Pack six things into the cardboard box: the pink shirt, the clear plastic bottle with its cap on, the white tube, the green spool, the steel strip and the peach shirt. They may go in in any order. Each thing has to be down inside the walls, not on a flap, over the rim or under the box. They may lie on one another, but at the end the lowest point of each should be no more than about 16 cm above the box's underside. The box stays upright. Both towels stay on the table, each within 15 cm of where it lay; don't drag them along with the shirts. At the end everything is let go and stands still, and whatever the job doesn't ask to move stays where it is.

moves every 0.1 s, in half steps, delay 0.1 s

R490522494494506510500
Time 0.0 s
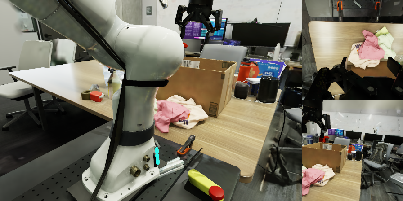C522 R534509414496598518420485558084e455448315

R482544487487514520500
R467580474477524534491
R456606466469534545491
R448628459462538550489
R444640454456540551500
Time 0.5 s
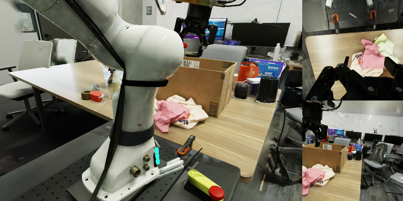C522 R529521410483598510429481568075e457445319

R443644453455540549492
R441646454454538547500
R445646456456536542494
R445648458458534537500
R447650457460530531500
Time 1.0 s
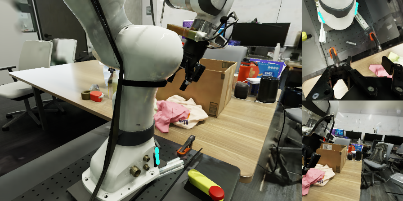C522 R517548401457590490451485586065e469433335

R447650457463526530500
R451644460468522525500
R454638462472518521500
R461622471479514515500
R467608479485510510500
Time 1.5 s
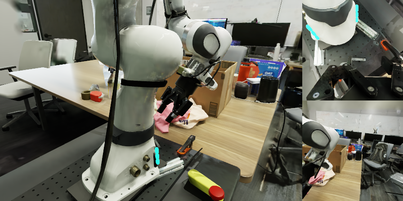C522 R506576393441578480465498594064e491427358

R474584488492504506500
R479566495
R487542500
R493522504
R497510508
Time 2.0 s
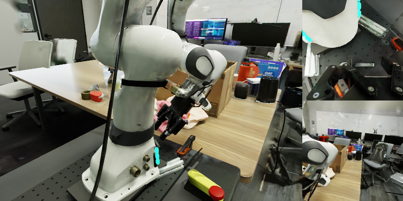C522 R502588390438576478467501595064e503429372

R501504511
R502502513
R501502511
R500502509
R500502504
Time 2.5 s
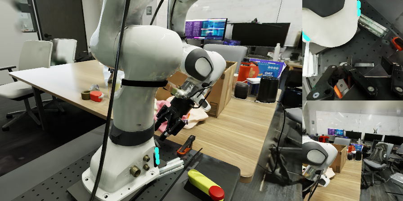C522 R502588391439576479467500595064e504430374

hold
hold
hold
hold
hold
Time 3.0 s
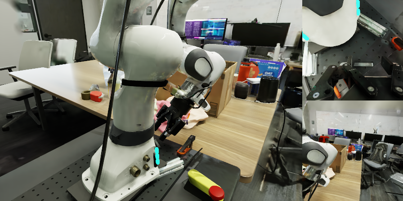C522 R502588391439576479467500594064e504430374

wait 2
R500514500
R499524498
R498532496
R497530495499498498500
R496528496
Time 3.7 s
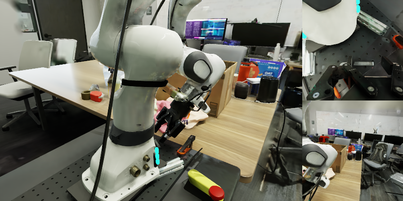C522 R502591391439576479468500595064e506431377

R495524498
R495520498
R495518498
R497514499
R497512499
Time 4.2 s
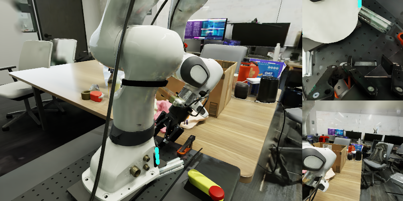C522 R501595390440577479467500594064e509433381

R497510499
R497510499
R498506501
R498504501
hold
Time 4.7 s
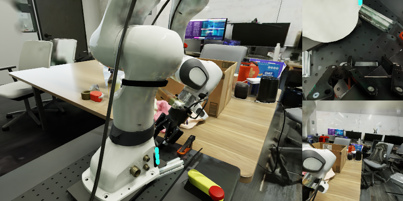C522 R501597390440577479467500594064e511434383

hold
hold
hold
R500500500500500500460
R500500500500500500460
R500500500500500500460
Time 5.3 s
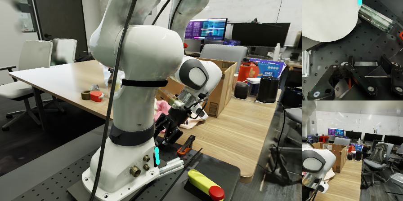C522 R501597391439577479467500594052e511434384

R501496493498500501460e497498495
R500500500500500500460
R500500500500500500460
R500500500500500500460
hold
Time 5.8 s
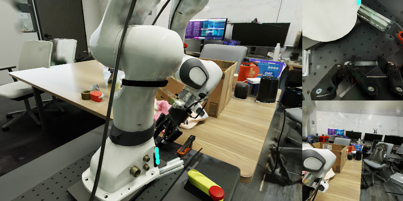C522 R501597391439577479466499594050e510433382

R503494501
R503486501
R513460507
R520434513
R537406546497506495490
R549386576497510490490
R560376606495514485490
R564376622494516483490
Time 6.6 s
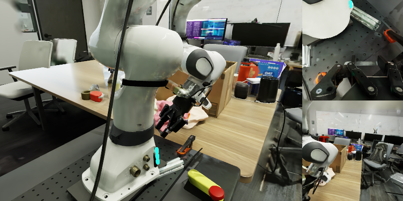C522 R507588400440578481469500595050e505431377

R565380629491518482490
R567384630489518483490
R568390627487518484490
R570392626487518484490
R572394625486518485490
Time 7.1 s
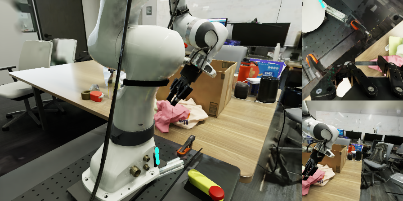C522 R519568427447584487479503598049e498428371

R574398626486518485490
R579402626484520486490
R581408625484520486490
R583412626484520486490
R585414630484520486490
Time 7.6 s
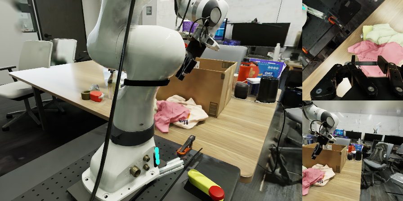C522 R532547457455589492493505600049e500430377

R588424635486520485490
R590436640487522484490
R596458647491524482490
R599476652493524481490
R600490656495526480490
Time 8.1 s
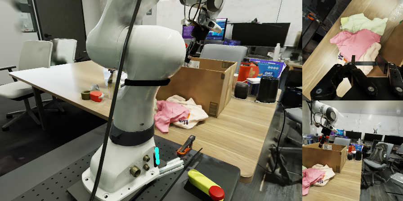C522 R544535486463593499507504600049e507436391

R602498659496526479490
R604502663500526478490
R607504668502528477490
R604532658500528478490
R604560649500528478490
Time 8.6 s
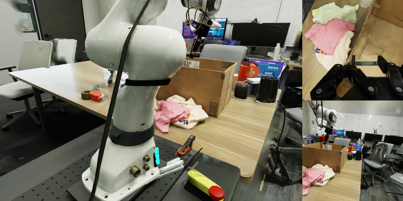C522 R556536513472596506520500598049e514448407

R587610606494524483490
R572648567491520487490
R556672532487516491490
R547676512487512493490
R541672502486510494490
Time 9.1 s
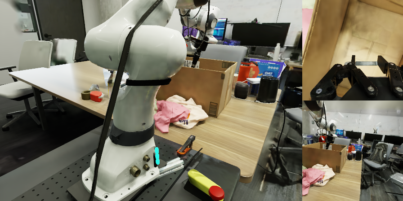C522 R563564530477597506530501595049e521470423

R538668499487508496490
R536660500487508496490
R537654502488506495490
R538636504491506496490
R538618504493506495490
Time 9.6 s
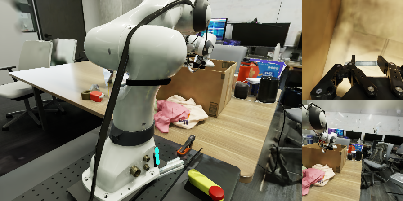C522 R563596529475597500531508595049e524490430

R538588505495506494490
R538564505496506493490
R538532504498506492490
R536508500498506492490
R537492497499506494490
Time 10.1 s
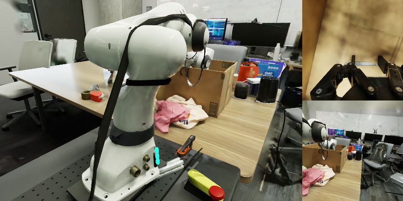C522 R564610530475597499531509595049e525504432

R535492494497506495490
R534492492497506495490
R534494492497506495490
R529494490496504496490
R519496493
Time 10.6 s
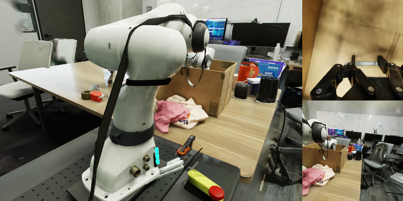C522 R566610531477597500532508594049e525505432

R508498494
R500500496
R496500496
R496498497
R496498497
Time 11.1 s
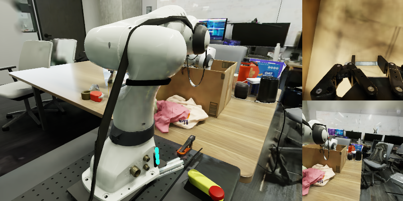C522 R568610530478598498533509594049e526506432

hold
hold
hold
R497498499500500500518
R497498499500500500518
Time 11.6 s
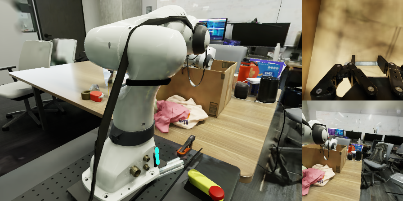C522 R568609530478598498533509594049e526507432

R497496499500500500518
R497496499500500500512
R503468501
R507442501
R509394500504500498500
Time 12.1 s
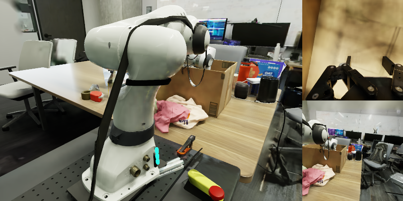C522 R569608530478598499533509594067e526503431

R509356496505500497500
R504326489505500497500
R497310481505500497500
R491308473505500497500
R489312470505502497500
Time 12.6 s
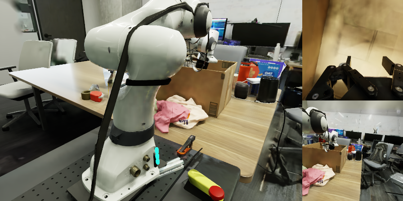C522 R571578534481598505534502594067e524487429

R484316468504504496500
R483320470504506494500
R449340474503508492500
R417358481501512493500
R369410485496514493500
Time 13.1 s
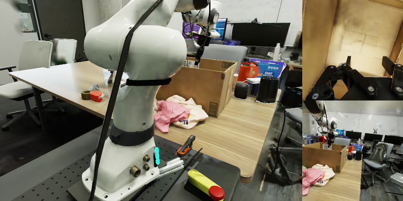C522 R569547534485598511536496593067e519468423

R338452489493516495500
R323486490492518493506
R323504495494520492506
R329508494496520491507
R334504494496520491500
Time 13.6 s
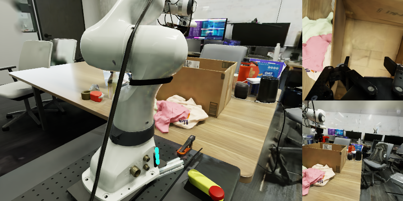C522 R537538536488599507544499590074e505455419

R337500497496520493500
R338496498498520492500
R340496502498520492505
R339498505498520492505
R341510508499520494505
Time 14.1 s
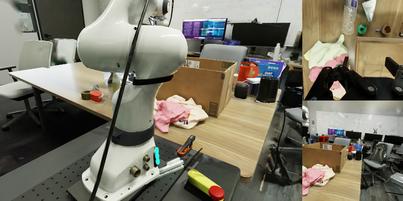C522 R499538538494600503555501583081e491451418

R343524512499520494500
R380574511499516494500
R415622513502514495500
R462666514503510496500
R494688514504508498500
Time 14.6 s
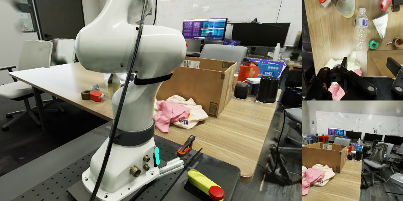C522 R474551538497600501563501578083e482454421

R509686513504506498500
R509676513504504500500
R506648513504504500500
R504626513505502502500
R503596514505502502500
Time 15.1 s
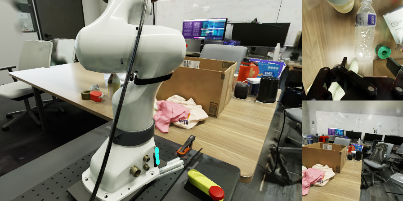C522 R475581537499600500564500577083e480464428

R501572515506502504500
R499542516506502504500
R498520519506502504500
R498506519506504504500
R498500519506504504500
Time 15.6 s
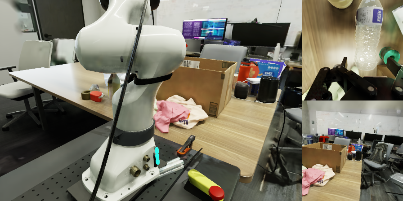C522 R475592537500600500564500577083e479469432

R497502517506502504500
R497502517504502504500
R499504512
R500504509
R502504508
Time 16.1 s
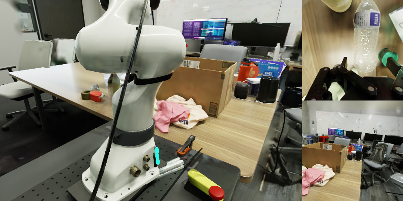C522 R475592539498600502565499576083e479470432

R502504504
hold
hold
hold
hold
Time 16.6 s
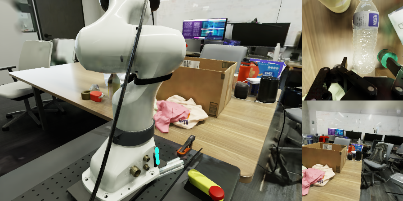C522 R475592539498600503564499576083e479471432

hold
R501522502
R504542503
R503546505
R503550505
R502546508
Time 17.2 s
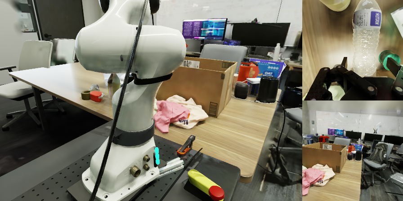C522 R475597539498600502564499577083e479473433

R501538506
R501530506
R501524506
R501520506
R501518506
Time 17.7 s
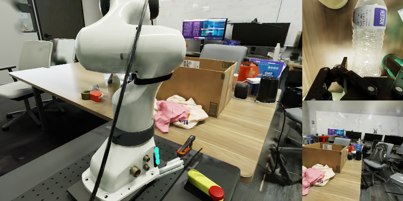C522 R475604539498600502564499577083e479477435

R500520504
R500520504
R502516504
R502510504
R502504504
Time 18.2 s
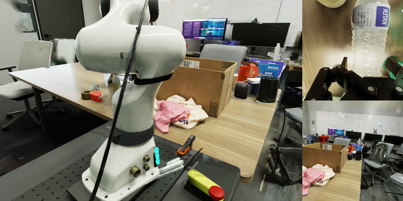C522 R475607540498600502564499577083e479480436

hold
hold
hold
hold
hold
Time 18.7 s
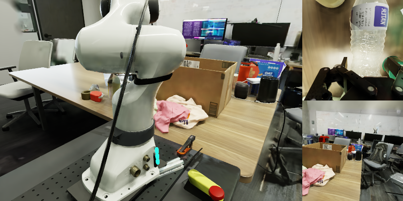C522 R476607540498600502564499577083e479480437

hold
R496502500
R496500500
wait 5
R500500500500500500460
R500500500500500500460
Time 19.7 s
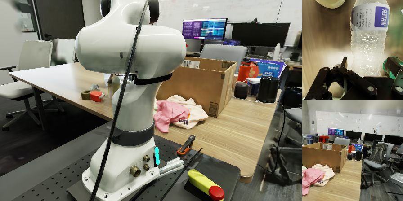C522 R475607540498600503564499577080e479480437

R500498500500500500460
R500498500500500500460
R500498500500500500460
R501500497500500500460
R501500497500500500460
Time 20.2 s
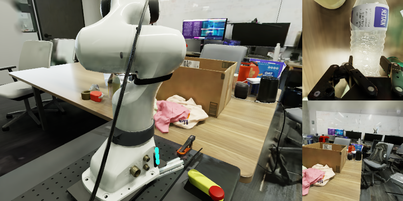C522 R475607541498600503564499577059e479480437

R501500497500500500460
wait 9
R502492499
R503484501
R507456505
R512430510
R512384510
R512348505
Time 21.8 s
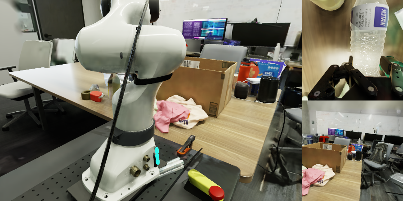C522 R476602543498600505564498576059e480477435

R508318498
R506302490495500498490
R505298484494500496490
R505300479494500496490
R507304479493500495490
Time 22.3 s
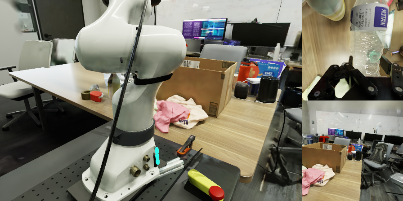C522 R476568545496600505564499576059e481464428

R511306481495500494490
R541318484495498494490
R573332486496498493490
R621368486498498492490
R656402489499498494490
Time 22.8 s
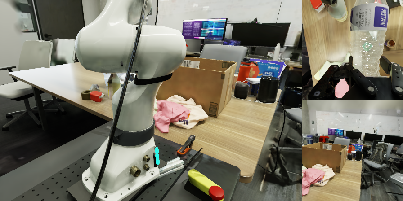C522 R481538544495600506563499577059e483454421

R680442488499498494490
R687468489500498496490
R683484491500498496490
R677488492501496497490
R671496497
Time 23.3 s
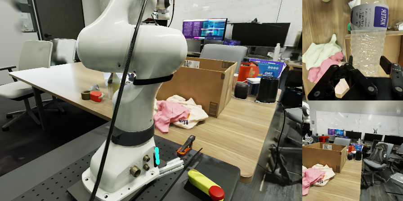C522 R519529542498600508562495578059e494453419

R670506504502496499490
R663536508
R655564510500496500490
R621608513496496502490
R590640520494498501490
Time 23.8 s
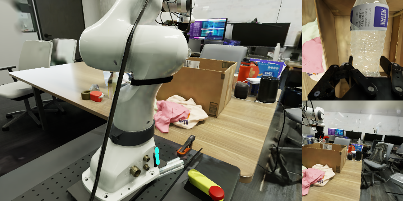C522 R550537539497599509560495580059e505459423

R550664524492498502490
R521676528491498500490
R504678527491498500490
R499676525491500500490
R503666523492500502490
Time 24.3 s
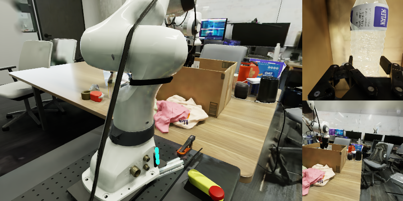C522 R556567539495600503560501580059e511474430

R504660522492500502490
R507640523
R508622525
R506592526
R505568524
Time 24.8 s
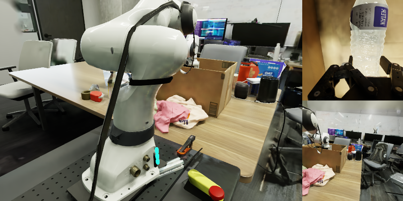C522 R556597538493600498559506580059e513492436

R503534523
R502512521
R501498520
R500492518
R498494514
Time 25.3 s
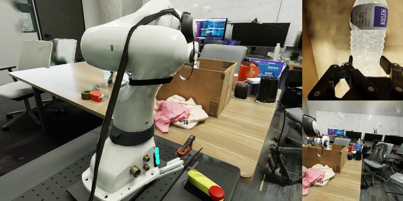C522 R557604540494600499559505580059e514500437

R498496510
R497500504
hold
hold
hold
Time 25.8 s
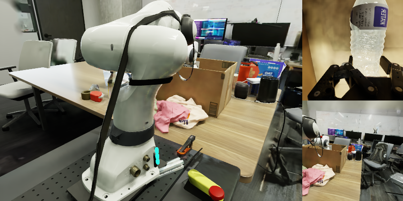C522 R557603542494600500559504581059e514502437

hold
hold
hold
hold
hold
R501498497498500501518
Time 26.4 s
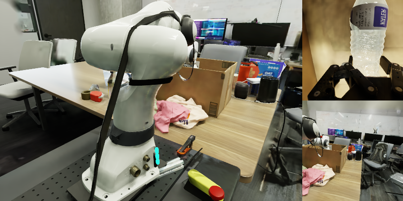C522 R557603542493600499559505580059e514502437

R501498497498500501518
R502496499500500500518
R501498502500500500512
R501474502
R499448503
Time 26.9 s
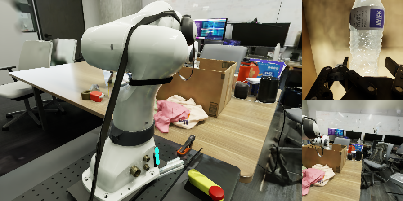C522 R557603542493600499559505580077e514501437

R485406505502500499500
R469372509504502498500
R445344507505502497500
R428332503505502497500
R417330495505502497500
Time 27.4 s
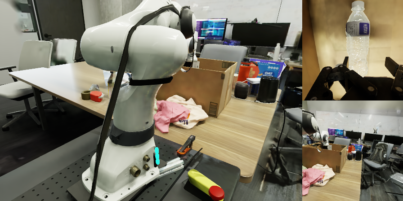C522 R553582548495600505560499580077e511491436

R416334488504502498500
R408344486504502498500
R404354488506502499500
R388372496507502496500
R377388499507502496500
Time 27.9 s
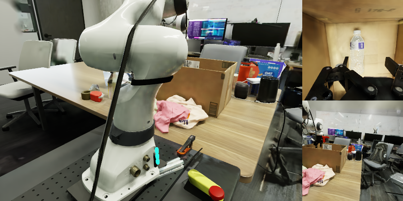C522 R538554553495599511561494579077e503474432

R360414507507504496500
R352434512506504495500
R348464518508504494500
R347484525508504494500
R360532528508504494500
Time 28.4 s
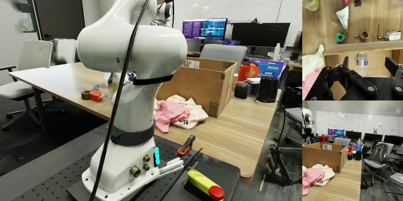C522 R507538559495598517563490577077e491466430

R373570528508504494500
R398614529505504493500
R418644528504502494500
R436662528503502492500
R445666528504502494500
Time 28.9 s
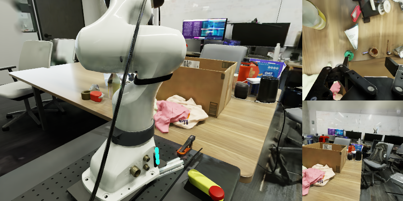C522 R486553563496598518564489576077e483470432

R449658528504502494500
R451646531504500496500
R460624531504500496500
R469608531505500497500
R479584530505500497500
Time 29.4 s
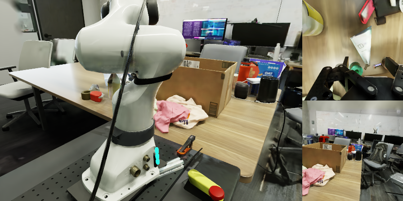C522 R478582565498599516565489575077e478485438

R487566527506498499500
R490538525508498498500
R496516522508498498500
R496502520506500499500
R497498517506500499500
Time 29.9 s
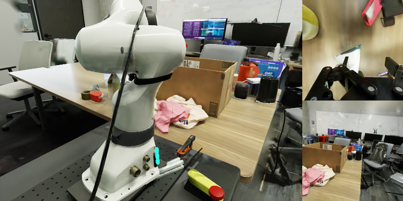C522 R476593567499599516564488576077e478495440

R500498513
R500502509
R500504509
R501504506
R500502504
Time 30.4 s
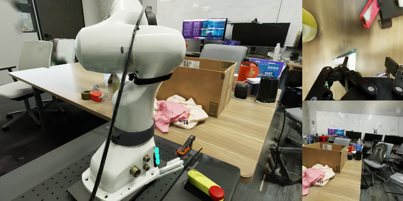C522 R475593568499598518564487575077e478496440

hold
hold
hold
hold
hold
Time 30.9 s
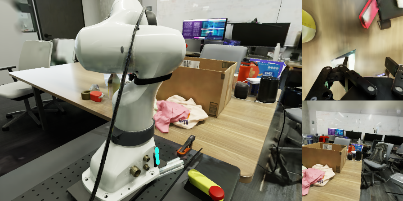C522 R475593568500598519564486575077e478496441

hold
R504502476496494500500
R505504453491490500500
R511506423485482501500
R512504400480476501500
R512496407482478500500
R507508420485482501500
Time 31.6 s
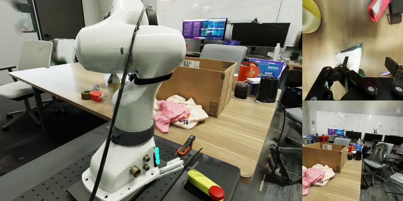C522 R477596561499599513559490581077e478492440

R503520434489486501500
R500528446492488502500
R502532459494492501500
R503528470496494500500
R504522480496494502500
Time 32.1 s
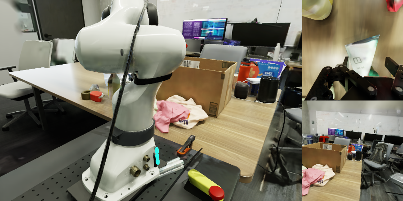C522 R477602554498600508555494583077e478489439

R504520485
R504522489
R503522492
R502522495
R503522496
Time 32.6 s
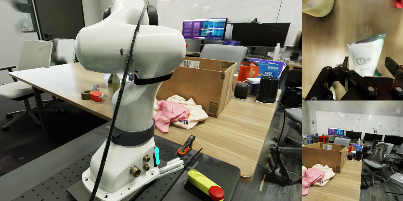C522 R477605553498600507555495583077e479490440

R501518497
R502512499
R502506499
hold
hold
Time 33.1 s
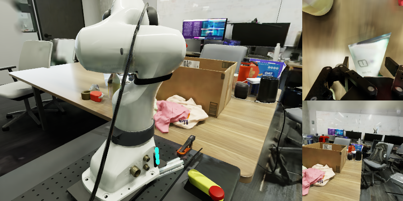C522 R477607553498600507555495584077e478492440

hold
hold
R502500499500498500460
R500500500500500500460
R497500499500500500460
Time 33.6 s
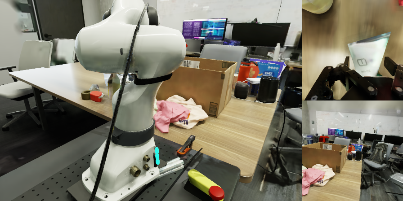C522 R478607553498600507553495585065e479492440

R497500499500500500460
R497500499500500500460
R497500499500502500460
R499502498500502500461
R499502498500500500460
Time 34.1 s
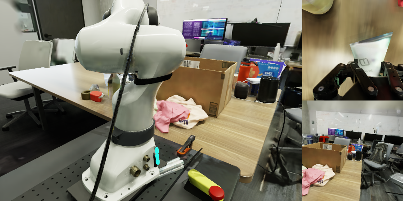C522 R477607553497600508553495585039e479491440

R501494497500500500460
R501486497
R501462497
R502436495
R502390495
R502354490
R503324479
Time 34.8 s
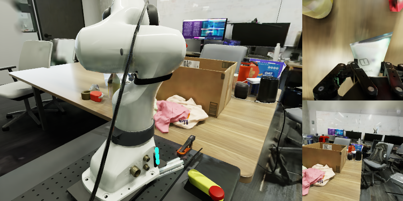C522 R477601556497599510553493584039e479488439

R503308470493500499490
R502304463492498497490
R504308460492496497490
R506314459491490496490
R510318462493484495490
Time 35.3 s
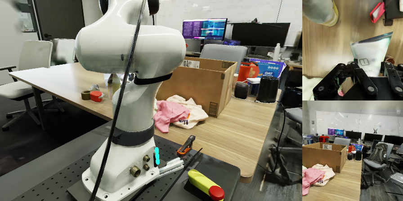C522 R476564557496599510552493585039e479472433

R533324463494472492490
R555328466495462489490
R597356462496448488490
R632380461496438488490
R664420456495430489490
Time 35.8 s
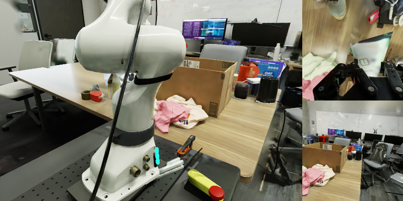C522 R485535554497599510527491596039e483462427

R675448452494428487490
R677478452495426489490
R670494451495426489490
R663516450493426490490
R657530448495428489490
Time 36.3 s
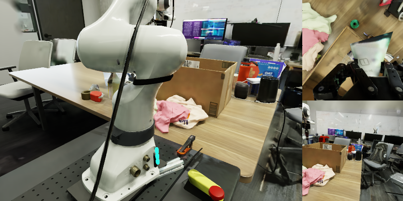C522 R519531549499600509481491598039e495459425

R650552452495432489490
R645572459497434490490
R635594466497438490490
R627610472497442490490
R615624476497446490490
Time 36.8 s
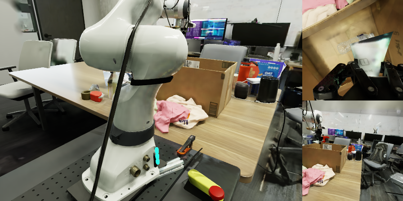C522 R544542542499600507446494584039e505462425

R608630479498450492490
R605632481498452492490
R606632483498452492490
R608630484498452492490
R610628487500454491490
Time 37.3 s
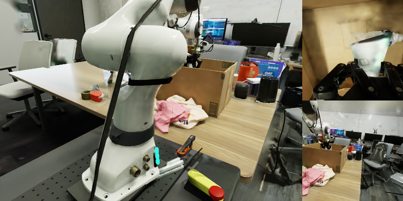C522 R566571536500600505420497560039e516474428

R605622495500456491490
R599618497500460491490
R576608504501468493490
R556598510502478495490
R536576513502486495490
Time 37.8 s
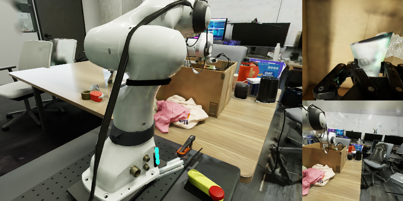C522 R581595532500600505409498541039e524490430

R524558517502492495490
R517530516502496495490
R516508514502498495490
R516496510502498495490
R516494505
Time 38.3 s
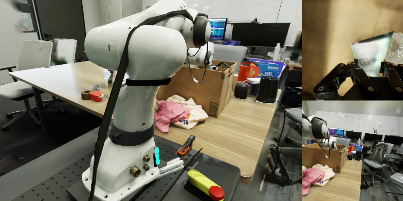C522 R582603534500600506408498538039e526499431

R515494504
R514494502
R512496501
R507498501
hold
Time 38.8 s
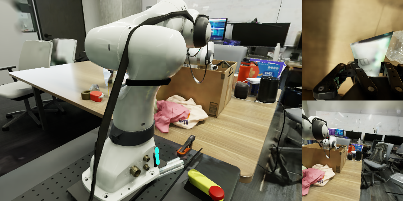C522 R583603534502600506407500537039e526500431

hold
hold
hold
hold
hold
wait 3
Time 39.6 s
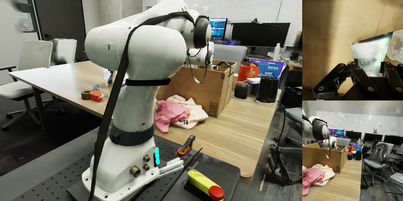C522 R584603535502600506407500538039e526500431

hold
R499498498497500499519
R499498498497500499519
R497496499497500499519
R497496499498500501513
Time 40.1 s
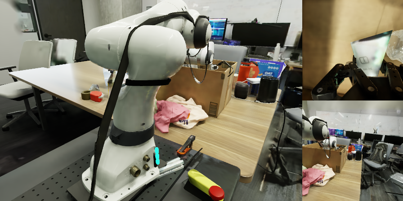C522 R584602535502600506407500538054e526500431

R495472498
R492446497499502498500
R472404498499510498500
R452368497498518496500
R428342491496528496500
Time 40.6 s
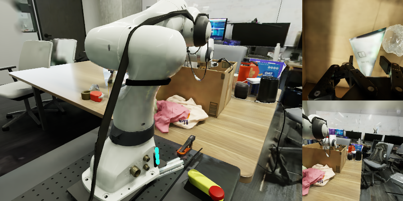C522 R583594538504600508409500542058e524495431

R415328482493534495500
R409326474492538493500
R409330470494538492500
R411336466496540491500
R413342465496540493500
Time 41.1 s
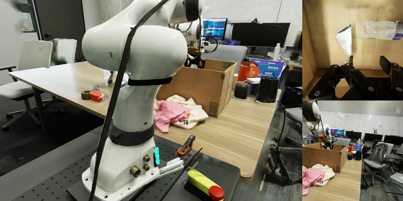C522 R567562543510599507421504561058e513475430

R400358470498546492500
R385374475502552490500
R360416483505558488507
R342450488507560487507
R332482490509562487510
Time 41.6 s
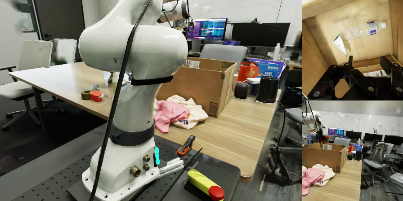C522 R544538546519598506445505583065e499462426

R333498492511564486505
R338502494513564487509
R342500497516564487505
R344502497519564488509
R346504501521564487505
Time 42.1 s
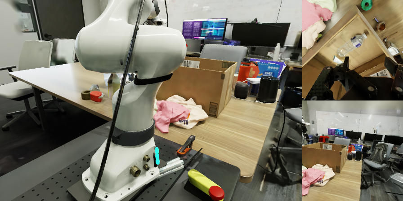C522 R509538549530595506482499598075e482461426

R369548503515558486508
R390586508511554486500
R440634510505540488500
R481664512499528489500
R510680511496518493500
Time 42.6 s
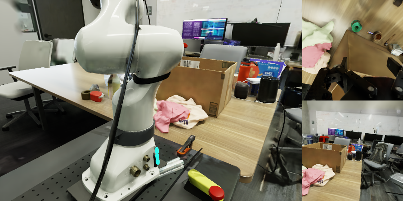C522 R485553549538592502513493599084e470468429

R519682515498510496500
R515674517
R508664516
R507642514
R505624515503502505500
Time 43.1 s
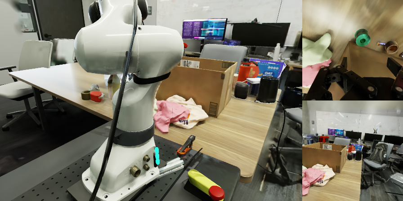C522 R488586548542591498517494598084e468485436

R505594515504502507500
R505572515504502507500
R504544513504500507500
R502522513504500507500
R501510511504500507500
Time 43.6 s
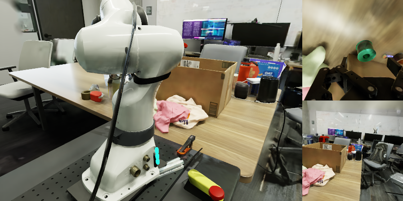C522 R489599549543590498517494598084e468494439

R501504511502502508500
R502504508502502508500
R503506505502502508500
R504506503501500506500
R502506504
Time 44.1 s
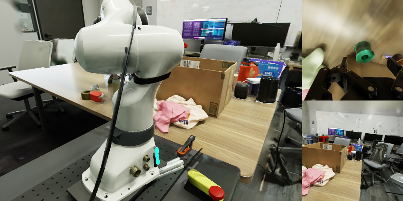C522 R489599550541591499518493598084e469495439

hold
hold
hold
hold
hold
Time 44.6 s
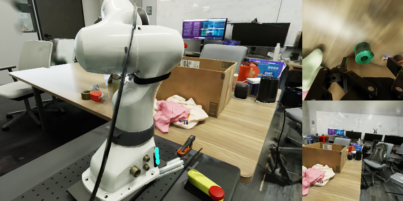C522 R489600550540592499518493598084e469495439

hold
R508516498
R513532498
R514534497
R517538498
R516534501
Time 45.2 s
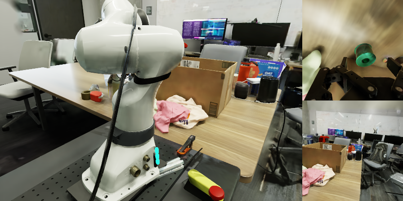C522 R490604550540592499517493598084e470497439

R514528502
R513522503
R511518504
R509518504
R509518504
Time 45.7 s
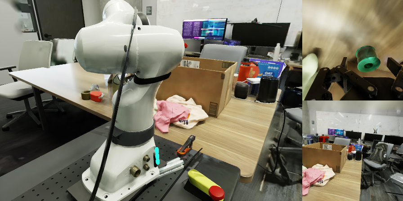C522 R492609549540592499517494598084e471500440

R509518504
R507514505
R504508504
R504504504
R502502504
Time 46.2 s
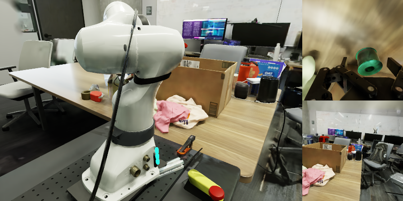C522 R493611549540592499517494598084e471502440

R502500504
R502500504
R504500503
hold
hold
hold
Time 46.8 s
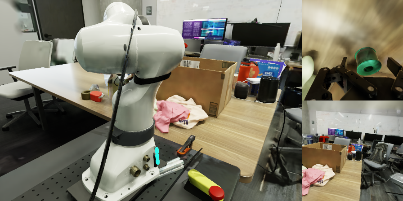C522 R494611550540592499517493598084e471502440

R500500500498500501460
R497500499498500501460
R499498498498500501460
R499498498498502501460
R500498496498502501460
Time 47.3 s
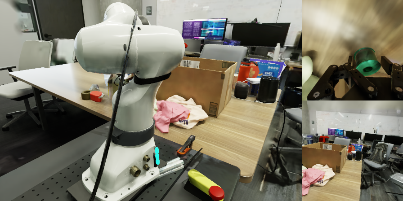C522 R494611550539592500517493598055e472503440

R500498496497502499460
R500498496497500499460
R498498496500500500460
hold
hold
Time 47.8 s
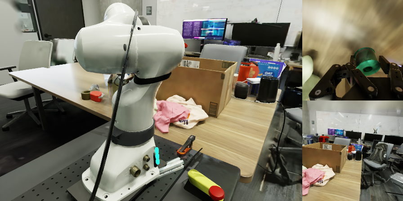C522 R494611550539592499518494598055e472502440

R497492499
R496484497
R493458499
R490434498
R489390496
R490356489
R493328481
R496314475
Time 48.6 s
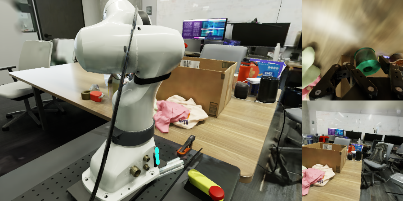C522 R492595554538592501517492598054e471494439

R500310469
R504312467499504498490
R504318467502506499490
R504320467504508500490
R520328463508510503490
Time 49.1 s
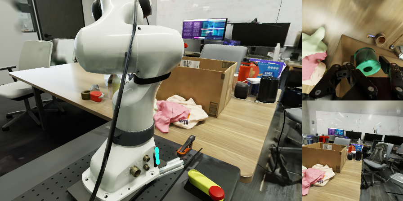C522 R491560554537593502520490598054e472477434

R537332462509514504490
R582372450506518508490
R620410440504524513490
R648458433502526517490
R665488431500526518490
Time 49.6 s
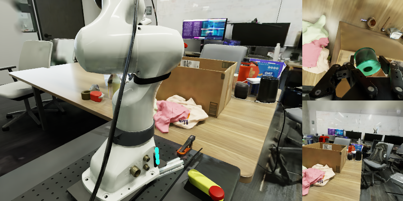C522 R506535550534594503531485594054e477464428

R665502433500526518490
R660506440502526517490
R656510444504526516490
R653514448505526515490
R644538452505524515490
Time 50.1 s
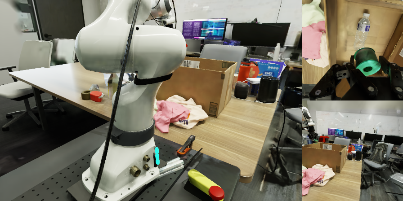C522 R540537539524597497548491587054e490460426

R637562456507522514490
R625596464505520511490
R613624470506520508490
R605640477505520506490
R600646481505518506490
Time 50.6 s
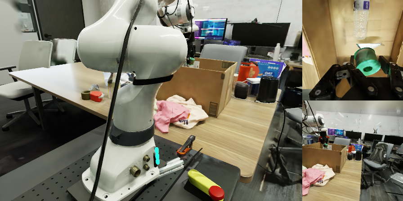C522 R564552531515599495560494580054e502465428

R600644481505518506490
R604640484506518508490
R607636486506518508490
R612634491507518505490
R607630495506516504490
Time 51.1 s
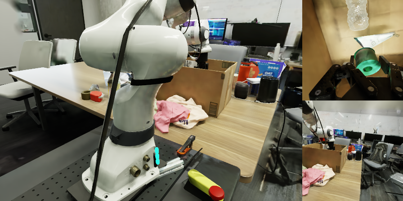C522 R581577524509599494569498573054e511477431

R600628499506516504490
R575618507505512502490
R554610513504508500490
R531588518504504498490
R514570520
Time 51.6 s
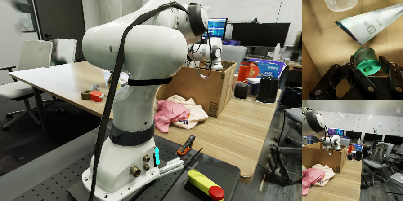C522 R596600521505600495574500567054e523496432

R507540519
R506516517504504498490
R507502514504506498490
R507496510504506498490
R507496505502506499490
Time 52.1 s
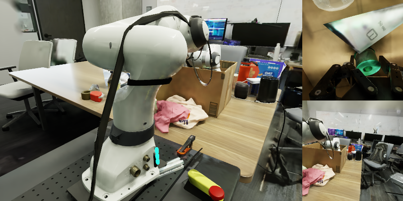C522 R596606523506600496573499568054e525505432

R505498502502506499490
hold
hold
hold
hold
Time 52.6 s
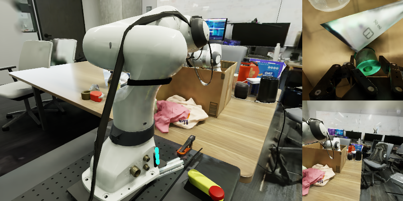C522 R597606523506600496575498566054e525506432

hold
hold
hold
R501500502500500500518
R501500502500500500518
R501498502500500500518
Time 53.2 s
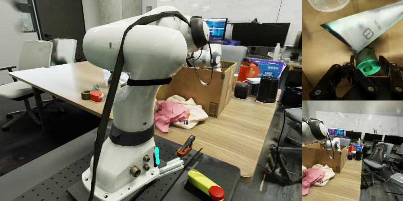C522 R597606523506600496575498566060e525506432

R500498500500500500512
R499472498
R497444499
R496396497502500499500
R495354494503500496500
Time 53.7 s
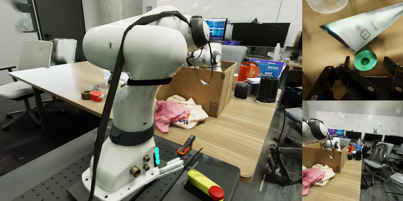C522 R598602525507600498575496566073e525502432

R490320485503498496500
R484304477503496496500
R477302467501488497500
R476306461498480496500
R466316445496462496500
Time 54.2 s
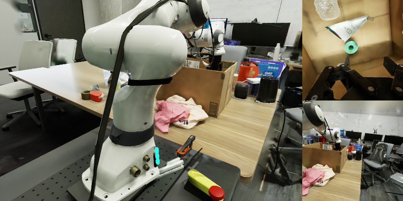C522 R600568529511599506573488567073e521483429

R457326437493448495500
R432360409489430496500
R408392387486418498500
R384432366482410500500
R369460355481406503500
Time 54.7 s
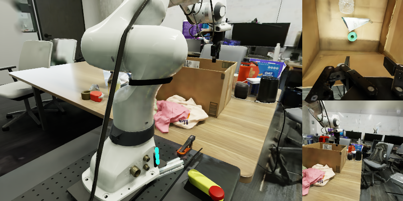C522 R593540521512599507541488591073e514460419

R357484348482404504495
R352496344485402505495
R352508339487402504495
R351514337489402505500
R353524336489400505500
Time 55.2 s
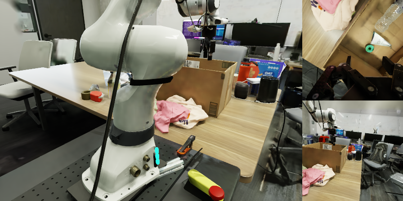C522 R573538499506600502485499599066e505441402

R354534338491400504500
R356550342494400505500
R357564344497400504500
R361582348499402503500
R365596351501404502500
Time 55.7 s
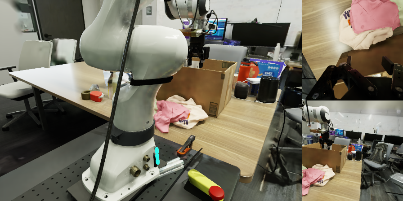C522 R551547477502600498433503574066e499431383

R370608357502406504500
R375616361504410503500
R380620368504412503500
R381620370505412502500
R385616377505416502500
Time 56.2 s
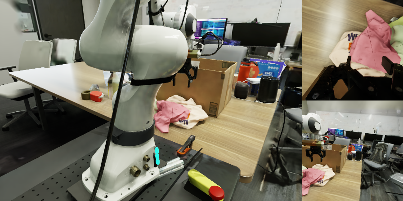C522 R534566458500600498406501534066e496428375

R390610383505418502500
R407602403504432500500
R425598421504446500500
R448586445503462501500
R465578462500476500500
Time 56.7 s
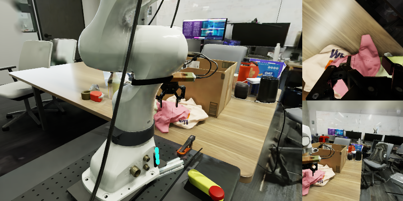C522 R518587441500600500400500493066e495429379

R479554475500484500500
R486532480502488499500
R487516484502490499500
R491506487502492499500
R491502487502492499500
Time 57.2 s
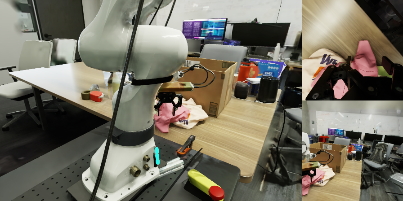C522 R516594440500600499401500489066e496432387

R491502487502494499500
R490502485
R491502487
R492500488
R496498493
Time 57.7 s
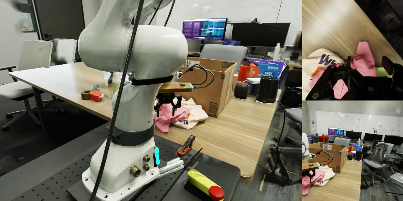C522 R515594438500600500401500486066e496432387

R501496497
R503494501
R503494501
R501494502
R501494502
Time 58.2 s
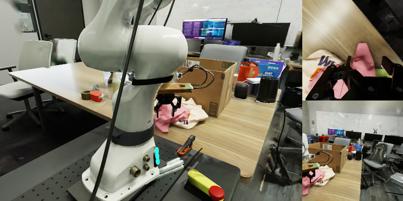C522 R515594438500600500401500487066e495432387

R498496501
hold
hold
hold
hold
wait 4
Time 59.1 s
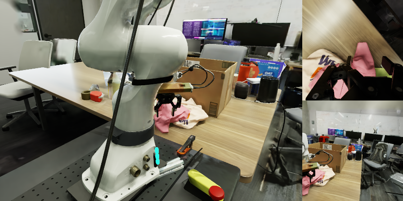C522 R515594438500600500401500487066e495432387

R500526496500496500500
R500550491
R501552493
R507566492500498500500
R511570495
R511570499500498500500
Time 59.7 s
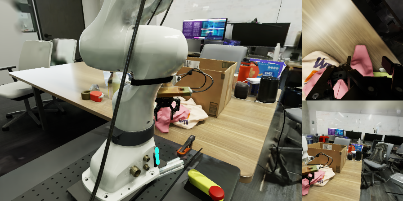C522 R514599436500600501401500483066e497434393

R510568502
R508560507
R507552510
R507546510
R505544511
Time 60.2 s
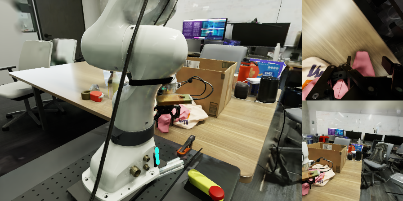C522 R514606435500600500402500482066e501439401

R505542511
R505542511
R505538511
R506532508
R504528509
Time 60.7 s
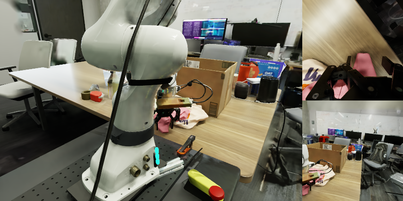C522 R514609435500600500402500482066e503442405

R504524509
R504520509
R504520509
R505518506
R504514503
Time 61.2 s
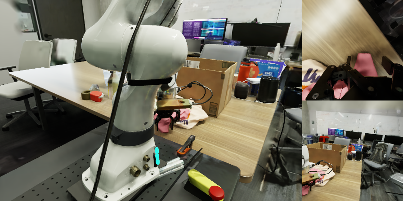C522 R515611436500600501402500482066e504443407

R501508502
hold
hold
R500496500
R500496500
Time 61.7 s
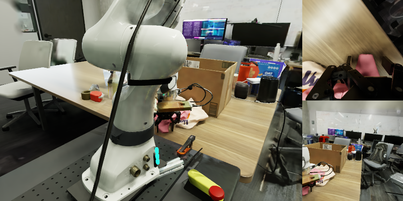C522 R515613436500600501401500483066e506445409

R500496500
R499496498
R499496498
R499496498
R499496498
R499496498
R499496498499500498460
R499494498499500498460
R499494498500500500460
R499494498500500500460
R501496497498500501460
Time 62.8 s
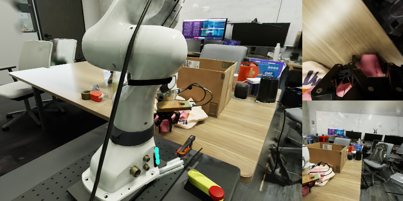C522 R515613436500600501401500483048e505445409

R498498496498500501460
R498498496498500501460
hold
hold
hold
hold
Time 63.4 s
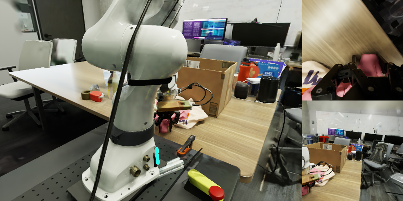C522 R515612436500600501401500483048e505445408

hold
hold
hold
hold
hold
R496482497477500503490
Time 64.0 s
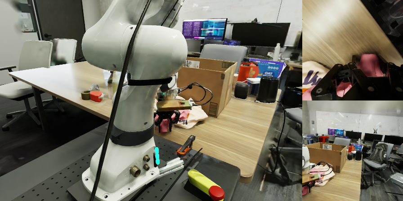C522 R515612436500600500401500483048e504444407

R493464495453500505490
R490434503437500507490
R486412516429500506490
R493394526437500505490
R506390530447500502490
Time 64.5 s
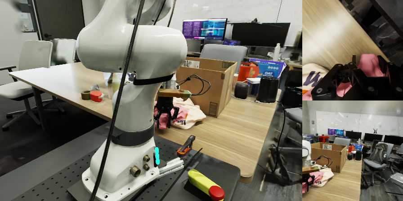C522 R512601433494593463402487484047e493439403

R516400532468502498490
R519410533483502497490
R517430530493502495490
R513444527
R509466522
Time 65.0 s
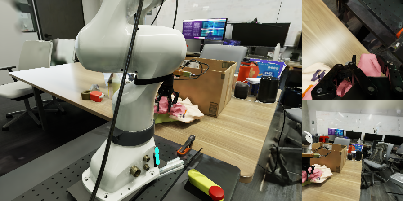C522 R513585437492586450402483486047e491436398

R506484517
R507496514
R508500512
R508502512
R509502513
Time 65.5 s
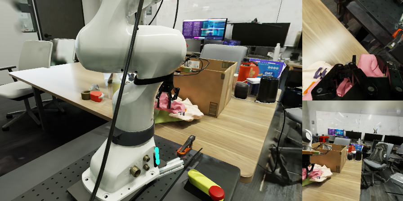C522 R513582437493586450402484486046e491435396

R508502512
R508502512
R504504509
R503504505
R502506504
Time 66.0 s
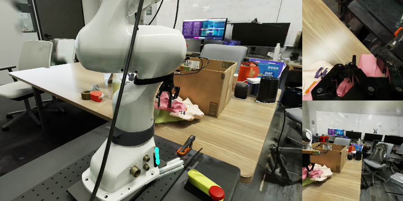C522 R514581439494587451402486487046e491435396

R503506501
R502506499
R500504500
hold
hold
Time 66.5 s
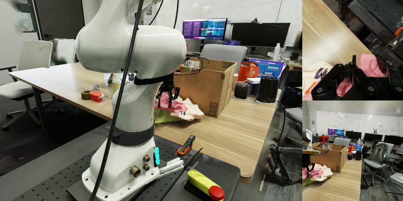C522 R514582439494586450402486487046e491435397

hold
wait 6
R499520494
R498542487
R498564483503500501490
R498584479507500501490
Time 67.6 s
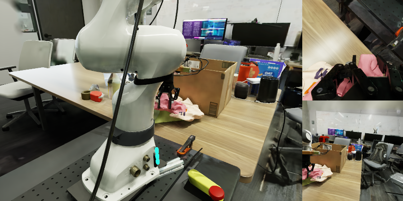C522 R514585438495586450402486486046e491436399

R497590481514502502490
R497590481519502502490
R499584485528502502490
R501576488536500500490
R503566492542500499490
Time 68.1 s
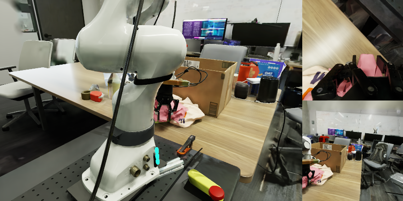C522 R514600436497591460402490485046e491440405

R504556494547500499490
R506548495547500499490
R510540493546500497490
R513536491545500495490
R515532490542498495490
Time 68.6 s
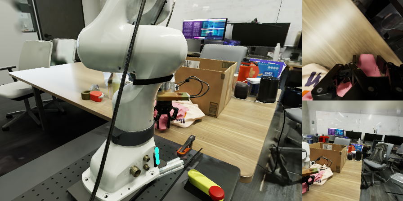C522 R513610438498599488401496484046e496442407

R516522487530498496490
R515514486516500496490
R514510484505500497490
R513508485
R513508485
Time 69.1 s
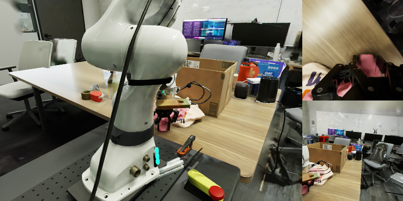C522 R513611438499600500401498483045e503444407

R513508485
R510508484
R508508485
R506508486
R504508487
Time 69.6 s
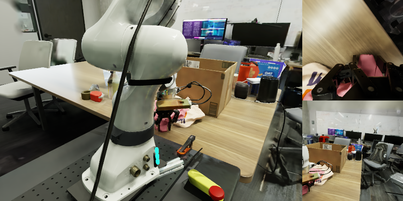C522 R514612438500600501402500482045e503444408

R504506487
R503506487
R503506487
R503506487
R503506487
R503506487
R503506487
R504506489
R502506490
R502506490
R502506490
R502506490
R502506490
R502506490
R502506490
R499486480475500504490
R496468473450500507490
R491440469428500509490e391464474
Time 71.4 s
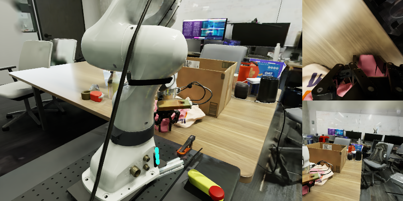C522 R516612435500600494402499482045e501444408

R480412474416502511490e406470473
R478384487420502509490
R487366496427502505490
R497362513451500500490
R504368525471500496490
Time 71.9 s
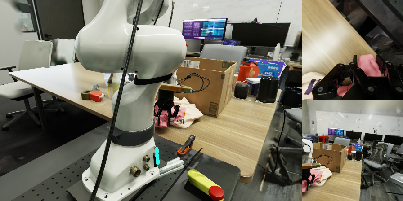C522 R513598432491587451402483486043e490440406

R503388523486500494490
R498402519493502495490
R496424511497502495490
R496442506497502495490
R496456502497500495490
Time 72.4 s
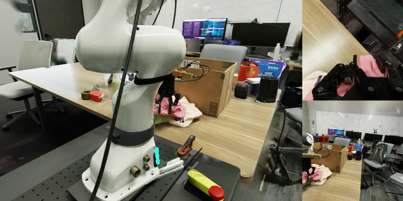C522 R514587436491584447403482487043e490438402

R497462499496500493490
R497464499496500493490
R497464499496500493490
R496468500
R496476500
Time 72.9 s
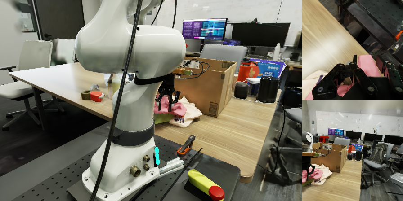C522 R514584436493584446402484487043e489437400

R499486498
R501496497
R502504495
R500506496
R500506496
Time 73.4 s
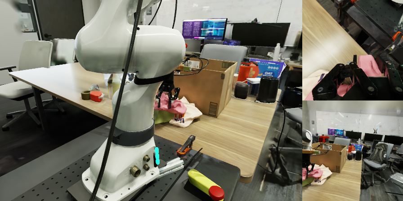C522 R513581436493584446402484488043e489436397

R501506497
R500506500
R500506500
R501504502
R501504502
R501504502
R501504502
R503480510
R503454519
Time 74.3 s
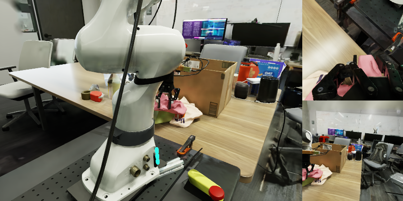C522 R513581435493584446402484488043e490435397

R505410538504496503490
R505368554507494505490
R505336569513490507490
R505320573516486510490
R506314575519482511490
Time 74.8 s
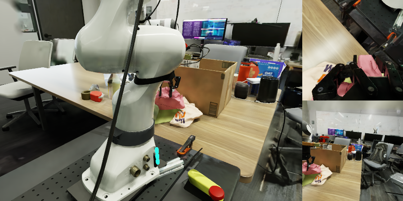C522 R515566444495585448403484484043e491433390

R507316572518478513490
R512318572518476513490
R515320575517474512490
R519320578519474511490
R522320580519472511490
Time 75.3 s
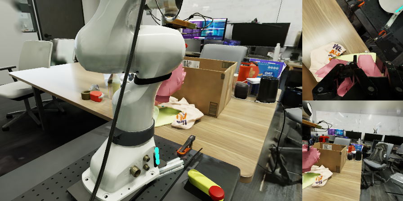C522 R517534458495591459406482471043e493429378

R525318581518470509490
R528318582518470509490
R530322588520468508490
R534326595520468508490
R541344614523468506490
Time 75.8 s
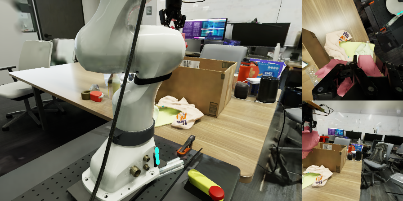C522 R523501472497596472413484453043e494429377

R546360631527468504490
R555390654531468500490
R562412668536466495490
R566442682540468491490
R572464692545468487490
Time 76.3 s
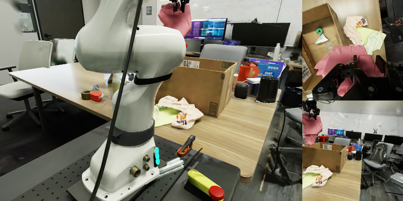C522 R534476496502600497423500436043e493432389

R574482696546470484490
R575490695547470483490
R574510689545472482490e530552586
R571528682541472484490e533556584
R559566658530476487490
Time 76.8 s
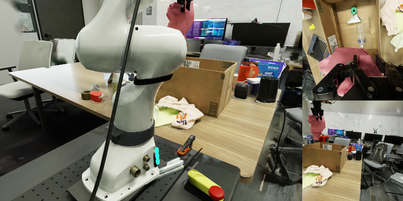C522 R547476526512596523434525429042e495438401

R551598638522478491490
R534628604510484497490
R520646575499486503490
R508656547492490506490
R503656532488492508490
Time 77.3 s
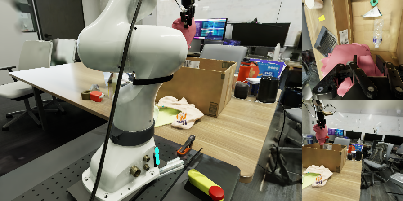C522 R555501544514594530441532426042e499448414

R500658522487492511490
R498658519487494511490
R497660517486494512490
R499660516486494512490
R506652513488494513490
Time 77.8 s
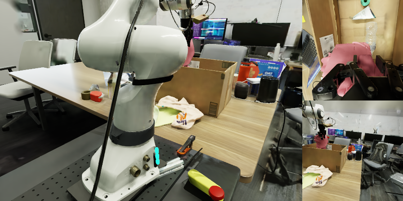C522 R555528544510598518440520422042e501456422

R516642510490494512490
R530622503494494510490
R540608495494494510490e547558523
R547592492496494509490e548550516
R552580487497494508490
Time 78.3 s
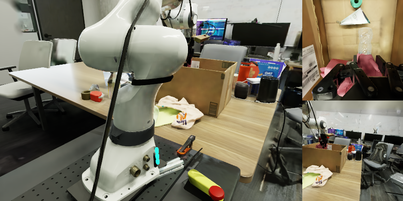C522 R559556539505600507440509421042e505467428

R557574485498494505490
R556574483498494505490
R554578482496494506490
R551582481496494506490
R550584484496494506490
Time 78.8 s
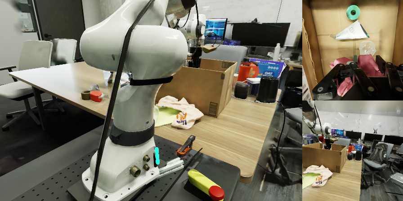C522 R569568533503600503439504421042e511472429

R551582486498494505490
R543570492500496504490
R537558497501496506490
R522536509503496505490
R511520517504494504490
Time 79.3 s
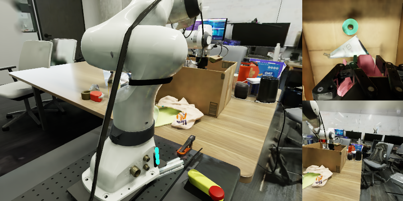C522 R578582526502600497439499421042e516479430

R504508521504494504490
R499504521504494504490
R497504517504494504490
R498506514504496504490
R499506512503496505490
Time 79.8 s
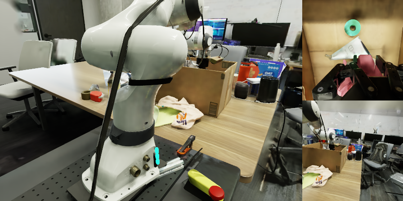C522 R579583527502600498440500420042e517481431

R500506509503498505490
R500504504
hold
R497498499
R495496498
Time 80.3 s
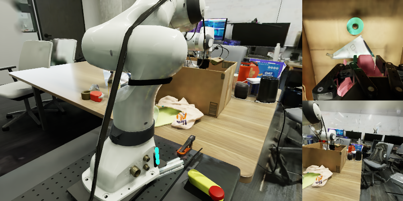C522 R579584528500600500441500419042e518483431

R496496497
R496498497
R498498496
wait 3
R498498496500500500532
R498498496500500500532
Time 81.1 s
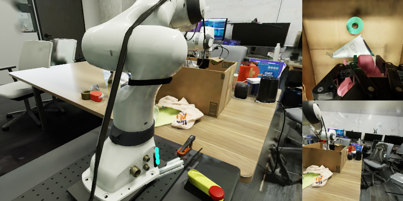C522 R579583529499600500441499419042e518483431

R498496496500500500532
R498496496500500500525
R497470495500502500516
R496444493500504500508
R493402477501516502500
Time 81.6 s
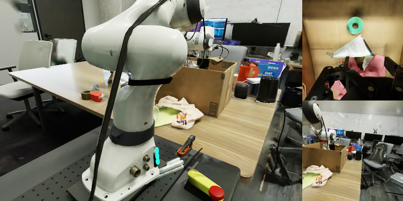C522 R579582529499600500441500419074e518481430

R489370461501528502500
R483346439502542504500
R476334425503550505500
R470332414503556505500
R467336407502558508500
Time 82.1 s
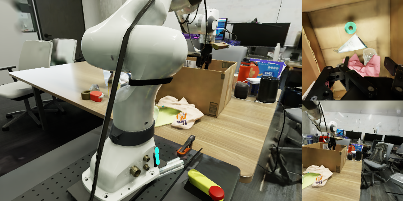C522 R579554523498600504425501434074e514464422

R462344403503562510500
R461348401503566510500
R461368392502574513492
R460384384502580513492
R457444374503584514486
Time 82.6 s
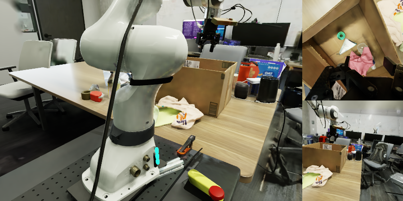C522 R575525507494600508405497470066e508445406

R455496366504588516492
R454558364502588517489
R455600366503586514495
R456630377502580513495
R456642386502574513500
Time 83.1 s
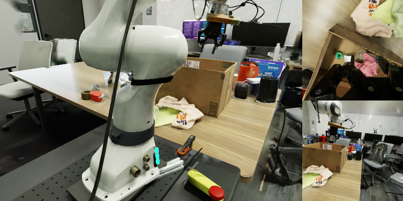C522 R569532484489599511403486522052e503434389

R460646397504568512500
R466646405504564512500
R471644411503562510500
R477642413501560511500
R484638419500558509500
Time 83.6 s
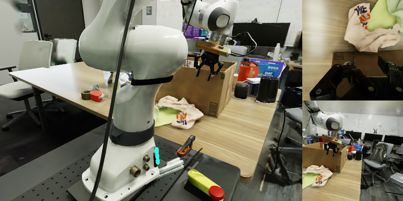C522 R562558467484597516419477554052e503432385

R493636423499554507500
R505626439497544504500
R511616454496530500500
R517596476496518497500e534534559
R521580489496510496500e534534555
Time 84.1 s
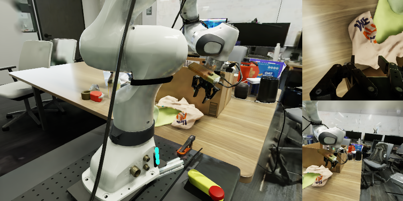C522 R557580455482596522440472575052e505434390

R522552496497504495500
R525530501499502494500
R526514507501502493500
R525506510501502493500
R524506508501500493500
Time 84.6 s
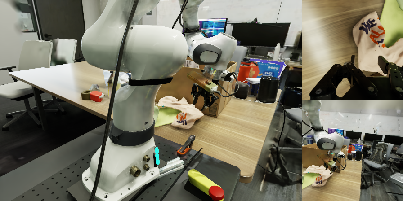C522 R557588453482596521442473577052e508438395

R523506506
R520506504
R514508502
R507506501
R503504501
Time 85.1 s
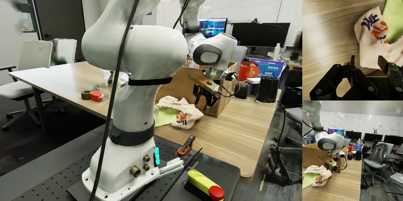C522 R560589454485597521442474577052e508438396

hold
hold
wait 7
R495526503501496502500
R489550505501494502500
R489558505498494501500
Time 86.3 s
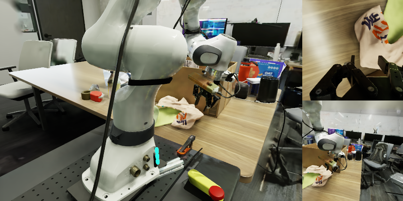C522 R559590454484596522441473576052e509439397

R496568504497494499500
R501566506497496499500
R504560504
R506550504497496499500
R507538505
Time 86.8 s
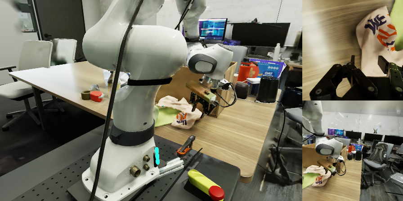C522 R557600454483596521439474575052e512444404

R507530505
R507528505
R506526504
R505528502
R505528502
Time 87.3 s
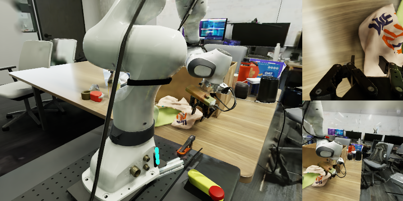C522 R557604455483596520438474574052e514447407

R504528500
R504528500
R506526499
R506526499
R505524497
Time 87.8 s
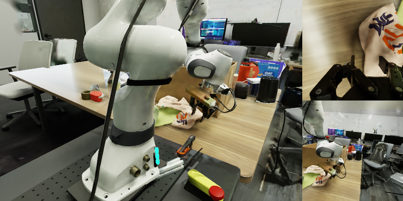C522 R557604455483596521438473574052e514447407

R505524497
R505522497
R505520497
R504520496
R503520496
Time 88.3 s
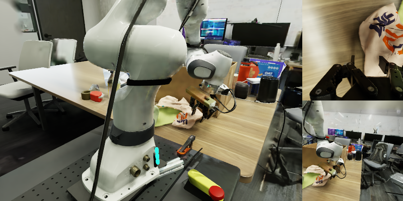C522 R557605456483596521438473574052e515448408

R503518496
R504518496
R504518496
R504518496
R504518496
R504518496
R504518496
R504518496
R504518496
R504518496
R504516496497500499460
R504514496497500499460
R504514496497500499460
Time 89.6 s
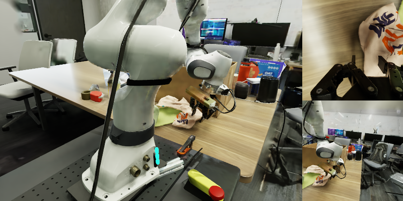C522 R557605456483596521438473573039e515448408

R506514490497502499461
R506518486496502500470
R505518484496502500475
R504518485496500500475
R504518485496500500476
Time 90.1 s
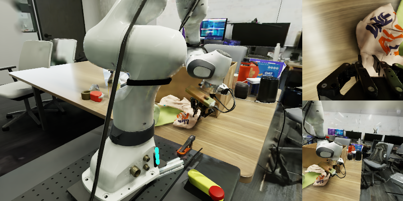C522 R557605457483596522438473573024e515448408

R504518485
R504518485
R504518485
R504518485
R504518485
R504518485
R504518485
R504518485
R504518485
R502492486
R502466486
R494426492
R484388499
R462358510
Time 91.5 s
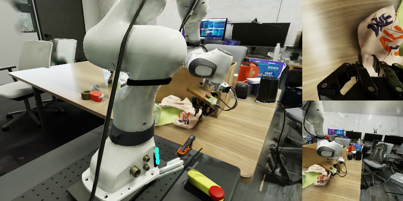C522 R560601457485597520436475573022e512445404

R445340516
R430334522501504506490
R422336523501504506490
R413346523499504507490
R409354523499506507490
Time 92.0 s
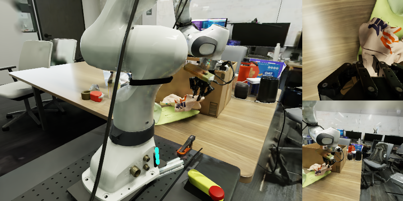C522 R555578464486597520436476573021e504435392

R403358529496508506490
R398360533494510505490
R393356540491514504481
R392354547490518503484
R403342547487520502484
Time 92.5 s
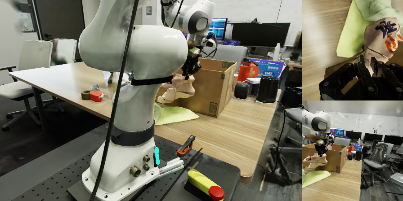C522 R538551477486597520440476577015e497429375

R415334540487522500484
R438322529486522498490
R456314520486522498490
R479306506485524496490
R494302496485524496490
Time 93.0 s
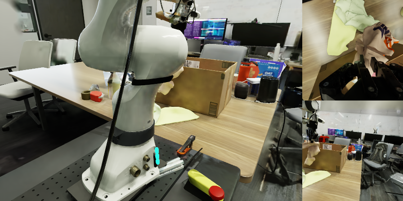C522 R525520487488598517449480584015e493427367

R507302492484524495490
R516304492484524495490
R539314507488526490490
R561324523491528487490
R593358552500528482490
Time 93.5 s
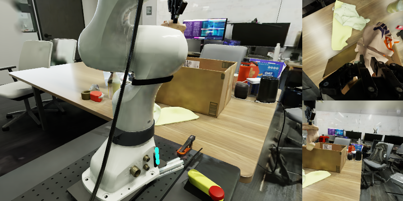C522 R527483489492598516459482590015e493427367

R621390576505528479490
R641434595509526478490
R655462604513526478490
R661480612520524477490
R662486613521522476490
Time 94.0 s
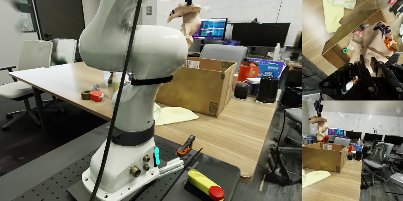C522 R546469503504596526468477592015e496429378

R659488613524520477490
R655486613527518478490
R649502611524516481490
R644518609523514484490
R626556596513512489490
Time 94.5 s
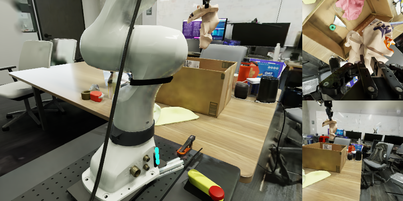C522 R577471526521588542475463590015e503437396

R610588586505510493490
R577616564495506498490
R553632547488504504490
R530640528481502507490
R517640516479502508490
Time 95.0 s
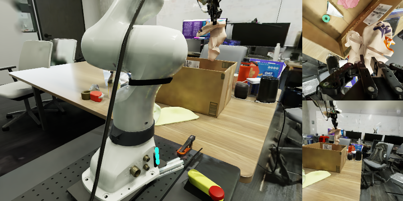C522 R590493536522589539479465591015e511448410

R508640507477502512490e534562546
R503640501475502513490e536566545
R501638493473502513490
R504636487472502512490
R501624475473502509490
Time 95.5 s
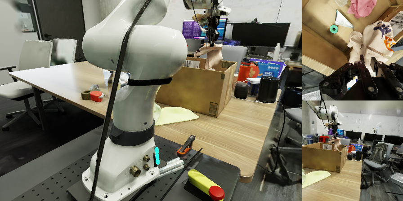C522 R591527537513596526481477595015e516460419

R497612468473502509490
R493592454475502508490
R488578445477500507490
R487568437477500507490
R482564428478500509490
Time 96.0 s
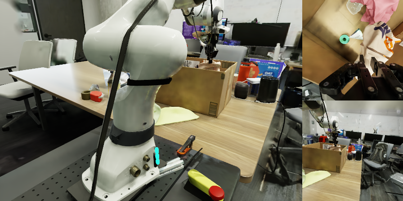C522 R590548532507599515483487598015e519467423

R480564425478500509490
R478562424478500509490
R478552430480500505490
R480542438482498504490
R484520454486498503490
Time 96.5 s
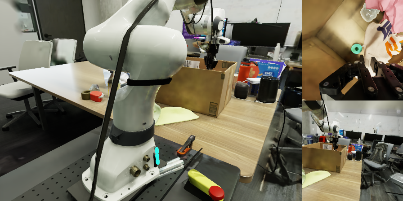C522 R588562522501600505484495599015e520468423

R490504467489498501490
R495492476493498499490
R494488479493498499490
R495488480493500499490
R495488480493500499490
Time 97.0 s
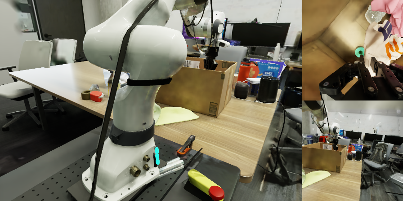C522 R587565520500600503483497599015e520467423

R495488480493500499490
R495486485
R495488489
R495490494
R496496496
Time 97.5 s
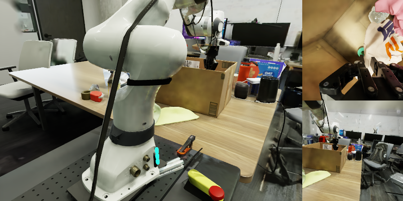C522 R586563518500600500482500598015e520467422

hold
hold
hold
hold
hold
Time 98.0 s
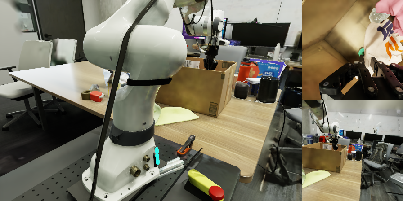C522 R585563517500600499483501599015e520466422

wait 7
R502518499
R502536495
R500554491
R499568489
R499574489
R498576492
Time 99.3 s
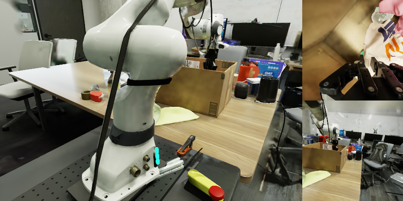C522 R585570515500600499484501599015e520466422

R499570494
R498564496
R500546500
R500530504
R501518506
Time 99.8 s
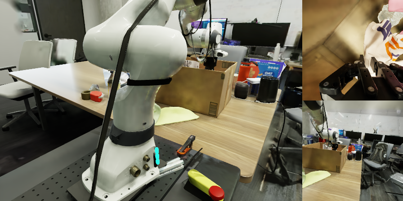C522 R585579512501600498484502599015e520468423

R502512508
R501510506
R501508506
R500506504
R502504504
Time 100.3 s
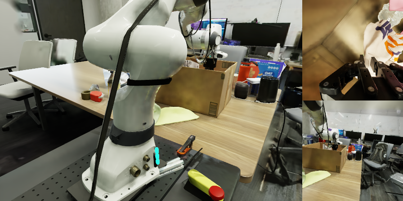C522 R585581513501600499484501599015e520469423

hold
hold
hold
R503498501
hold
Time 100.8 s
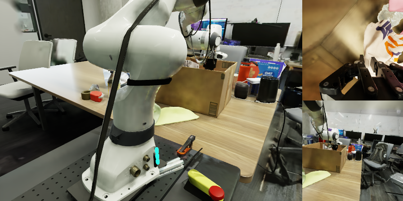C522 R585581513500600500483500599015e520469423

hold
hold
hold
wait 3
R500500500500500500540
R500500500500500500540
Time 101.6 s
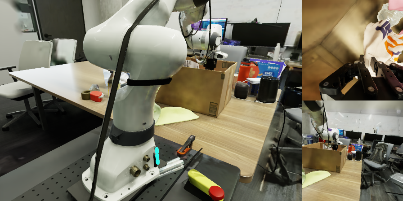C522 R585581513500600500483500599016e520469423

R500498500500500500540
R500498500500500500535
R499474498500500500527
R499450498500500500518
R498408496500500500510
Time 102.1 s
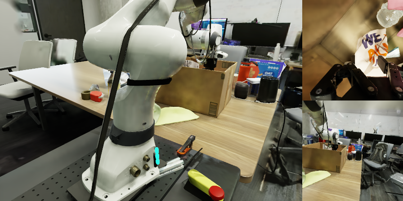C522 R585579515501600501483499599059e520468423

R496370491
R493336486
R492318479
R492314475
R493318472493500499500
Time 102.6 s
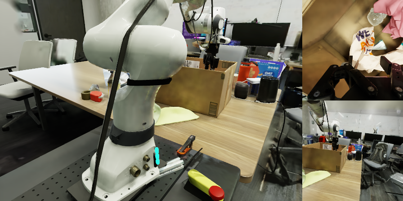C522 R586556517500600503483497598060e518462419

R483330457493502499500
R474338444492502497500
R456370417492502497500
R442396397494502496500
R432434386492504497500
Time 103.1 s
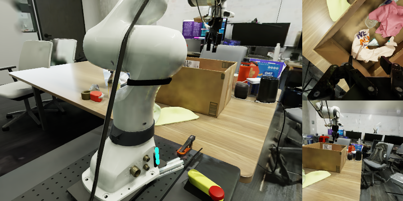C522 R583526512499600503482497598060e515451411

R426460378492504497500
R432480391492506497500
R443490403495506498500
R461498430498504496500
R476504452497504495500
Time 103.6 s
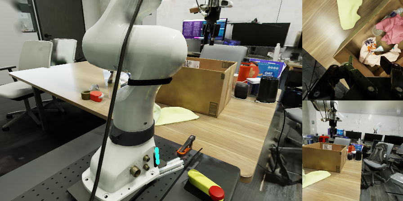C522 R573517497498600501481499598060e508439398

R485506465499504494500
R489506474499504494500
R494504479499504494500
R494502479497504495500
R493500481498504496500
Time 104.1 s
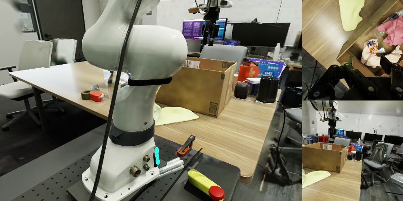C522 R572518495499600501482499598060e506437395

R493500486
R496502491
R500502496
hold
R504502503
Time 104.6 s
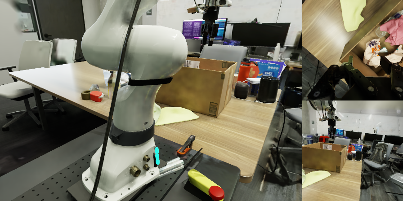C522 R571518492500600500483500599060e505436393

R502502504
R502500504
R502500504
R502500504
R502500504
R502500504
R502500504
R502500504
R502500504
R502500504
R502500504
R502500504
R502502504
R502502504
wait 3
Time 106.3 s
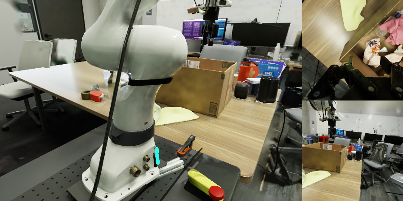C522 R571518493500600500483500599060e505436393

done
